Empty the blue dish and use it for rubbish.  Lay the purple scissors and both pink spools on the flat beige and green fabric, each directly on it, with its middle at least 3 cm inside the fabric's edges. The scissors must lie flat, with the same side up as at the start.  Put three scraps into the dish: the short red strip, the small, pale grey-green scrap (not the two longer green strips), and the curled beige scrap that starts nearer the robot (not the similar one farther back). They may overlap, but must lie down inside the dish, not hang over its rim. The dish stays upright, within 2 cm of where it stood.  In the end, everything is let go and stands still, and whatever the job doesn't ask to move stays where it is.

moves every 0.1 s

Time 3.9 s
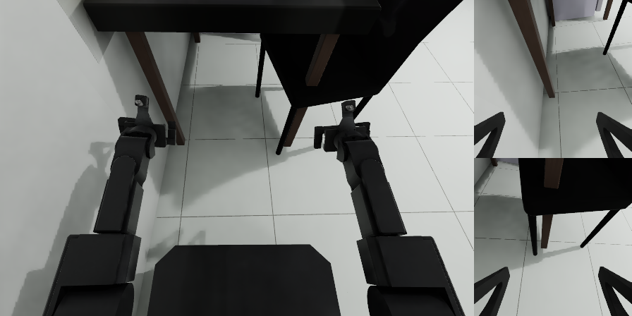C562 R575630353508556582599484501098e583604237 L438627354491553585599514502099e433604235

R500494500498499500500 L500503495
R503488500497497499500 L500507490497499500500
R502471502496494500500 L501517473494499500500
R505458503494492499500 L502522461492500500500
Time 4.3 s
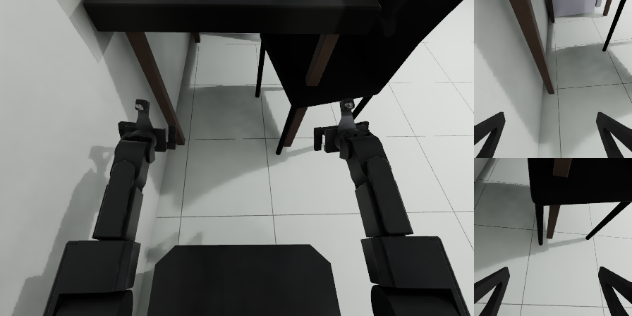C562 R573629351501566575599487510098e585603238 L438630348491556582599514501099e433605231

R508439508495490498490 L502531445489500500500
R507430509493489498490 L503533439488499500500
R509427509493489497487 L504533436488499499500
R509427509493489497493 L504532437488499499500
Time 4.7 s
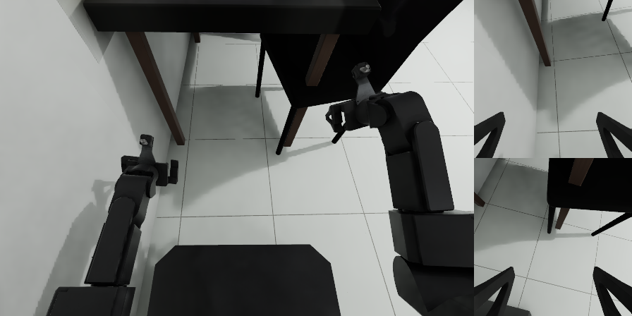C562 R572607351489579560595490530084e597596250 L440643325492569572599514498099e434604213

R509429507491490497490 L504532437488498499500
R509430505491490497493 L505532437488498498500
R505431502491491497489e593400542 L507534435487498497500
R510437493488492490492e597369538 L506534435487498497500
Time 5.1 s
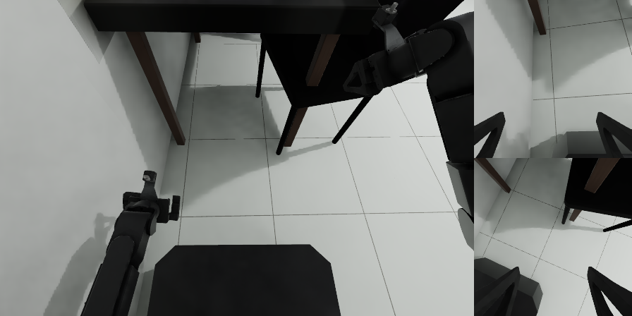C562 R570584351478587545590501543074e615577266 L442654304493579561599512497099e435601198

R509441483487494487488 L506534435487498497500
R494443479488496491492 L506533435487497497500
R484451470488498492488e515390520 L506535435486497496500
R487452465489502491492e504395513 L506536434486497496500
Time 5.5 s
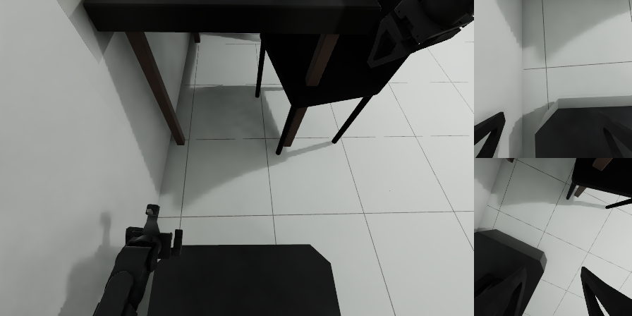C562 R567560340487597521589502545057e632524279 L445667277496589546600506497099e436595184

R489458459490506492489 L503538431486496497500
R483466455491508494493 L505538429485496496500
R477475452491508494491 L505533440487497497500
R474479451492508494494e478446509 L502527452490497498500
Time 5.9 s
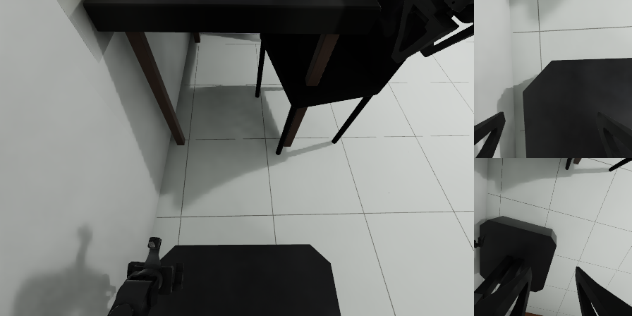C562 R563548324496600507595502530048e630498281 L447678257499594533600502499099e438590176

R475482459495505496493 L502517470493497498500
R482486466497504497500 L501511480495498499500
R488492477498504499500 L501507486497498500500
R489491486501500499500 L501507486497498500500
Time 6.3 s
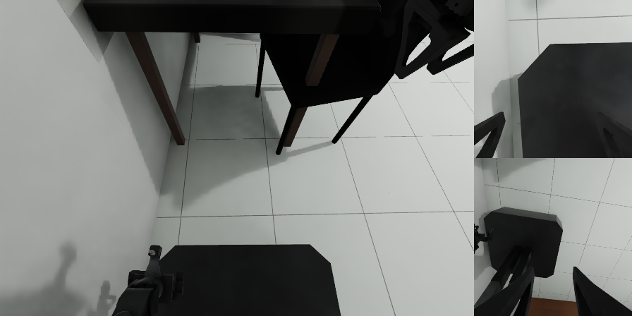C562 R556544309501600498598500519042e623487285 L447681251500596529600500500099e438589175

R493493494e494486499 L502506487497498499500
R496495499e497489497 L501505489497499500500
R501496502 L500505491
L500504492
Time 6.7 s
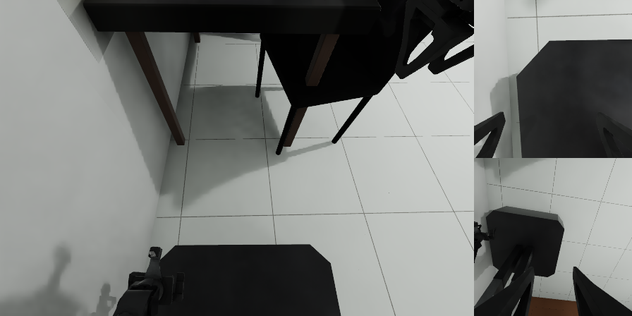C562 R555542308500600498598500519042e622484285 L447682250500596528600500500099e438589174

L500504492
L500504492
L501503493
L501502495
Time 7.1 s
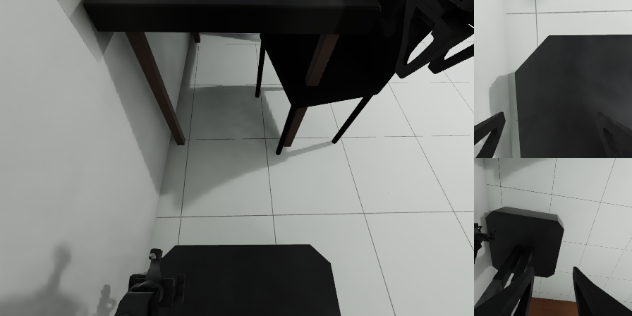C562 R555542308500600499598500519042e621484285 L448682248500596527600500500099e439589174

L500501498
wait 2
B505501499
B510501499
B515501499
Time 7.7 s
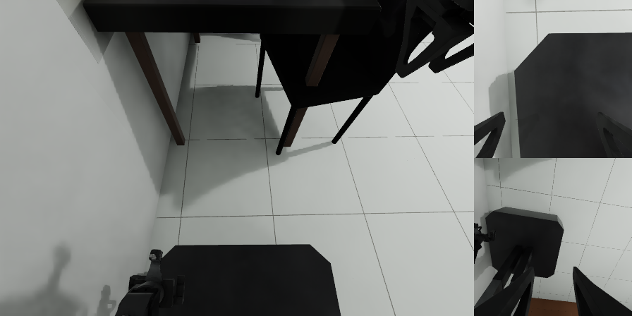C562 R555542309500600499598500520042e621484285 L448683248500596526600500501099e439589174

B518502500
B520502500
B520503500
B520503499
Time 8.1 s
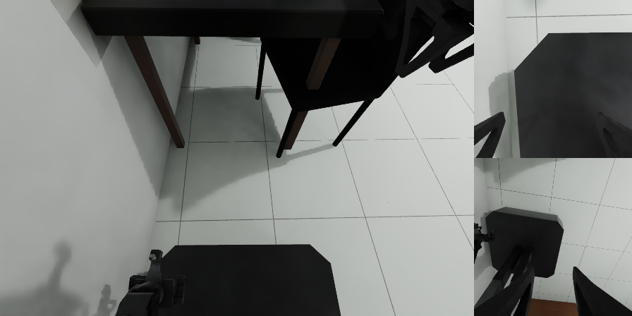C561 R559543303500600499598500519042e626484279 L452683244500596526600500500099e442590170

B520503499
B520503500
B520503500
B520503500
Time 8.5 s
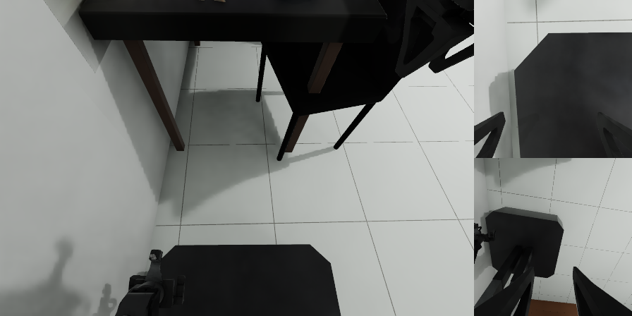C562 R551548305500600499598500519042e617489281 L443688246500596526600500500099e434594172

B520503499
B520503499
B520503499
B520503500
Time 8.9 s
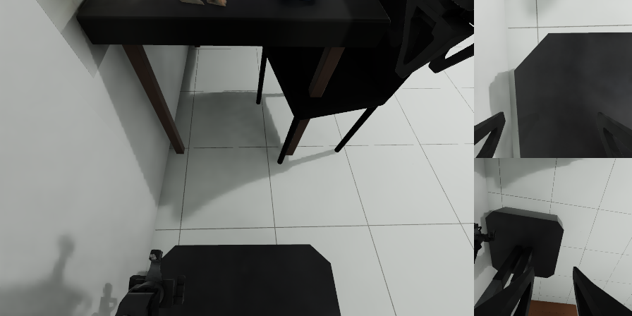C562 R557547306500600499598500519042e624489283 L450688246500596526600500500099e440594172

B520503500
B520503499
B520503499
B520503499
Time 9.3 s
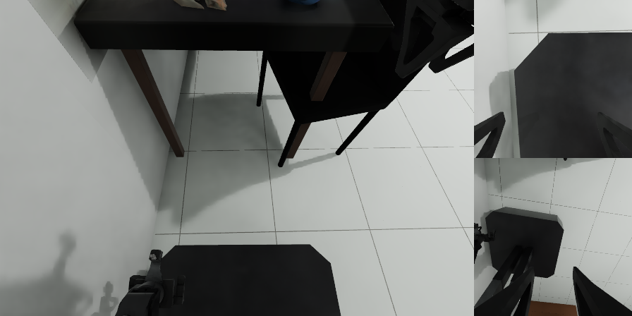C562 R557541305500600499598500519042e624483281 L449682245500596526600500500099e440588171

B521503499
B521503499
B521503499
B520503500
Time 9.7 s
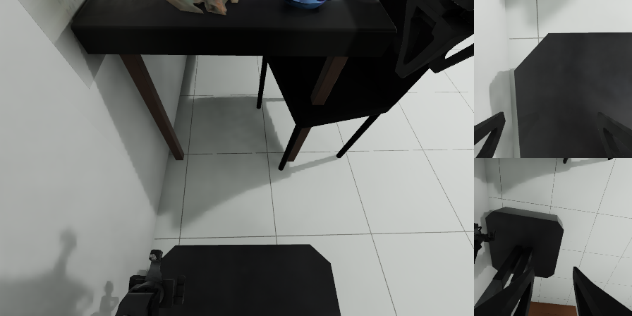C562 R556549305500600499599500517042e622490280 L448689248501596526600500498099e437596174

B520503500
B520503499
B520503499
B520503499
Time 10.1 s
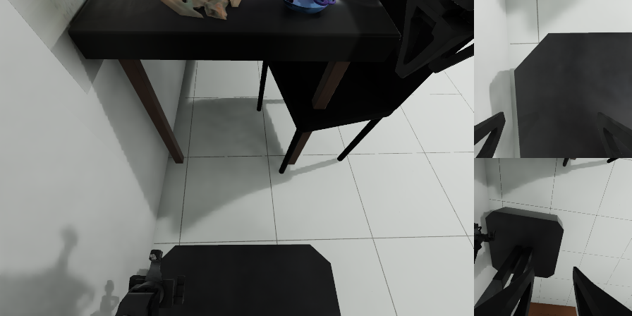C562 R554543303500600499598500519042e620484279 L446683243500596526600500500099e436589170

B520503499
B520503499
B520503499
B520503500
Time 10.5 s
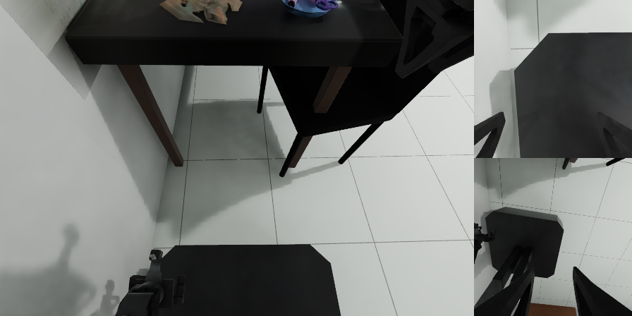C562 R556545304500600499598500519042e622486279 L448685244500596526600500500099e438591171

B520503499
B520503499
B520503499
B520503499
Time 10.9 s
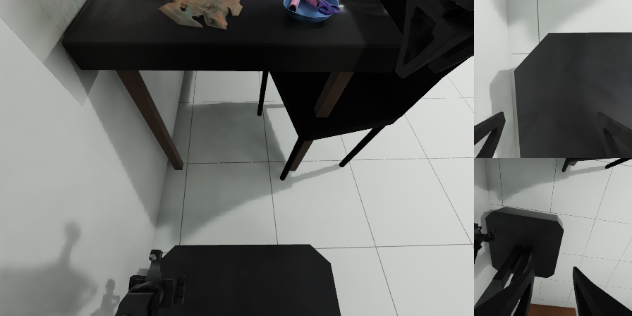C561 R557543304500600499598500519042e623485280 L449684245500596526600500500099e440590171

B520503499
B520503499
B520503500
B520503500
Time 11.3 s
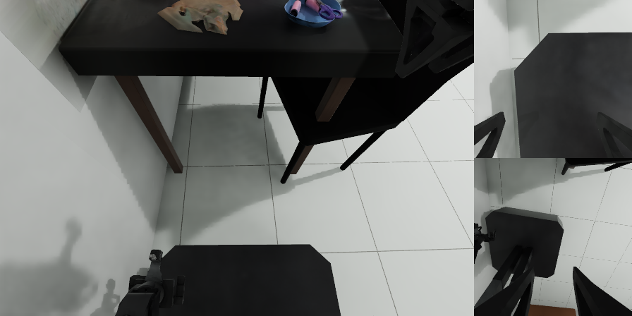C562 R556544306500600499598500519042e623486281 L449685246500596526600500500099e439591172

B520503499
B520503499
B520503499
B520503499
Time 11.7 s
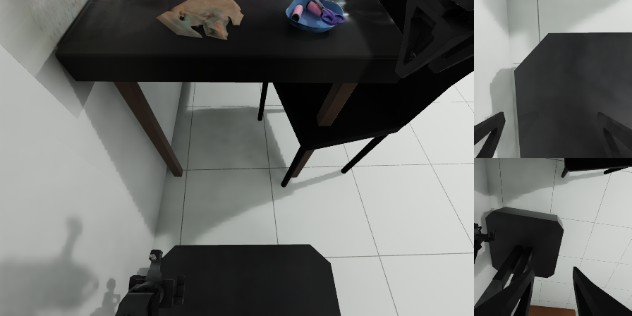C563 R552546305500600499599500517042e618487279 L443686247501596526600500498099e432593174

B521503499
B521503500
B521503500
B520503499
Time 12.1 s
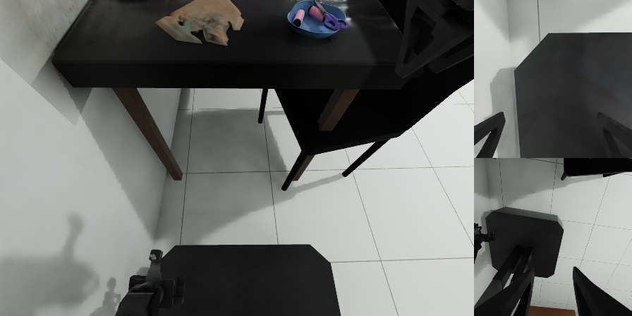C561 R556543306500600499598500518042e623485281 L448684247501596526600500499099e438590173

B520503499
B520503499
B520503499
B520503499
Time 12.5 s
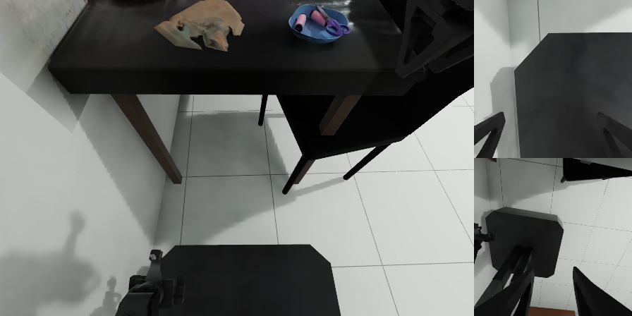C562 R555543302500600499598500518042e621485278 L447684244501596526600500499099e437590170

B520503499
B520503500
B520503500
B520503499
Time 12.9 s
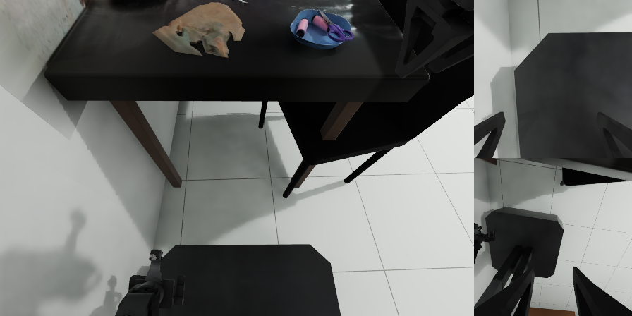C562 R557545301500600499598500519042e624487277 L450686241500596526600500500099e440592167

B520503499
B520503499
B520503499
B520503499
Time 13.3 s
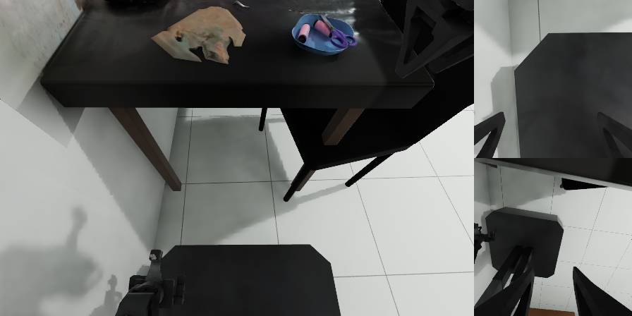C562 R549543300500600499598500519042e616484276 L442683240500596526600500500099e432590166

B520503499
B520503499
B520503499
B520503499
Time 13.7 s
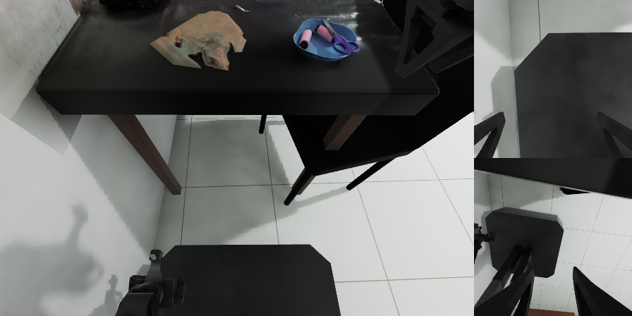C561 R557546304500600499598500519042e624488279 L450687244500596526600500500099e440593170

B520503500
B520503500
B520503499
B520503499
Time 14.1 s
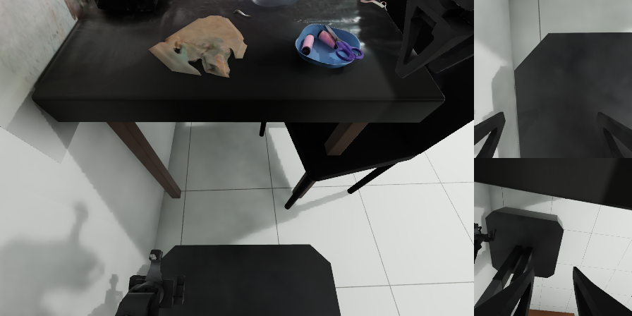C562 R554541303500600499598500519042e621483279 L447682244500596526600500500099e437588170

B520503499
B520503499
B521503499
B521503500
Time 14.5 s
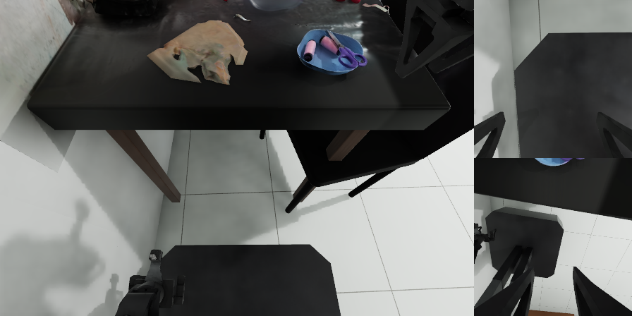C562 R556544302500600499598500518042e622485277 L448684243501596526600500499099e438591170

B521503500
B520503499
B520503499
B520503499
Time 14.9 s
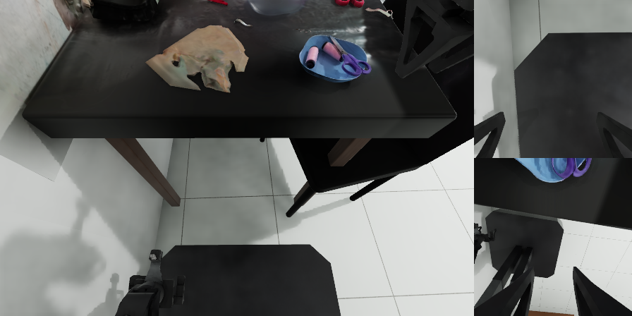C562 R556544301500600499598500518042e622486277 L448685243500596526600500499099e438591169

B520503499
B520503499
B520503499
B520503499
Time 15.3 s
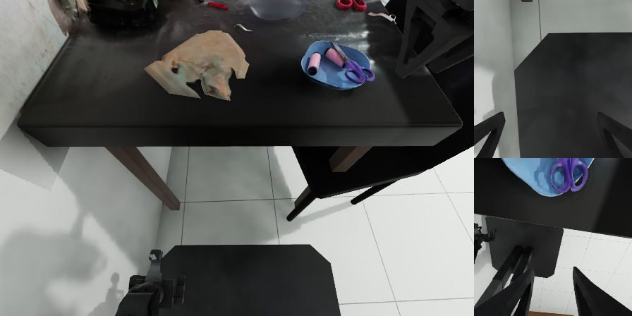C561 R554544305500600499598500518042e620485281 L445684246501596526600500499099e435590173

B520503500
B520503500
B520503499
B520503499
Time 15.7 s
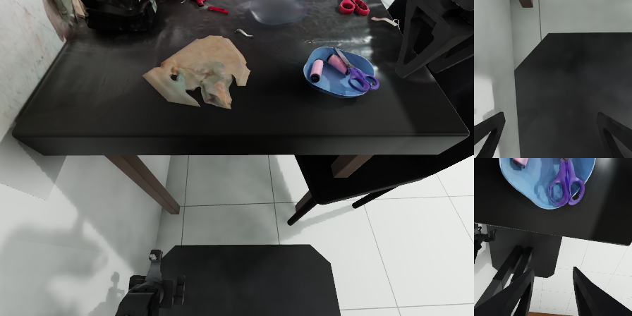C561 R557544309500600499598500519042e623486285 L449685249500596526600500500099e440591175

B520503499
B520503499
B520503499
B520503499
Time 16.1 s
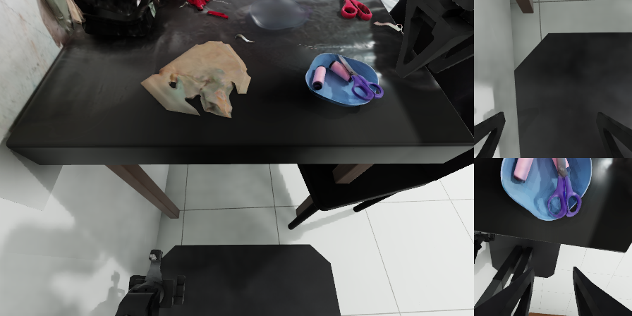C562 R554546303500600499598500518042e621488279 L446687244500596526600500499099e437593170

B520503499
B520503499
B520503499
B520503500
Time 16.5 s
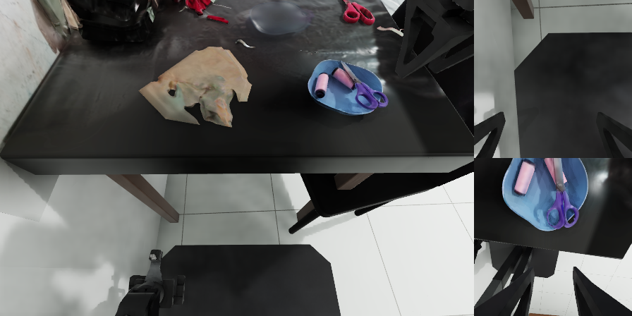C561 R557543303500600499598500518042e624485278 L449684244501596526600500499099e439590171

B520503499
B520503499
B520503499
B520503499
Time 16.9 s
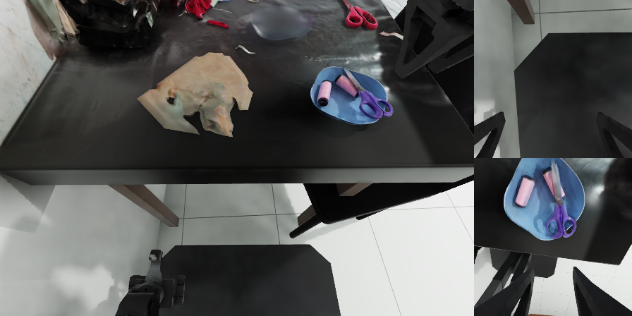C562 R551545307500600499598500519042e617487283 L443686247500596526600500500099e434592173

B520503499
B520503500
B520503500
B520503499
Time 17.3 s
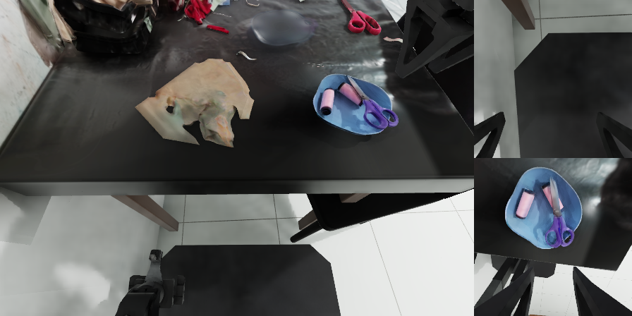C562 R554546303500600499598500519042e620488279 L446687243500596526600500500099e437593170

B521503499
B521503499
B516503500
B510503500
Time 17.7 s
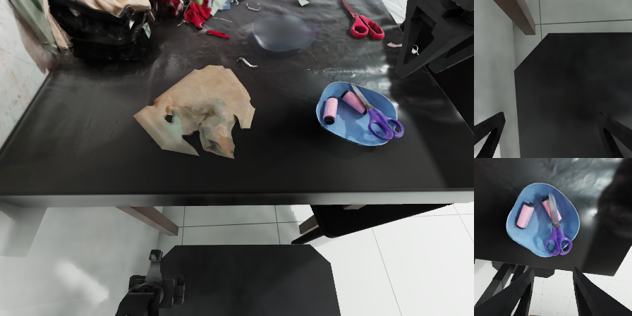C561 R554545307500600499598500519042e621487283 L447686247500596526600500500099e437592173

B505502499
hold
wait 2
R500513502
R501526505499499500500
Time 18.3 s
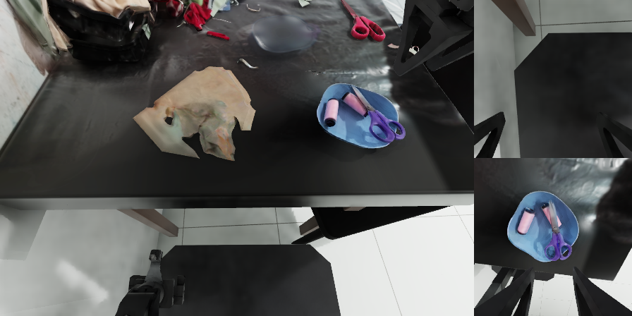C561 R554546308500600502598500520042e621488283 L447686247500596526600500500099e437592173

R502542504497498500500
R503550504497499499500e498521513
R502545501497500499500e497517511
R503536499496501499500
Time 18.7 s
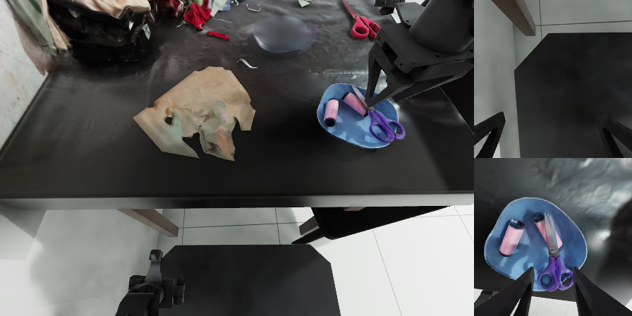C561 R554561310500600501598499522042e620494287 L447686247500596526600500500099e437592173

R501527499
R502520499
R501510502
R501506501
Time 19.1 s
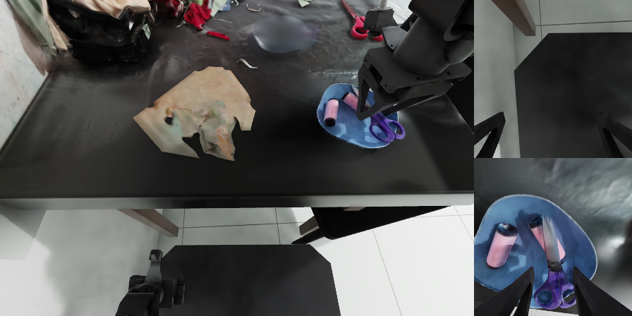C561 R554568309500600499597500523042e620499289 L447686247500596526600500500099e437592173

R501504502
R501504502
R501504502
R501503502
R501502501500501500466
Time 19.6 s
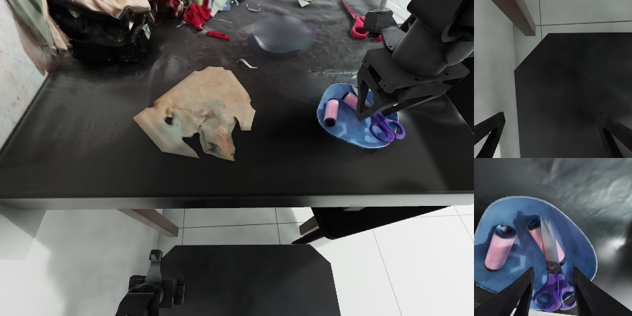C561 R555569310500600499598500522035e620499289 L447686247500596526600500500099e437592173

R500501501500500500466
R500501500500500500480
R501501500500500500488
R500501500500500500488
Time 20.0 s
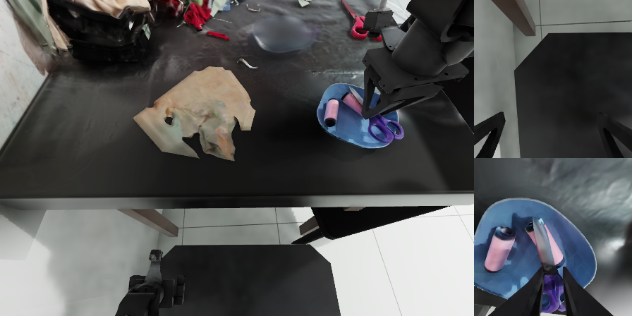C561 R555569310500600499598500522020e620499289 L447686247500596526600500500099e437592173

R500501500500500500488
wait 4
R500492499
R501483499
R493466503501498500490
R484453507503496501490
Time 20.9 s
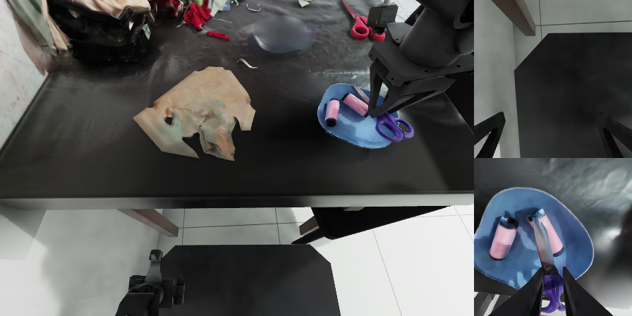C561 R554563308502600495597500522020e618496290 L447686247500596526600500500099e437592173

R461464513505491501490
R442480515504487501490
R432493512501484501490
R433498512500485501490
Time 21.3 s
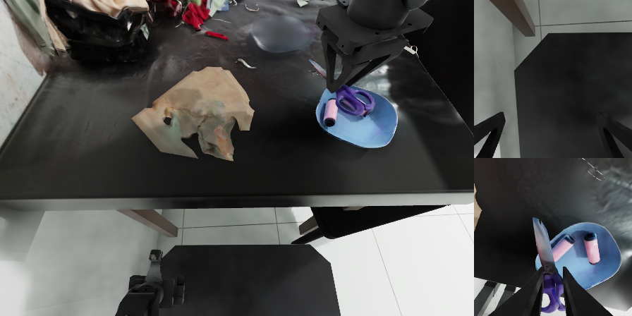C561 R534558313502600499592499539020e601490301 L447686247500596526600500500099e437592173

R435501512500487501490
R434499513501486501490
R435498513501486502490
R436498513501488502490
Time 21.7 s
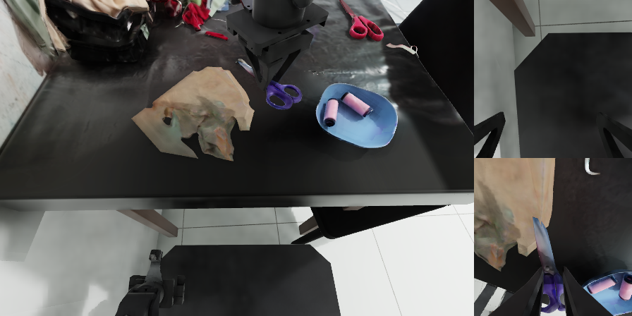C561 R509559317502600499582499557020e579491311 L447686247500596526600500500099e437592173

R448499511501491501490
R459498509501493501490e461491504
R477497507501496501490e477488499
R490496505
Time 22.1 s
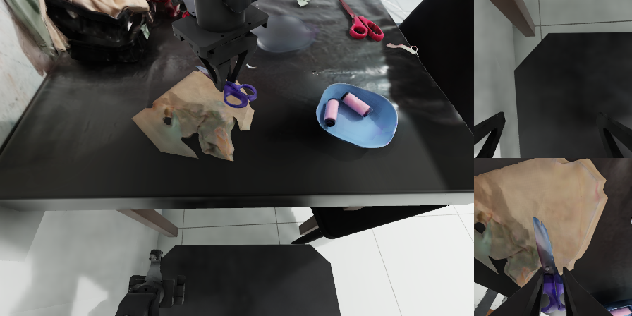C561 R495562318500600497576501565020e566491313 L447686247500596526600500500099e437592173

R496491504
R497491501
R498492500
R498492500
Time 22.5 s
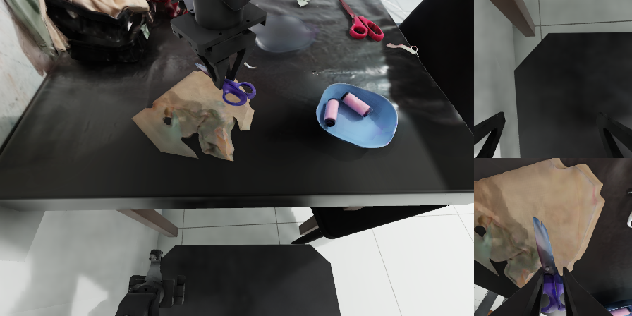C561 R495562319501600498577501564020e565491313 L447686247500596526600500500099e437592173

R498492500
R498494500
R498497499
R499498500
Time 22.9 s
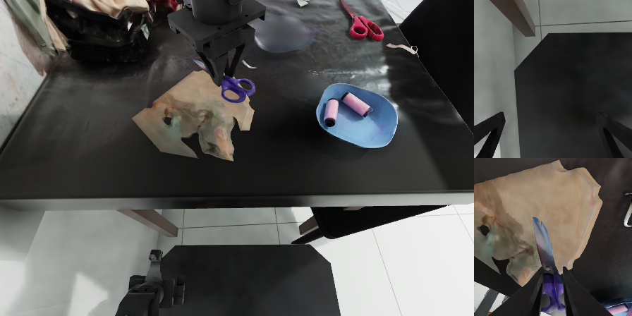C561 R494560319501600499576500565020e565489313 L447686247500596526600500500099e437592173

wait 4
R493509502
R487518504
R487527502
R493534500
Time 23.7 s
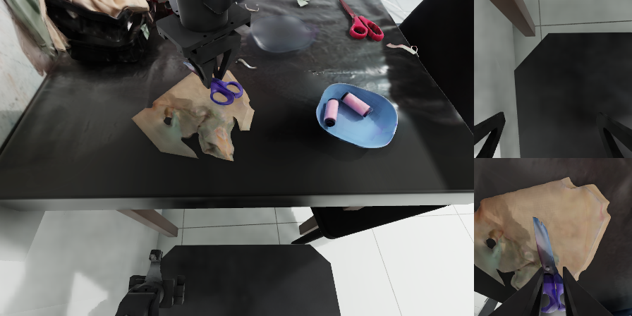C561 R489564321500600501576500565020e560491314 L447686247500596526600500500099e437592173

R500529500
R501521500
R501512500
R501509499
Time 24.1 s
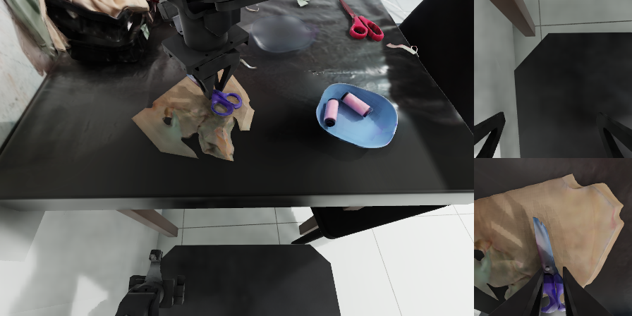C561 R489569321500600500576500565020e559495315 L447686247500596526600500500099e437592173

R501508499
R501508499
R501508499499499499514
R500506498499499499512
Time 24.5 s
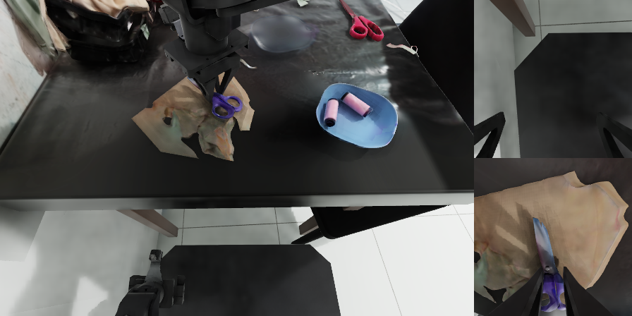C561 R490570321500600500576500565025e559496315 L447686247500596526600500500099e437592173

R500502500500500500510
hold
hold
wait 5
R500487500
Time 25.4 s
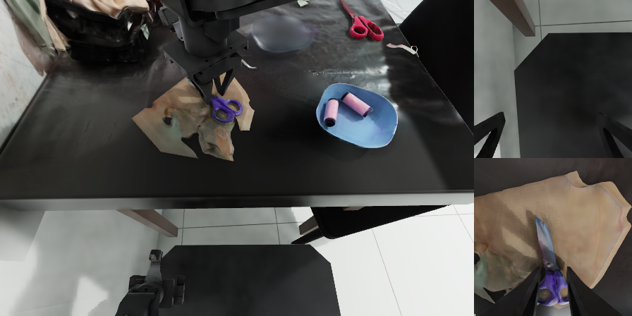C561 R489571321501600500576500565029e559496315 L447686247500596526600500500099e437592173

R500474499
R502459500501495500500
R505446501502490501500
R517458503503482502500
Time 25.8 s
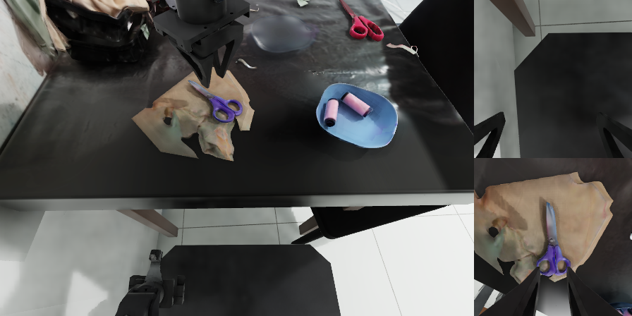C561 R490560320503600498570500571029e561488313 L447686247500596526600500500099e437592173

R526476499502474502500
R532492496501470500500e536483486
R533499494501468500500e531484486
R535499496502469499500
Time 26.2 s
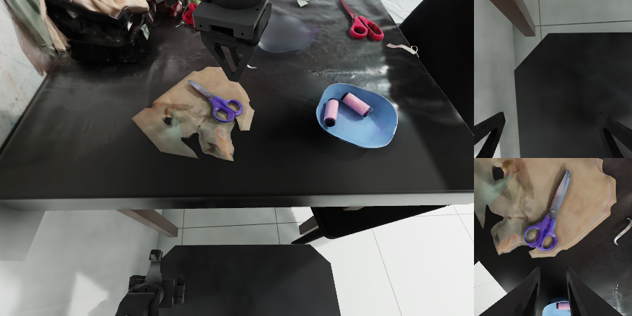C561 R501556318500600499525501597029e575483308 L447686247500596526600500500099e437592173

R536501495501469499500
R534503494500469499500
R533504494500469499500e522492488
R532506494499469500500e519492489
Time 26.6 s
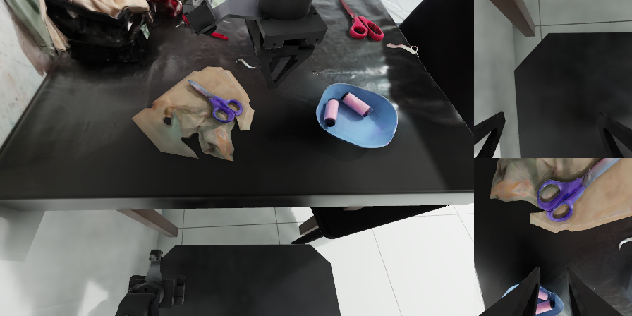C561 R514558315500600498475502597029e586484305 L447686247500596526600500500099e437592173

R535503497501469498500
R532498499502470500500
R530499500501470501500
R527499499500470502500e521511494
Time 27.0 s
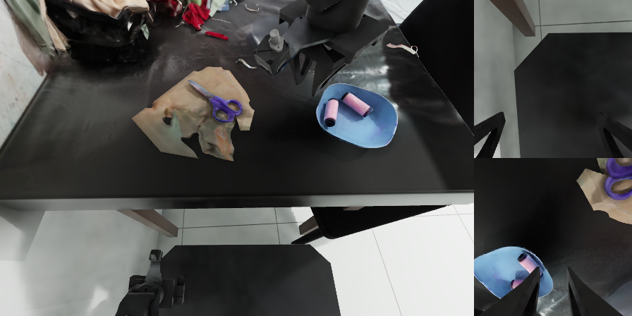C561 R526559314503600501435501576029e593484303 L447686247500596526600500500099e437592173

R526502498499470502500e522518496
R524500498500473502500
R520501498499476503500
R513500499500484502500
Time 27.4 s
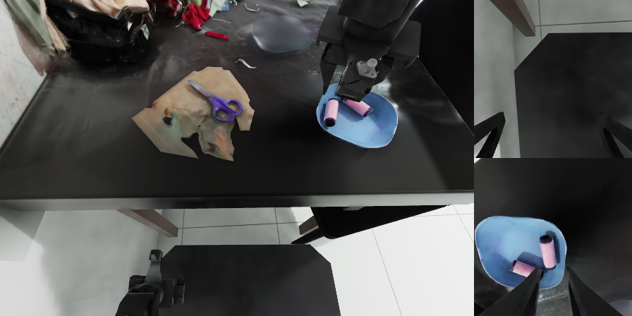C561 R538561312503600500408502539029e601494302 L447686247500596526600500500099e437592173

R505498500500493503500
R503496501501495502500
R503498501500497502500
R502499500
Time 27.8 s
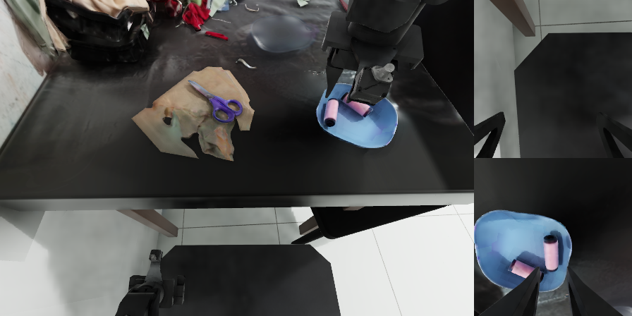C561 R539562313501600499406501533029e603497302 L447686247500596526600500500099e437592173

R502494499
R502494499
R502493501
R501494500
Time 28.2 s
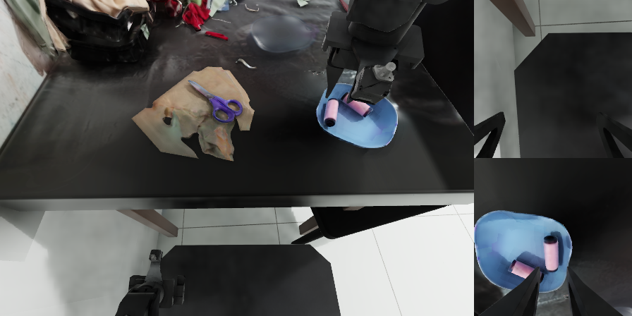C561 R539562313500600499406501533029e603497302 L447686247500596526600500500099e437592173

R501494500
R501496500
R501498500
hold
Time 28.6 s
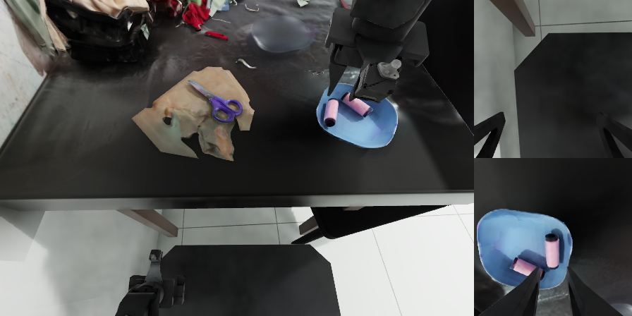C561 R539561313500600500405500533029e604496302 L447686247500596526600500500099e438592173

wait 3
R502509499
R503518498
R502524497
R500529495
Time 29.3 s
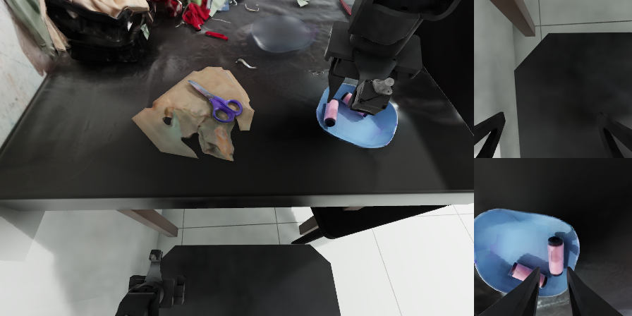C561 R541566313501600501405500532029e605500302 L447686247500596526600500500099e438592173

R498522497
R498516498e499509503
R498509499e499502501
R499504497
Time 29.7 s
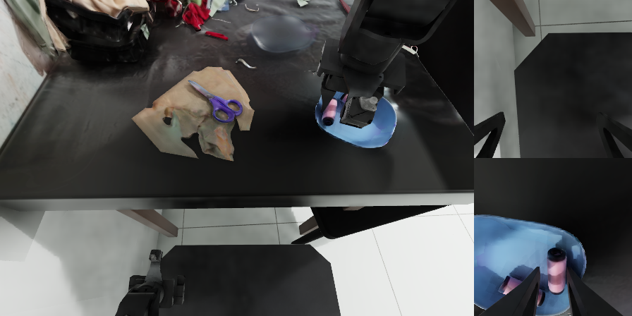C561 R540571313500600501405499532029e605504303 L447686247500596526600500500099e438592173

R500504497
R500504498
R500504498
R501505498
R500503499500500499479
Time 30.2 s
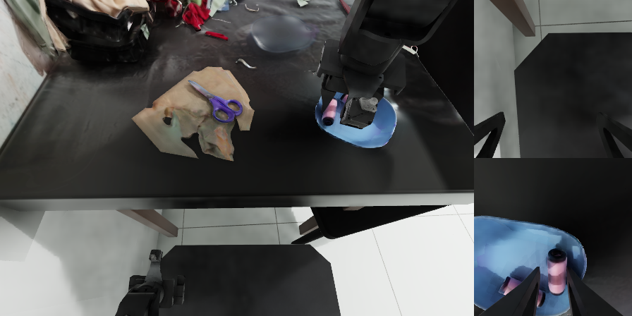C561 R540571313500600501405500532025e605504303 L447686247500596526600500500099e438592173

R500502499500500499479
R500501498499499500488
R500502498499499500492
R499500500500500500492
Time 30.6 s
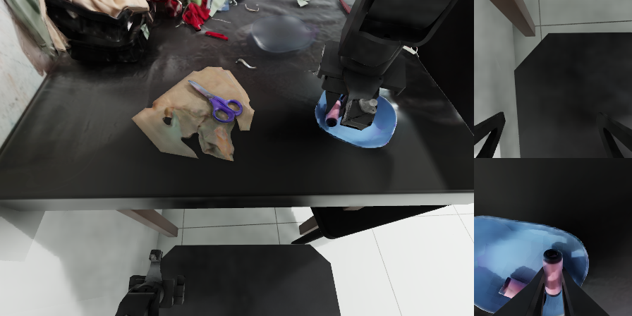C561 R540571313501600501405500532017e605503303 L447686247500596526600500500099e438592173

R498500500500500500492
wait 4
R501491500
R501481500
R497465504502503500490
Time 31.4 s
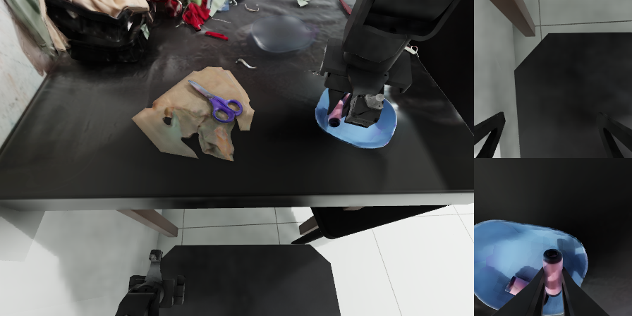C561 R540568311500600498406501533017e604499302 L447686247500596526600500500099e438592173

R492453506503506500490
R481464511504516499490
R469480513503526499490
R467494513502530496490e447445497
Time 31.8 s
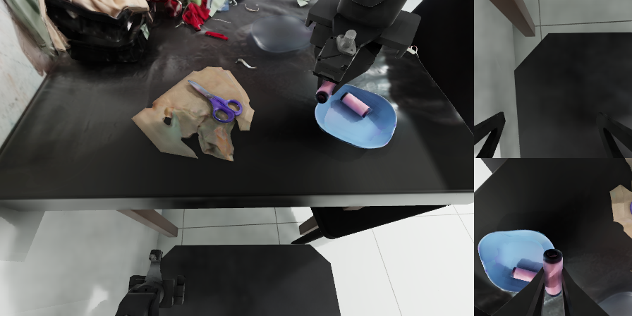C561 R530556311498600498419500559017e594478299 L447686247500596526600500500099e437592173

R466498514502531496490e449459499
R466500514502531496490
R464501513502531498490
R464500513503531498490e470499508
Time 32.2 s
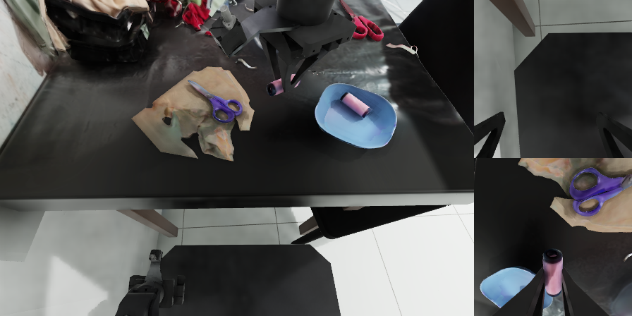C561 R516557315502600498457502590017e576468299 L447686247500596526600500500099e437592173

R461498513503530499490e477507511
R455499508501529503490
R455503507501529501490
R454500506501529500490e467512512
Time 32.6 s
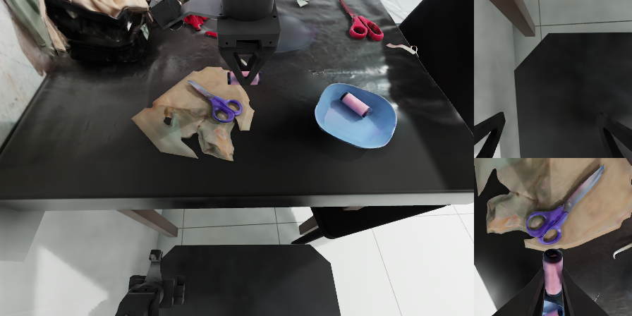C561 R503558317501600499498501600017e566468302 L447686247500596526600500500099e437592173

R456498508501529500490e472518514
R451501506499530504490
R452501507501530502490
R454503507502527502490e466525513
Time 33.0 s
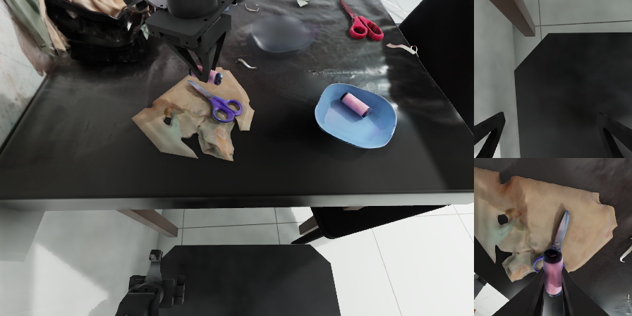C561 R486559321504600501549497587017e552474306 L447686247500596526600500500099e437592173

R458509507501524502490e473537518
R468524501497516504490
R478529500499508502490
R488520501500504502490e496532512
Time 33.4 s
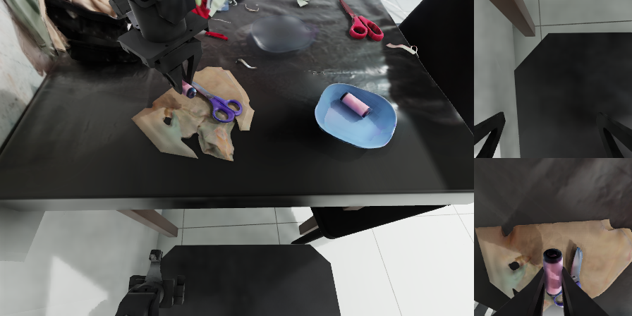C561 R477567322503600501565497576017e544486311 L447686247500596526600500500099e437592173

R494515501e503530511
R493508497497500504490
R496499501
R497498502
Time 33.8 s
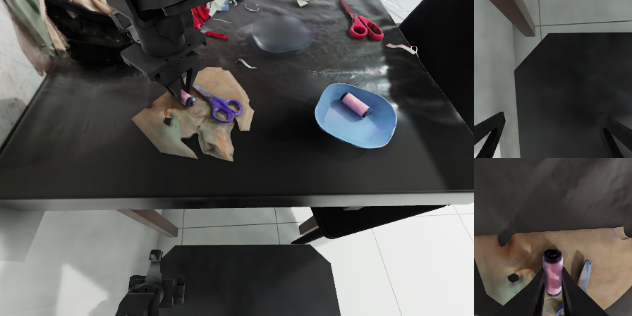C561 R476571321502600500565498576017e544492313 L447686247500596526600500500099e437592173

R498498502
R498498503
R498498503
R498499503500501501514
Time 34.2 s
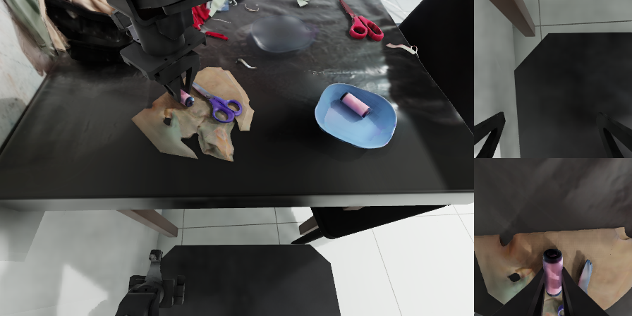C561 R475571321501600499565499576017e544492313 L447686247500596526600500500099e437592173

R499499502501501500512
R499499502501501500509
hold
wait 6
R500487500
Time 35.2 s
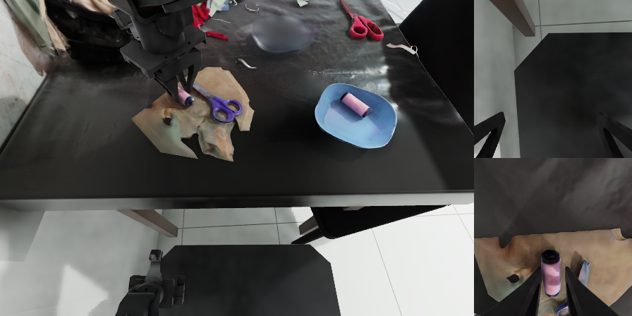C561 R475570321501600500566499575025e545491313 L447686247500596526600500500099e437592173

R500475500
R506460500
R513447501
R538463500501502501500e545479494
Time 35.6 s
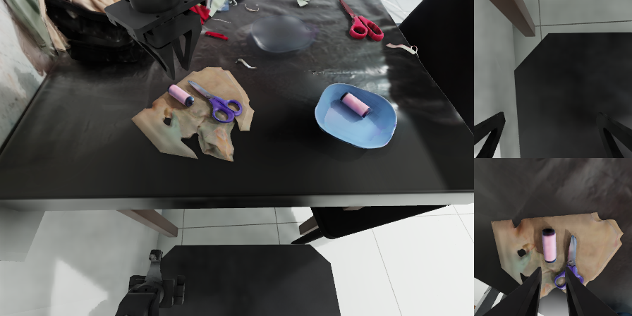C561 R478556322501600500567499574025e551485311 L447686247500596526600500500099e437592173

R558485495501503501500e561492496
R571504489499502500500
R572509485498501499500
R572512485499502498500
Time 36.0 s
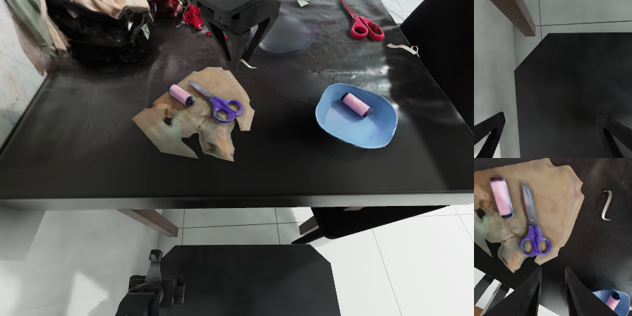C561 R500554321499600500571501571025e573483309 L447686247500596526600500500099e437592173

R573512487500502497500
R572511487499502497505
R572509487499503498505
R570506489500503499505
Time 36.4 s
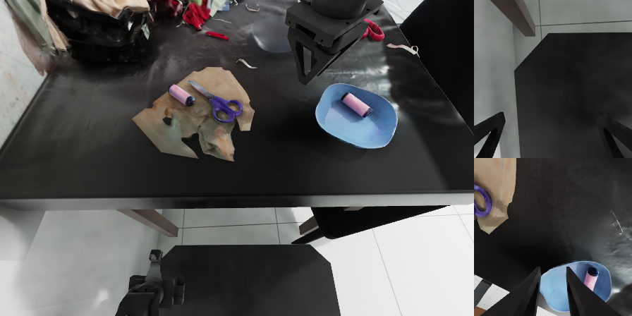C561 R531558319500600500575501567028e600485299 L447686247500596526600500500099e437592173

R568507488500503499500
R551506489
R537504490499502499500
R520502493e511491484
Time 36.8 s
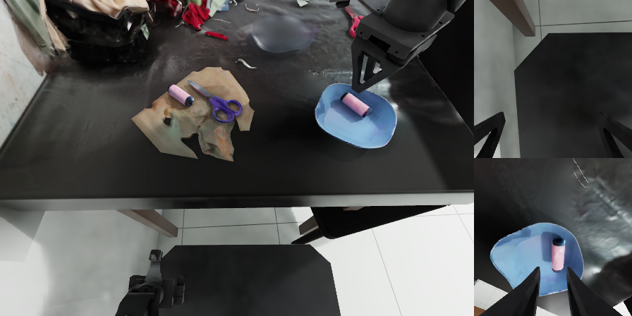C561 R549560317499600499577501564028e616487288 L447686247500596526600500500099e438592173

R512501494e503489490
R507499494
R504500495
R503501495
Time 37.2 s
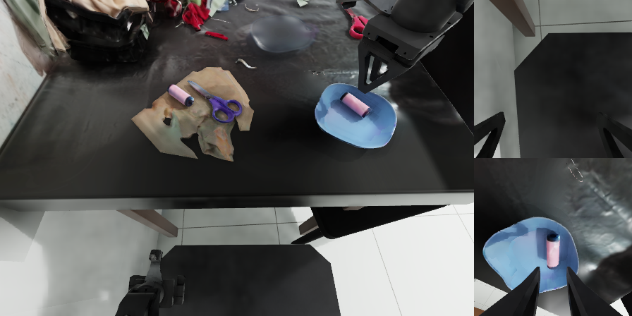C561 R551560317500600500577500564028e617485286 L447686247500596526600500500099e438592173

R503501495
R502500495
R502500495
R502500495
R501500497
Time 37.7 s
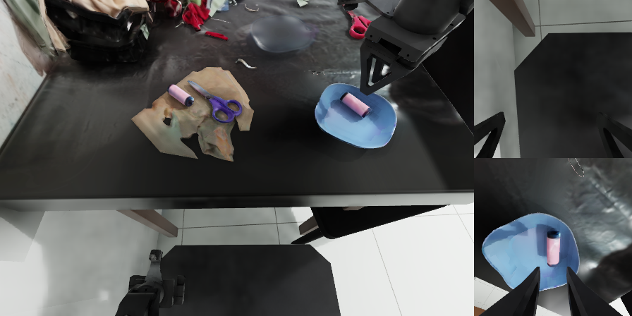C561 R552560316501600499577500564029e617484286 L447686247500596526600500500099e438592173

hold
hold
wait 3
R499510499
R497519499
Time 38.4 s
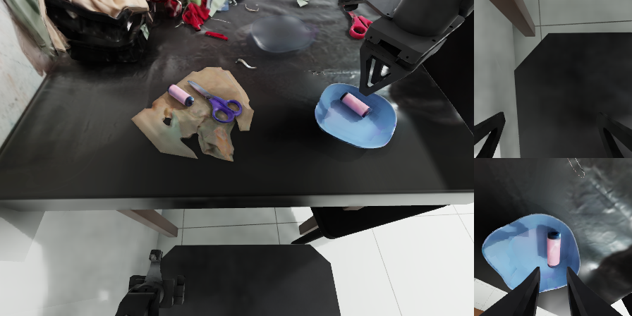C561 R552561316500600501577500564029e617485286 L447686247500596526600500500099e438592173

R498526497
R500530496498499499500
R499524496498498498500
R498518497
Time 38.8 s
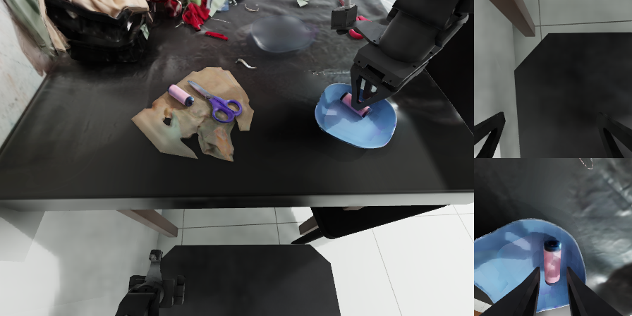C561 R552569316500600501577499564029e616488288 L447686247500596526600500500099e438592173

R497511499e500512507
R499508498e502512504
R496504498
R497500500
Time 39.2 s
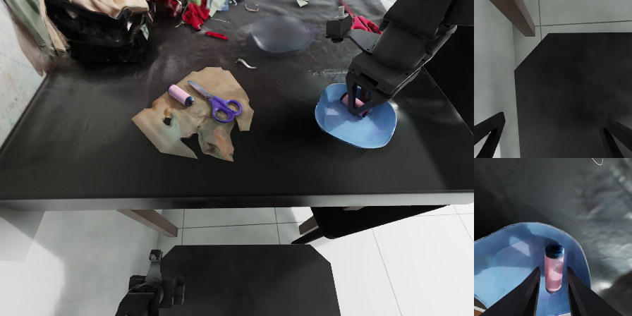C561 R552571315502600500577499564029e616490290 L447686247500596526600500500099e438592173

R497501501
R497501501
R498502500500500501480
R499501500499500501480
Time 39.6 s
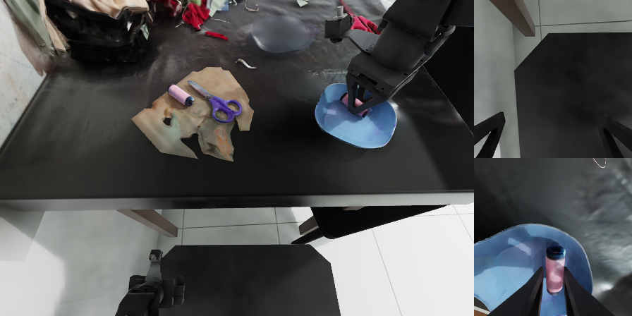C561 R551571315501600500576499565021e616491290 L447686247500596526600500500099e438592173

R500501500500500500487
R500501501500501500493
R500501501500500500493
R500501500500500500493
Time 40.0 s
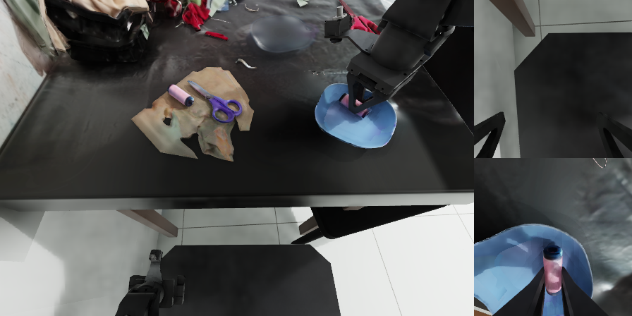C561 R551571315501600500576499565016e616491290 L447686247500596526600500500099e438592173

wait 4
R501492500
R500483500
R497466503
R494452505
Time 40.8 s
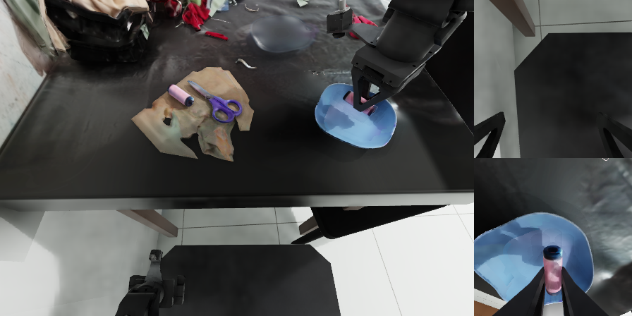C561 R551568314502600496576501565016e616490289 L447686247500596526600500500099e438592173

R472458514504498501490
R452473519503497501490
R436488521502495500490
R433495522502495501490e438490537
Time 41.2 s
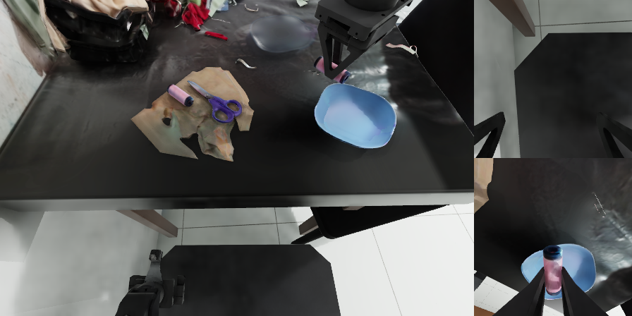C561 R533556319501600500573499568016e601482297 L447686247500596526600500500099e437592173

R435502521500496500490e437497534
R435502522500497499490
R433502522500497501490
R433501521500497501490
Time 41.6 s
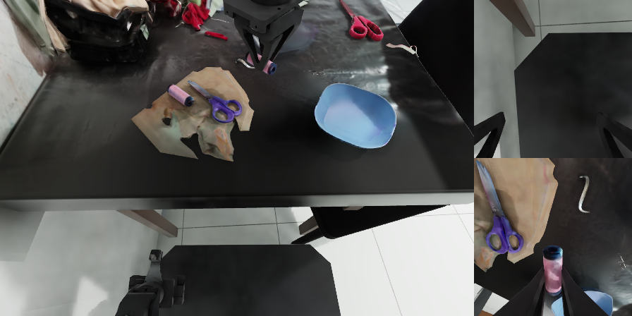C561 R507558326502600500568499573016e577483308 L447686247500596526600500500099e437592173

R440507520500498501490
R444513519501498501490
R467523514
R484528510
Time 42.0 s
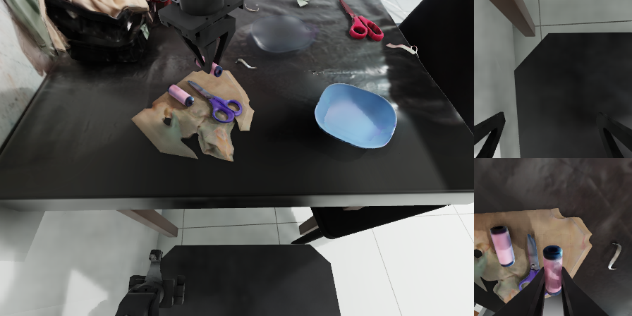C561 R488565330500600500565500576016e558489313 L447686247500596526600500500099e437592173

R499523505
R503517504
R502506504
R502502503
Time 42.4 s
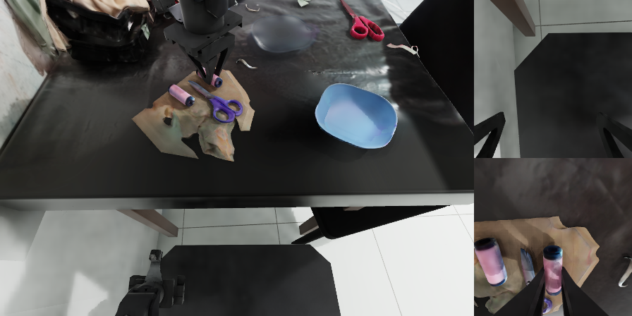C561 R488570331500600499565501576016e557492314 L447686247500596526600500500099e437592173

R502501503
R502501503
R502501503
R502501503
R501500503501501499514
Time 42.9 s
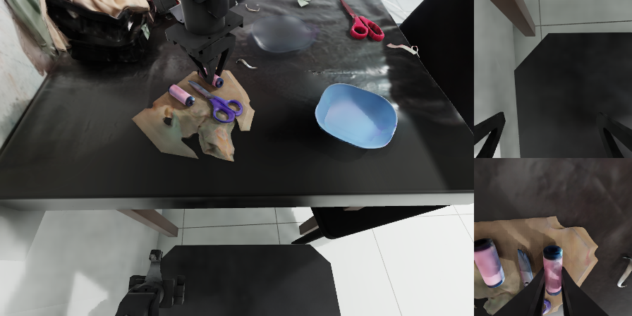C561 R488570331501600499566500575017e557492314 L447686247500596526600500500099e437592173

R500499502500500499512
R499499501500500500510
hold
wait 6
R500486499
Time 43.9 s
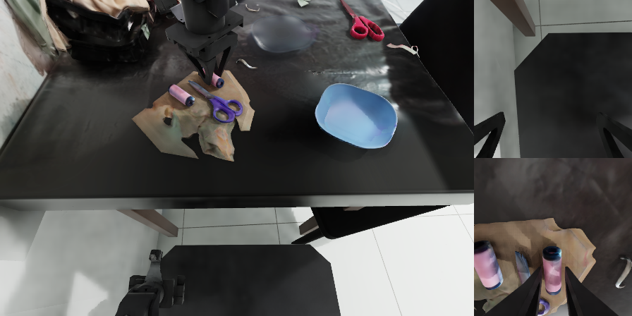C561 R489570332501600499566500575025e557492314 L447686247500596526600500500099e437592173

R500473499
R507459507501499501500
R514451516502498502500
R531477529502499502500
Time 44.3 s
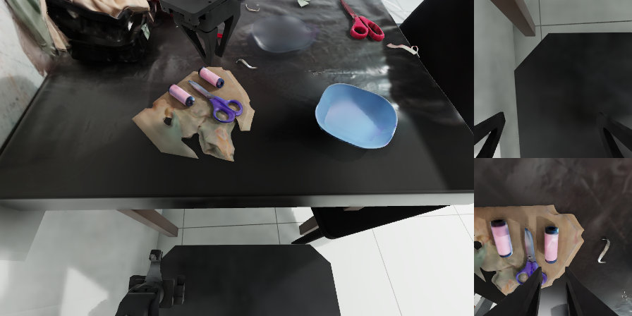C561 R491558333502600499561499579025e560486312 L447686247500596526600500500099e437592173

R544504540501500502500
R540515533e523504499
R529519522499503500500e512502499
R515509510
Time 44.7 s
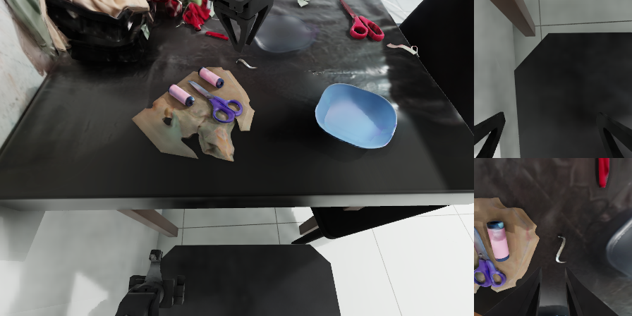C561 R502562343501600499561500580025e568486311 L447686247500596526600500500099e437592173

R507502505
R504500503
R504500503
R504500503
R504500502
R504500502
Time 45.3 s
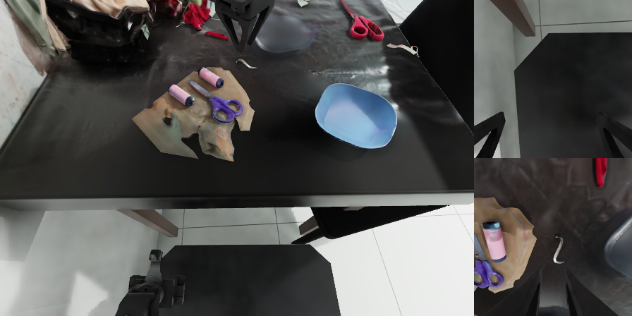C561 R503562344501600500561500579025e568486311 L447686247500596526600500500099e437592173

R503500502
hold
hold
hold
R501510501500501500500
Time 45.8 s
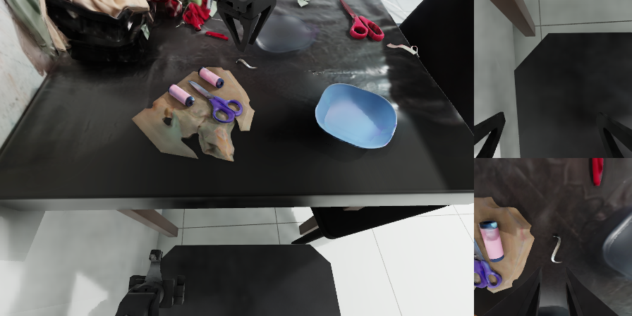C561 R503562344501600500561500579025e569486311 L447686247500596526600500500099e437592173

R502520502500502500500
R502527500
R501532498
R500525497
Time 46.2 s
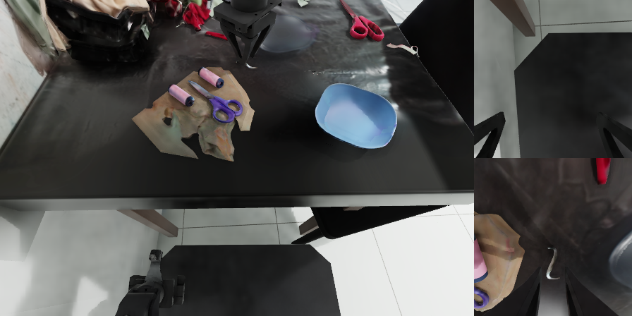C561 R504571345500600500563500578025e568490313 L447686247500596526600500500099e437592173

R499517498
R498508499
R498505498
R498504498
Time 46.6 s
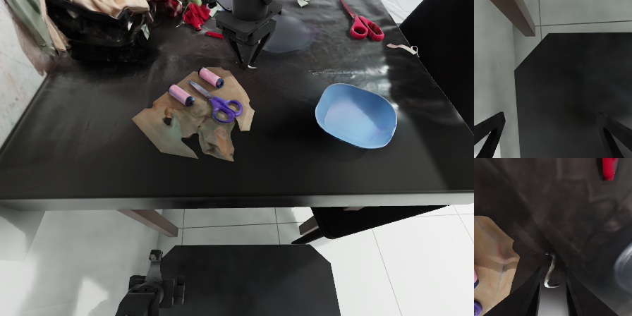C561 R505573345500600500563500578025e568492313 L447686247500596526600500500099e437592173

R497504498
R497504498
R497504498
R499503499499500500474
R499501499499500500474
R499501499500500500486
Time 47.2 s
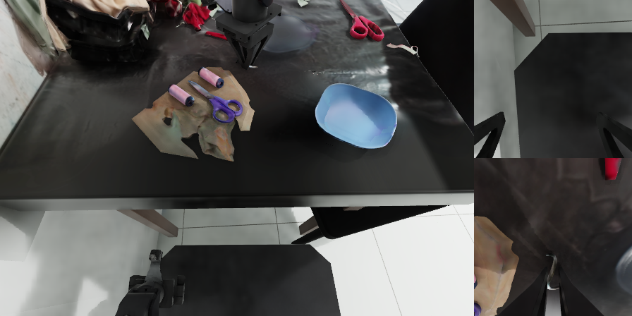C561 R505574345500600500563500578012e568492314 L447686247500596526600500500099e437592173

R498501499500500500488
R499501499500500499488
R499501499500500500488
R499501499
R499501499
R499501499
R499501499
hold
R499501499
R499501499
R499501499
R499492499
R499483499
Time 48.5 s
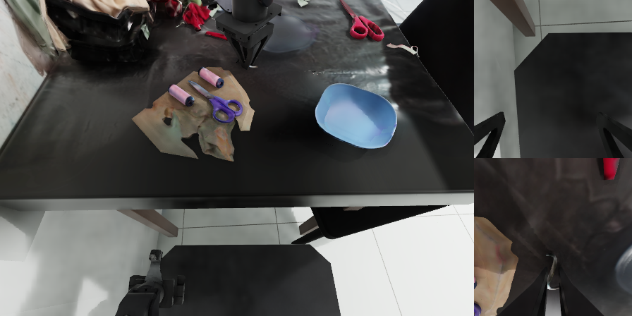C561 R505574345501600500564500577012e568492314 L447686247500596526600500500099e437592173

R499465499
R498451499
R511446493503496502490
R525454482502492502490
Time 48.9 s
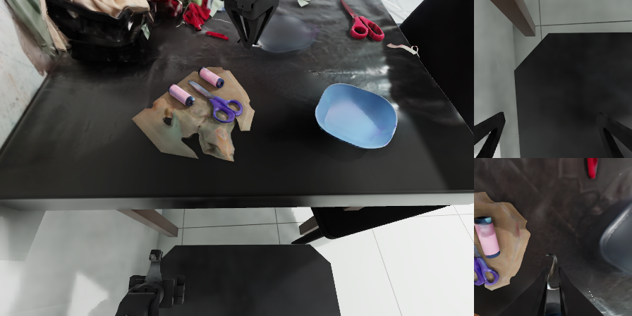C561 R507560343502600499561499579012e572484310 L447686247500596526600500500099e437592173

R546475468500490501490
R552488462500488502490e557481471
R555495457500487501490e558485467
R558496457501488498490
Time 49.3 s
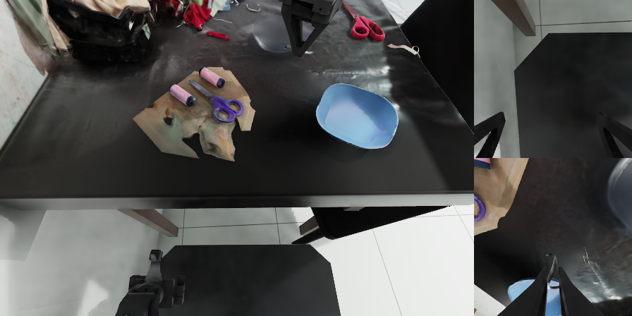C561 R525557332501600498550501586012e591479301 L447686247500596526600500500099e437592173

R555497457501487500490
R554498456500488500490
R543510465500491500490
R531522473500493500490
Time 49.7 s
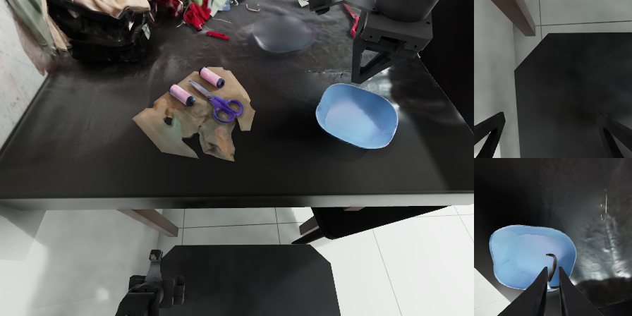C561 R548560318501600501536499593012e612481288 L447686247500596526600500500099e437592173

R515529483499496500490e519524496
R505531488e510528506
R499524492
R498510496
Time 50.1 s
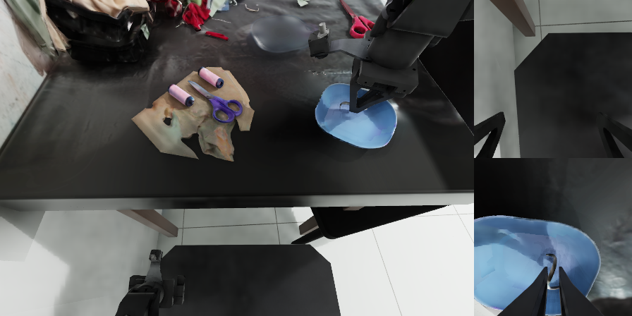C561 R550571315502600499534500594012e616489290 L447686247500596526600500500099e438592173

R499501498
R499499496
R499498496
R499498497
R499498497500499501514
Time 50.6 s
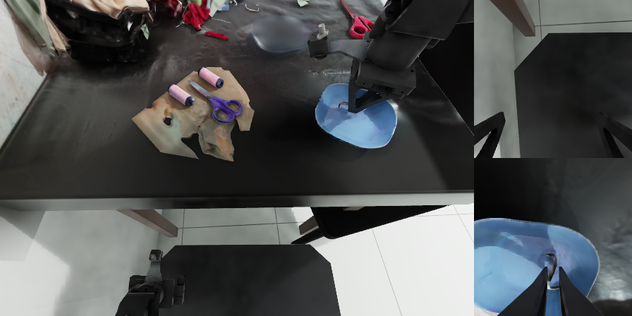C561 R550571315502600500534500594012e616489290 L447686247500596526600500500099e438592173

R499498497500499501510
R499498498500499501509
R500498499
hold
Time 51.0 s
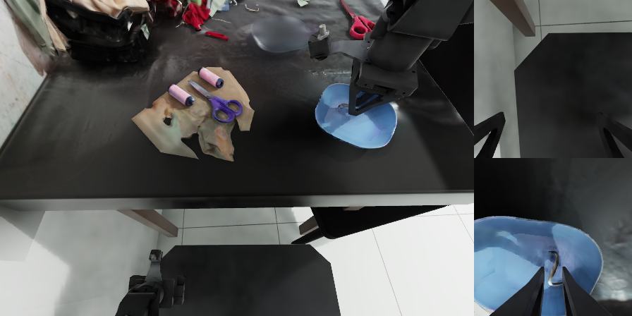C561 R550571315501600499533500594019e616489289 L447686247500596526600500500099e438592173

hold
hold
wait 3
R500486500
R500472500
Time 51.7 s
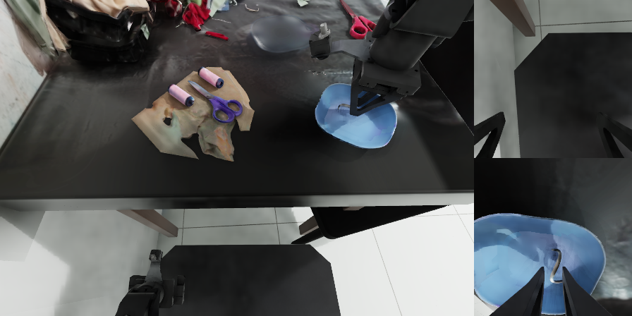C561 R550569314501600497532502595019e616489289 L447686247500596526600500500099e438592173

R494457508
R488447515503500501500
R470466535505500502500
R453486551505499503500
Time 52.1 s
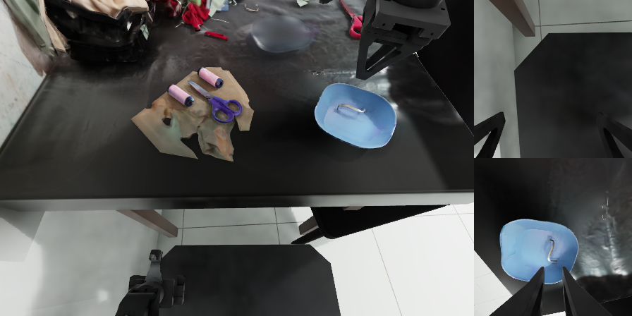C561 R543554320499600501531500595019e612482289 L447686247500596526600500500099e438592173

R445501555502498503500
R446509554501500504500
R448510556501502504505e443507536
R447509556501501504505e440508533
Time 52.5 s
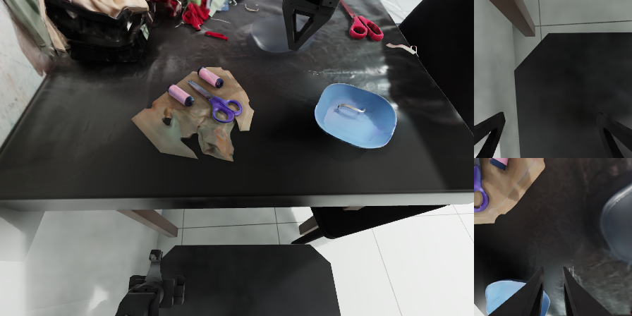C561 R523556336493600502527500596020e594483302 L447686247500596526600500500099e437592173

R448509557502501503506
R449512557501502503500
R449511556501502504500
R448507556502502504500
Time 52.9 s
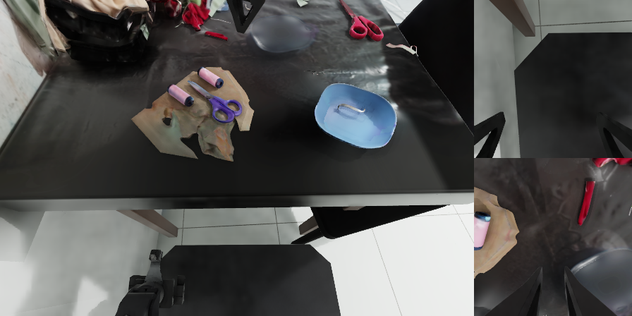C561 R499560357487599502523501597024e568491313 L447686247500596526600500500099e437592173

R462505546502502503500
R473503536502504502500
R486501523502504501500
R493501516501503501500
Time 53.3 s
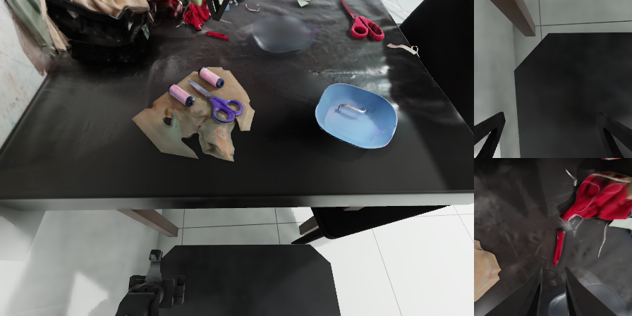C561 R490561368485599504524500597024e553496315 L447686247500596526600500500099e437592173

R497501507
R496502503
R496502500
R496502500
R496502500
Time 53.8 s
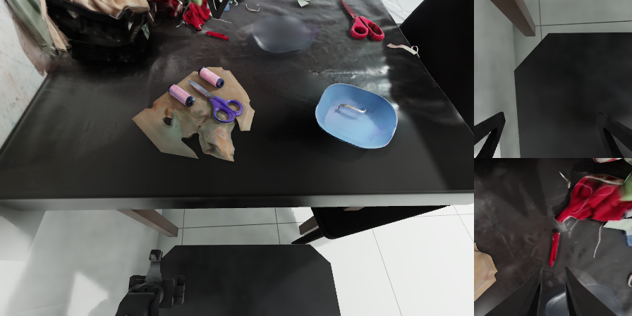C561 R489561369484599504525500597024e551497316 L447686247500596526600500500099e437592173

R496502500
R498501501
hold
hold
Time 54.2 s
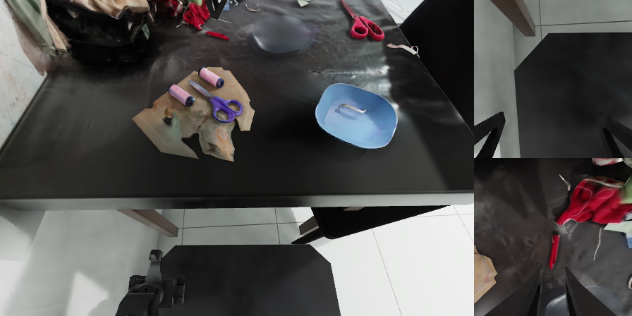C561 R489562370484599504525500597024e551497316 L447686247500596526600500500099e437592173

hold
hold
R498510500500498500500
R497520501500497500500
R499528501
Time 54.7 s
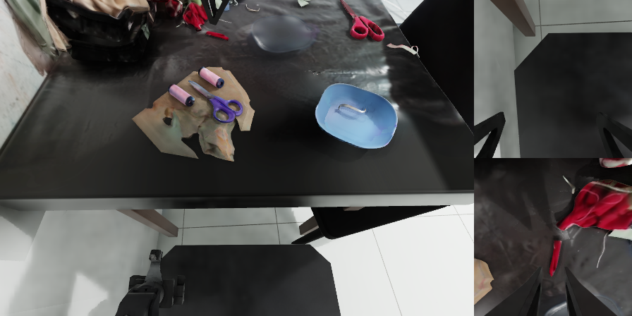C561 R487566369483598504522500597024e549500316 L447686247500596526600500500099e437592173

R501528500
R504521501
R504516501
R504509502
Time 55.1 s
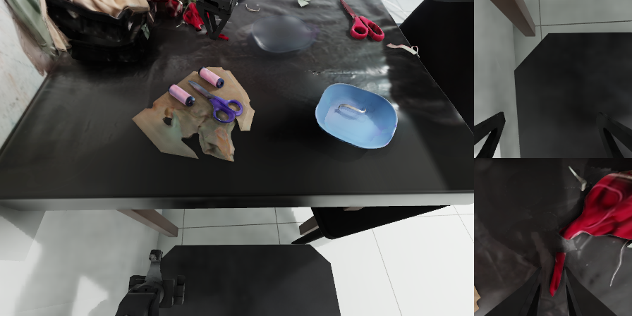C561 R487573369483598503522501598024e549504317 L447686247500596526600500500099e437592173

R504505502
R504503502
R504503502
R503503501
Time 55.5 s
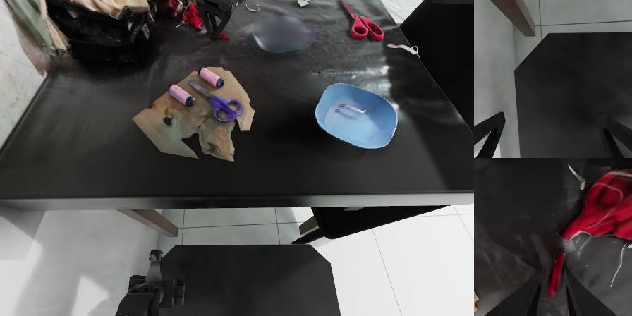C561 R487573369483598503522501597024e548504317 L447686247500596526600500500099e437592173

R503503501
R502501500501500499476
R501501500501500499476
R502501499500499499487
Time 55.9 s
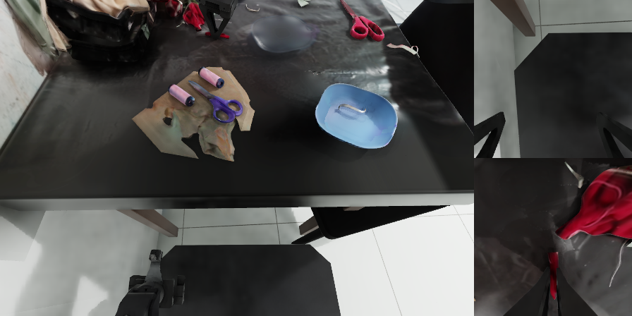C561 R487573370483599504523500597006e548504317 L447686247500596526600500500099e437592173

R502501500500500499494
R502500501500500499495
R501501500500500500495
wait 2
R502493500
R502486501
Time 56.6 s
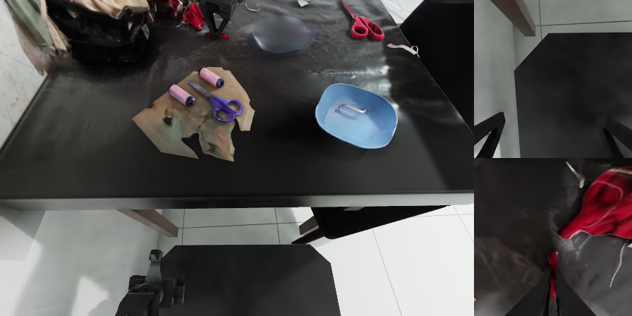C561 R487573370483599504522500597005e548504317 L447686247500596526600500500099e437592173

R502473501
R500462501
R498459503
R495466501502499502495
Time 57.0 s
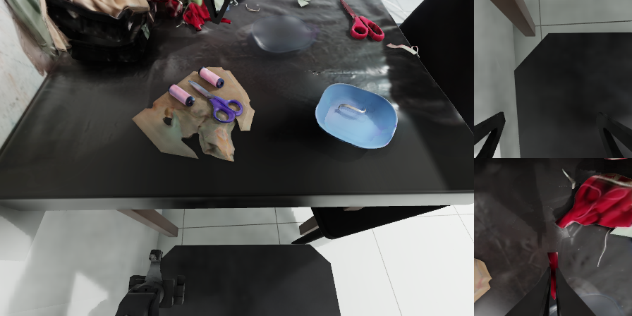C561 R489564370487599503523500597005e548499316 L447686247500596526600500500099e437592173

R496481499
R496488500
R496490500500499503495
R496490500500499503495
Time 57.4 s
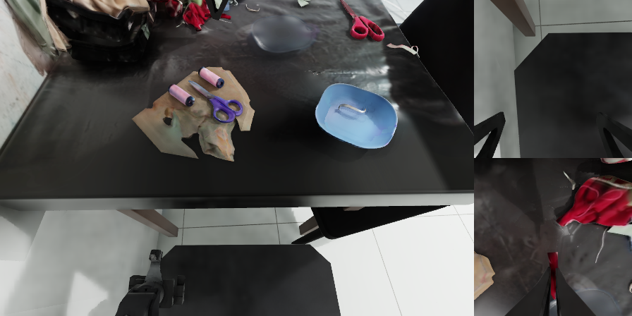C561 R489563369487599503522500598005e548498316 L447686247500596526600500500099e437592173

R497490501500500503495
R498490501
R499492502
R499494501
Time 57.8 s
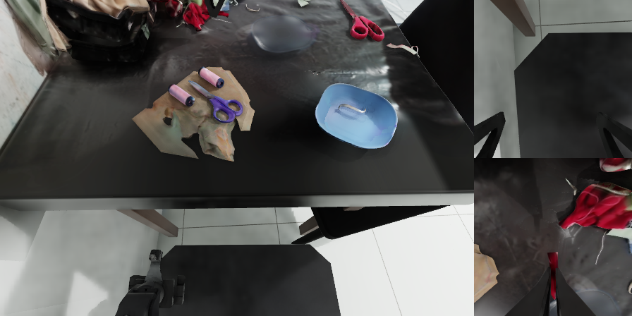C561 R487561369485599503521501598005e549498316 L447686247500596526600500500099e437592173

R500496501
R500498501
hold
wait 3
R506499493
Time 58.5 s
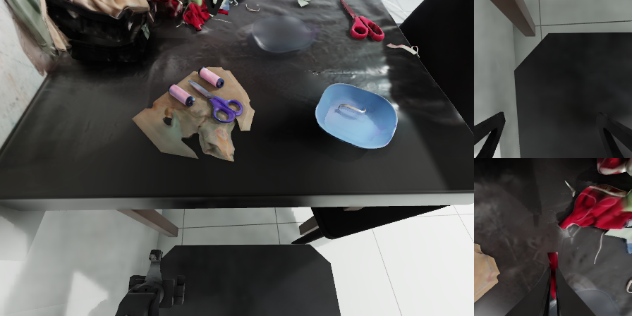C561 R487561369484599503522500597005e550497315 L447686247500596526600500500099e437592173

R511499487501501500495
R527499468500500499495
R538501453499499498495
R547503439499497498495
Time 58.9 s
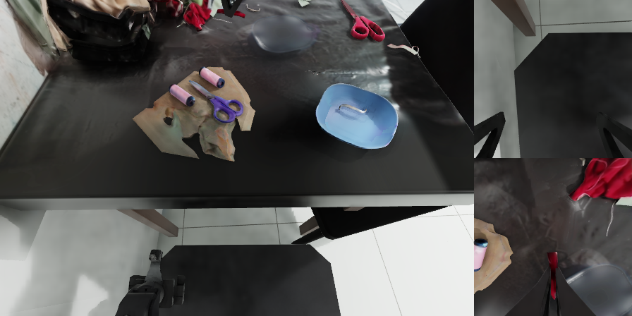C561 R498557360482598505528500596005e568491313 L447686247500596526600500500099e437592173

R550505434499498497495
R550506429498497497495
R549506429498497498495
R550506431499498498495
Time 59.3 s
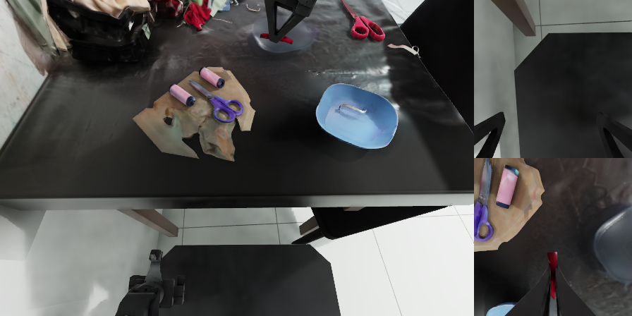C561 R518556337483598506531500595005e594485302 L447686247500596526600500500099e437592173

R551505432499499498495e562503464
R550504431498499498495e560507460
R547502431
R541510440500498499495
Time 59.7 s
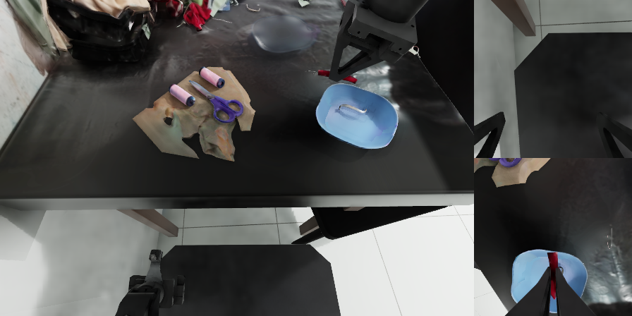C561 R536556317484599504533501594005e614486289 L447686247500596526600500500099e438592173

R537520449
R521536463497498499495
R508541479497499500495
R502536487496499498495
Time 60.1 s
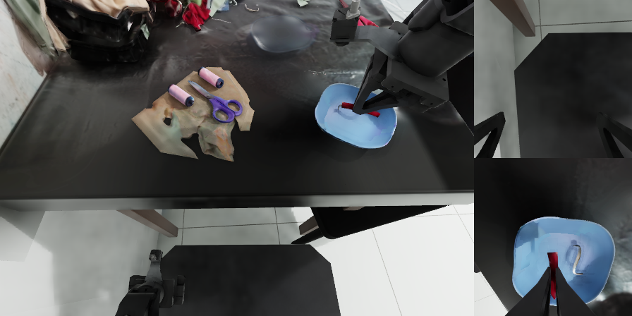C561 R546565307483598509535498594005e625491281 L447686247500596526600500500099e438592173

R501528487495498498495e501521510
R499515491498497499495e501516506
R498509492
R499503495
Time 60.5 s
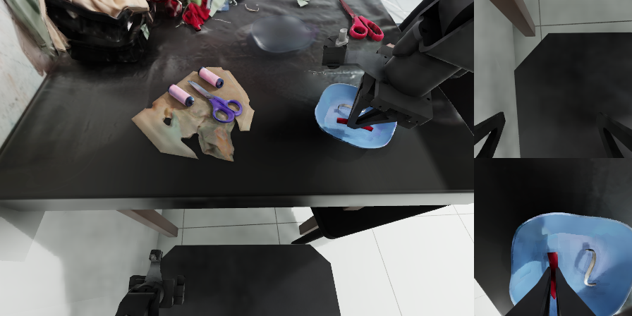C561 R546570305484599506534500594005e625495283 L447686247500596526600500500099e438592173

R499503495
R499503495499499500514
R499503495499499500514
R499503495499499500512
R499503496
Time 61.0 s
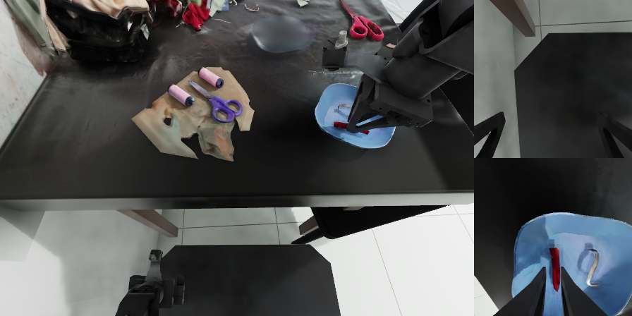C561 R546570305484599505533500594016e625495283 L447686247500596526600500500099e438592173

R500502498
hold
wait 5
R500488500
R500475500
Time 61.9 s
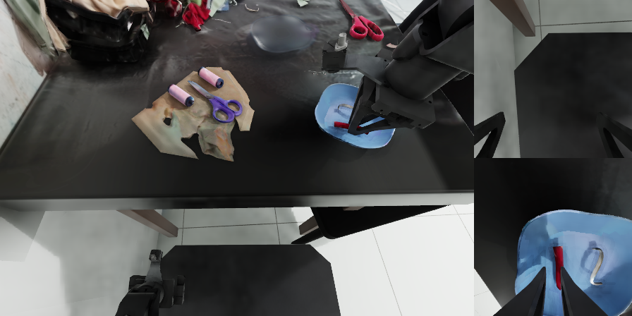C561 R546569303485599503533502595016e625495282 L447686247500596526600500500099e438592173

R502459507
R507447516503501500500
R523464540503504498505
R535484558503505498505
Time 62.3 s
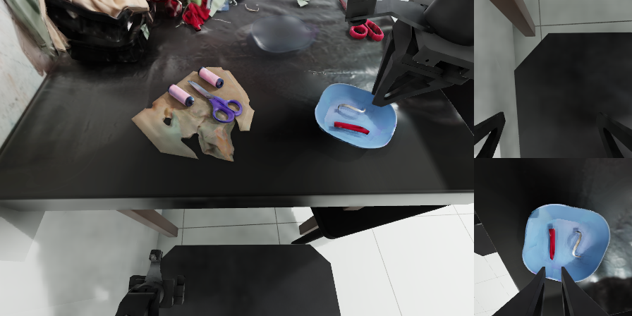C561 R548556306487599502527502596017e626489278 L447686247500596526600500500099e438592173

R544499567501509497506
R548507565499510496500
R548513563497509495505
R548512563498508495500e485497519
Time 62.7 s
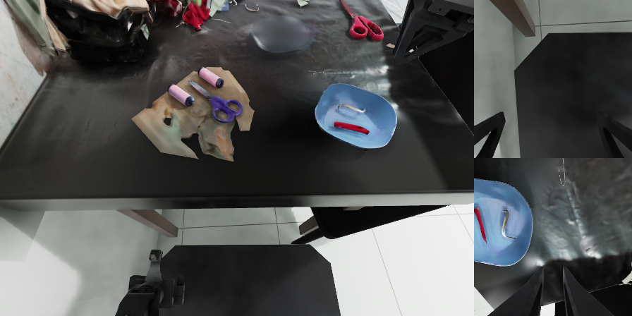C561 R566557332492600502533501595021e625492280 L447686247500596526600500500099e438592173

R545511564498507495505e479496525
R546509563499507494505
R540506554500508495505
R534508541499507496500
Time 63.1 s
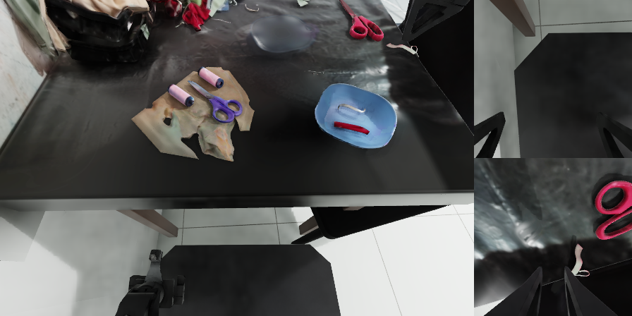C561 R580561352498600500536500593024e618492289 L447686247500596526600500500099e438592173

R521504525499504497500
R513502516500504498500
R506500507
R504501503
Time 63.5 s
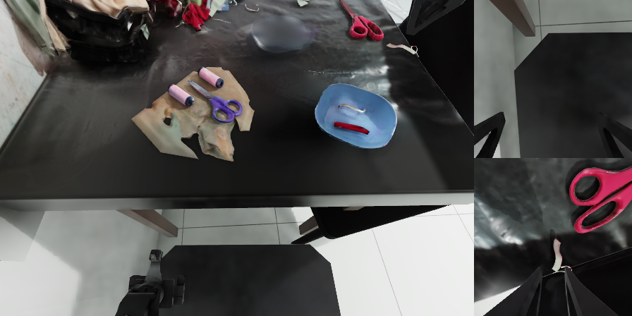C561 R584561357500600500538500592024e615493292 L447686247500596526600500500099e438592173

R503501502
R503501501
R502501502
R503501502
R502500502
hold
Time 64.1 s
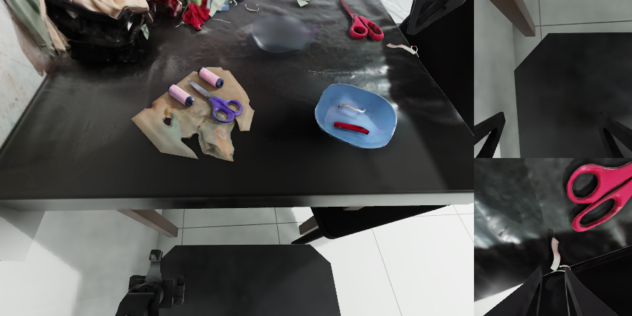C561 R584562357501600500539500592025e615493292 L447686247500596526600500500099e437592173

hold
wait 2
R503508500500496500500
R505516501500492500500
R506526501499496500500
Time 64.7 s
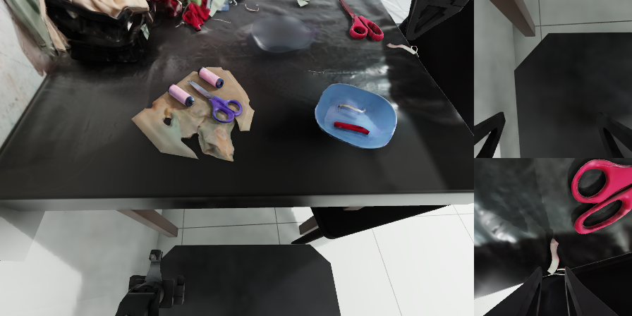C561 R586566357501600500533500595025e615495293 L447686247500596526600500500099e438592173

R502528501500499500500
R500520500
R497512500
R497504501
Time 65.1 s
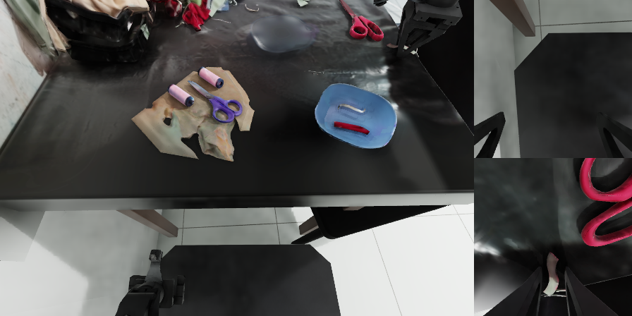C561 R587574357502600499532500595025e615499294 L447686247500596526600500500099e438592173

R496501501
R497501500
R497501500
R497500500
R497501500
R498501500500500501475
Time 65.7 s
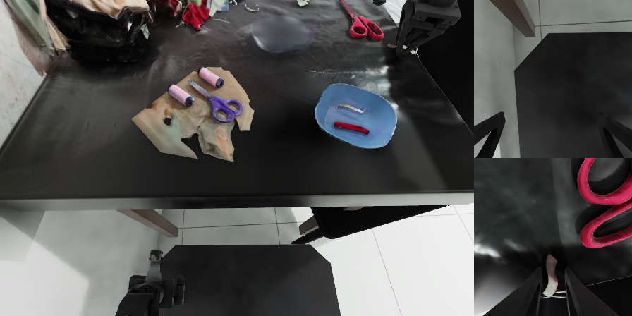C561 R587574358502600500532500595025e615499294 L447686247500596526600500500099e438592173

R499500500500500501475
R500500500500500500486
R499501499500500500491
R500501499500500500492
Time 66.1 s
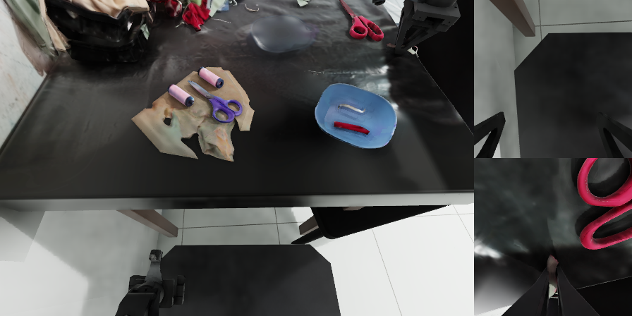C561 R586574358501600500532500595008e615499294 L447686247500596526600500500099e438592173

R500500499500500500492
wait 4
R499491500
R499481500
R499463500
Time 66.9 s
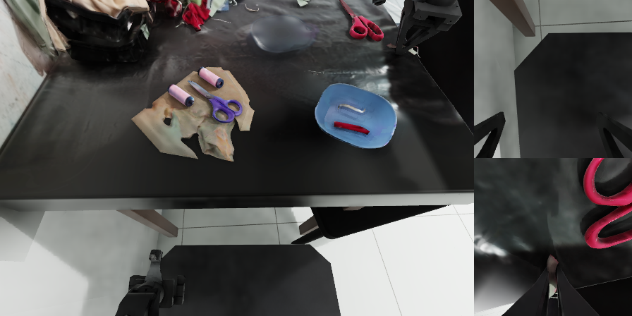C561 R586573357501600498532502595008e615499294 L447686247500596526600500500099e438592173

R500449501
R487451487
R474465469
R462485447499497500492
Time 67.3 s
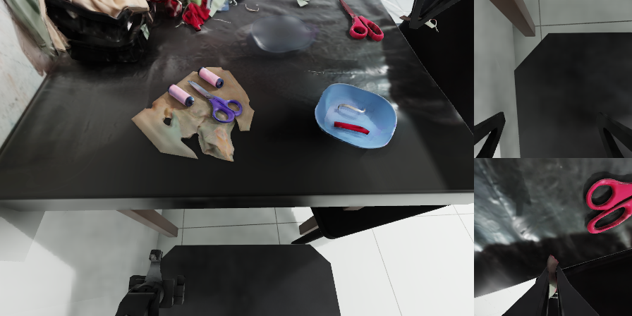C562 R584554352501600500535500594008e620487288 L450683248500596526600500499099e440589174

R458495441499497500492e512483477
R454499437499496500492
R455498437499496500492
R455498436499496500492
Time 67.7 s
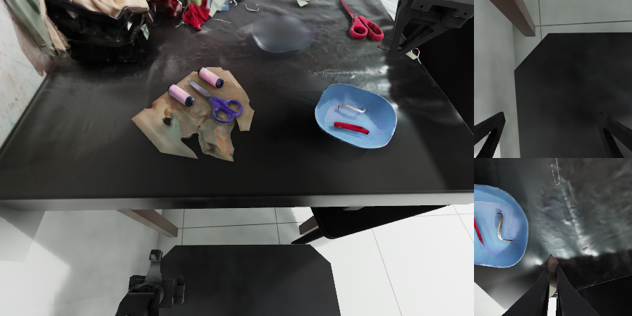C562 R565554327501600499537500593008e623482282 L450683248500596526600500499099e440589174

R456499437500496500492
R463510448500496500492
R471522459500495499492
R484529478499496499492
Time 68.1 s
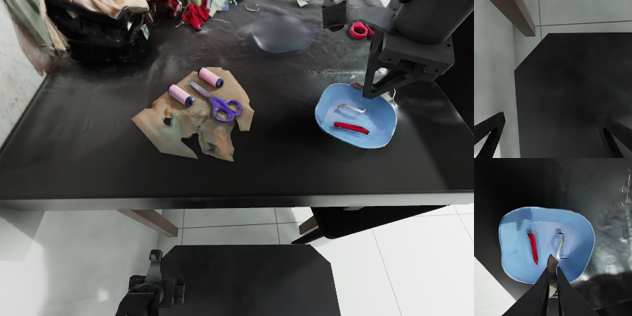C562 R552559311499600502535498594008e621481284 L450683248500596526600500499099e440589174

R496535487497497498492
R503528496e501522511
R501518497e502519507
R498507499
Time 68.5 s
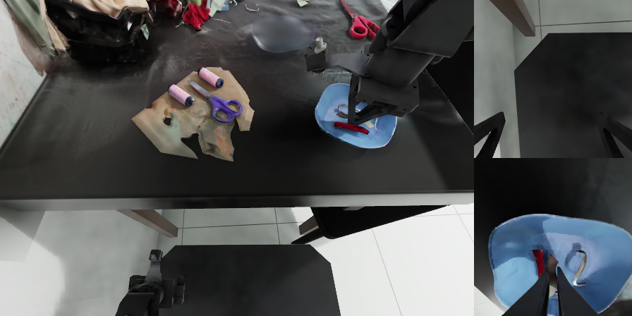C562 R551569308502600499534501594008e619488289 L450683248500596526600500499099e440589174

R499499502
R499497502
R500497502
R500497502501500501514
R500497502501500501513
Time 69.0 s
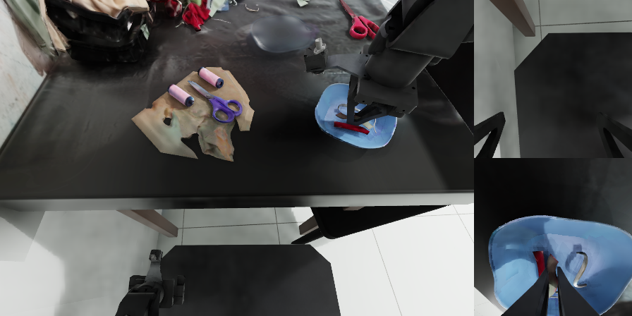C562 R551569308501600499534501594013e619488289 L450683248500596526600500499099e440589174

R500498502501500500511
R501498502
hold
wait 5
R500487501
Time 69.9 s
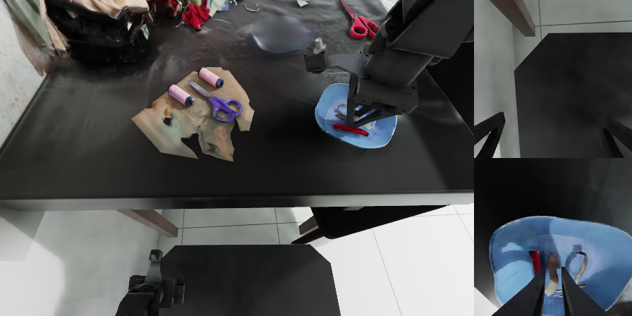C562 R551569308502600499533501594017e620487288 L450683248500596526600500499099e440589174

R500474501
R499456498501501501506
R499447495502501501506
R499449481503500501522
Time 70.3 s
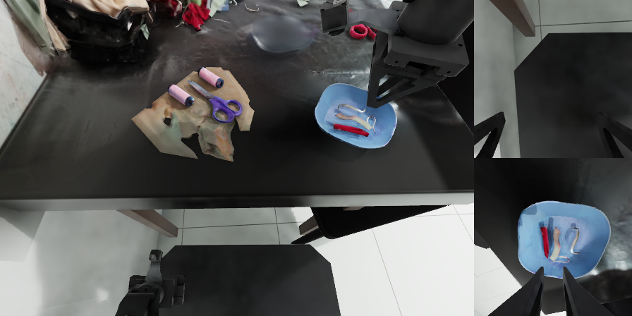C562 R551552306501600498535501593024e622480282 L450683248500596526600500499099e440589174

R498455465502499501520e505466467
R499471463501497500521e502469471
R502483471502498498512
R502498482498500499507
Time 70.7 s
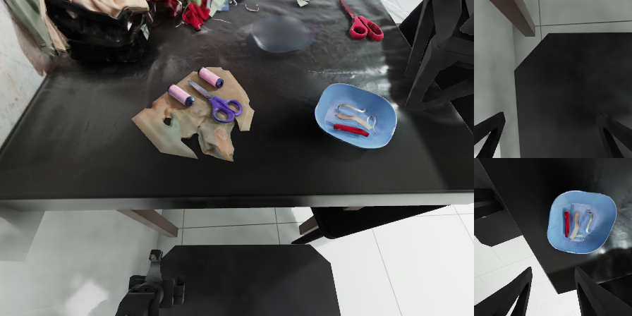C562 R551540296500600501535499594046e623470272 L450683248500596526600500499099e440589174

R503502491
R502501497
R501501498
R501501498
R501501498
R501501498
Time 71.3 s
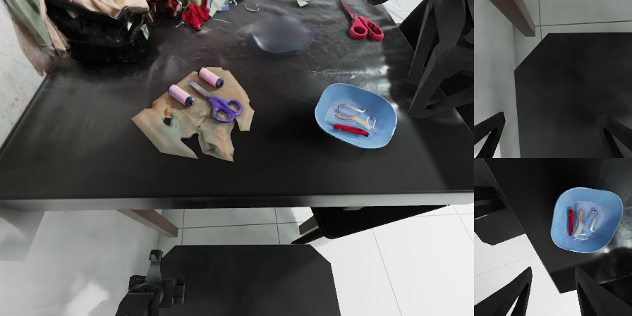C562 R551541294501600500534500594047e624471272 L450683248500596526600500499099e440589174

R501501498
hold
hold
hold
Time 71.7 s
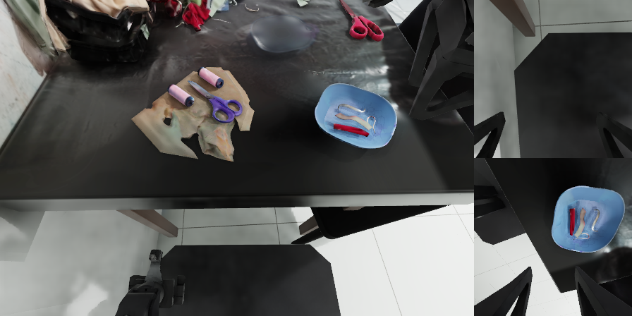C562 R551541294501600500534500594047e624471272 L450683248500596526600500499099e440589174

hold
hold
hold
hold
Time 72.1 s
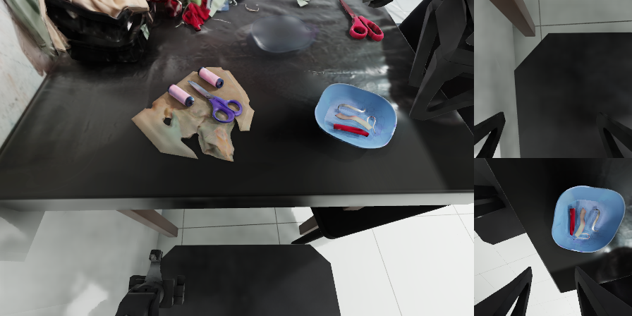C562 R551541294501600500534500594047e624471272 L450683248500596526600500499099e440589174

hold
hold
hold
hold
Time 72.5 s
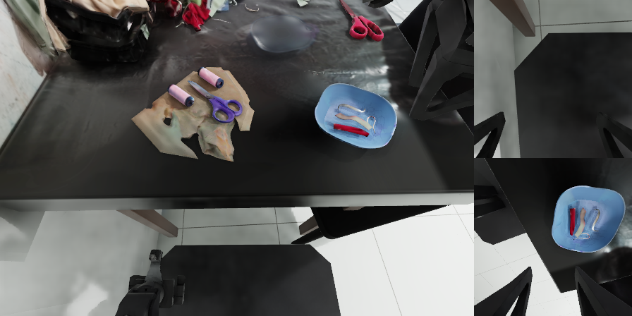C562 R551541294501600500534500594047e624471272 L450683248500596526600500499099e440589174

hold
hold
hold
hold
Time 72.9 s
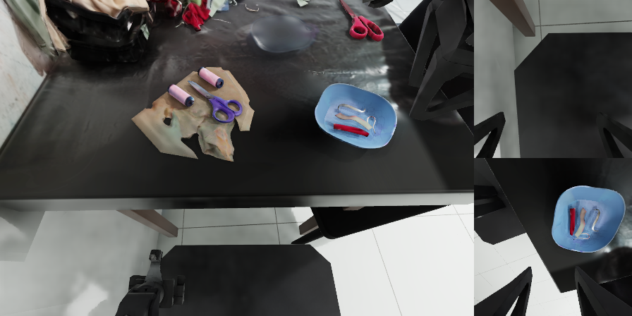C562 R551541294501600500534500594047e624471272 L450683248500596526600500499099e440589174

done
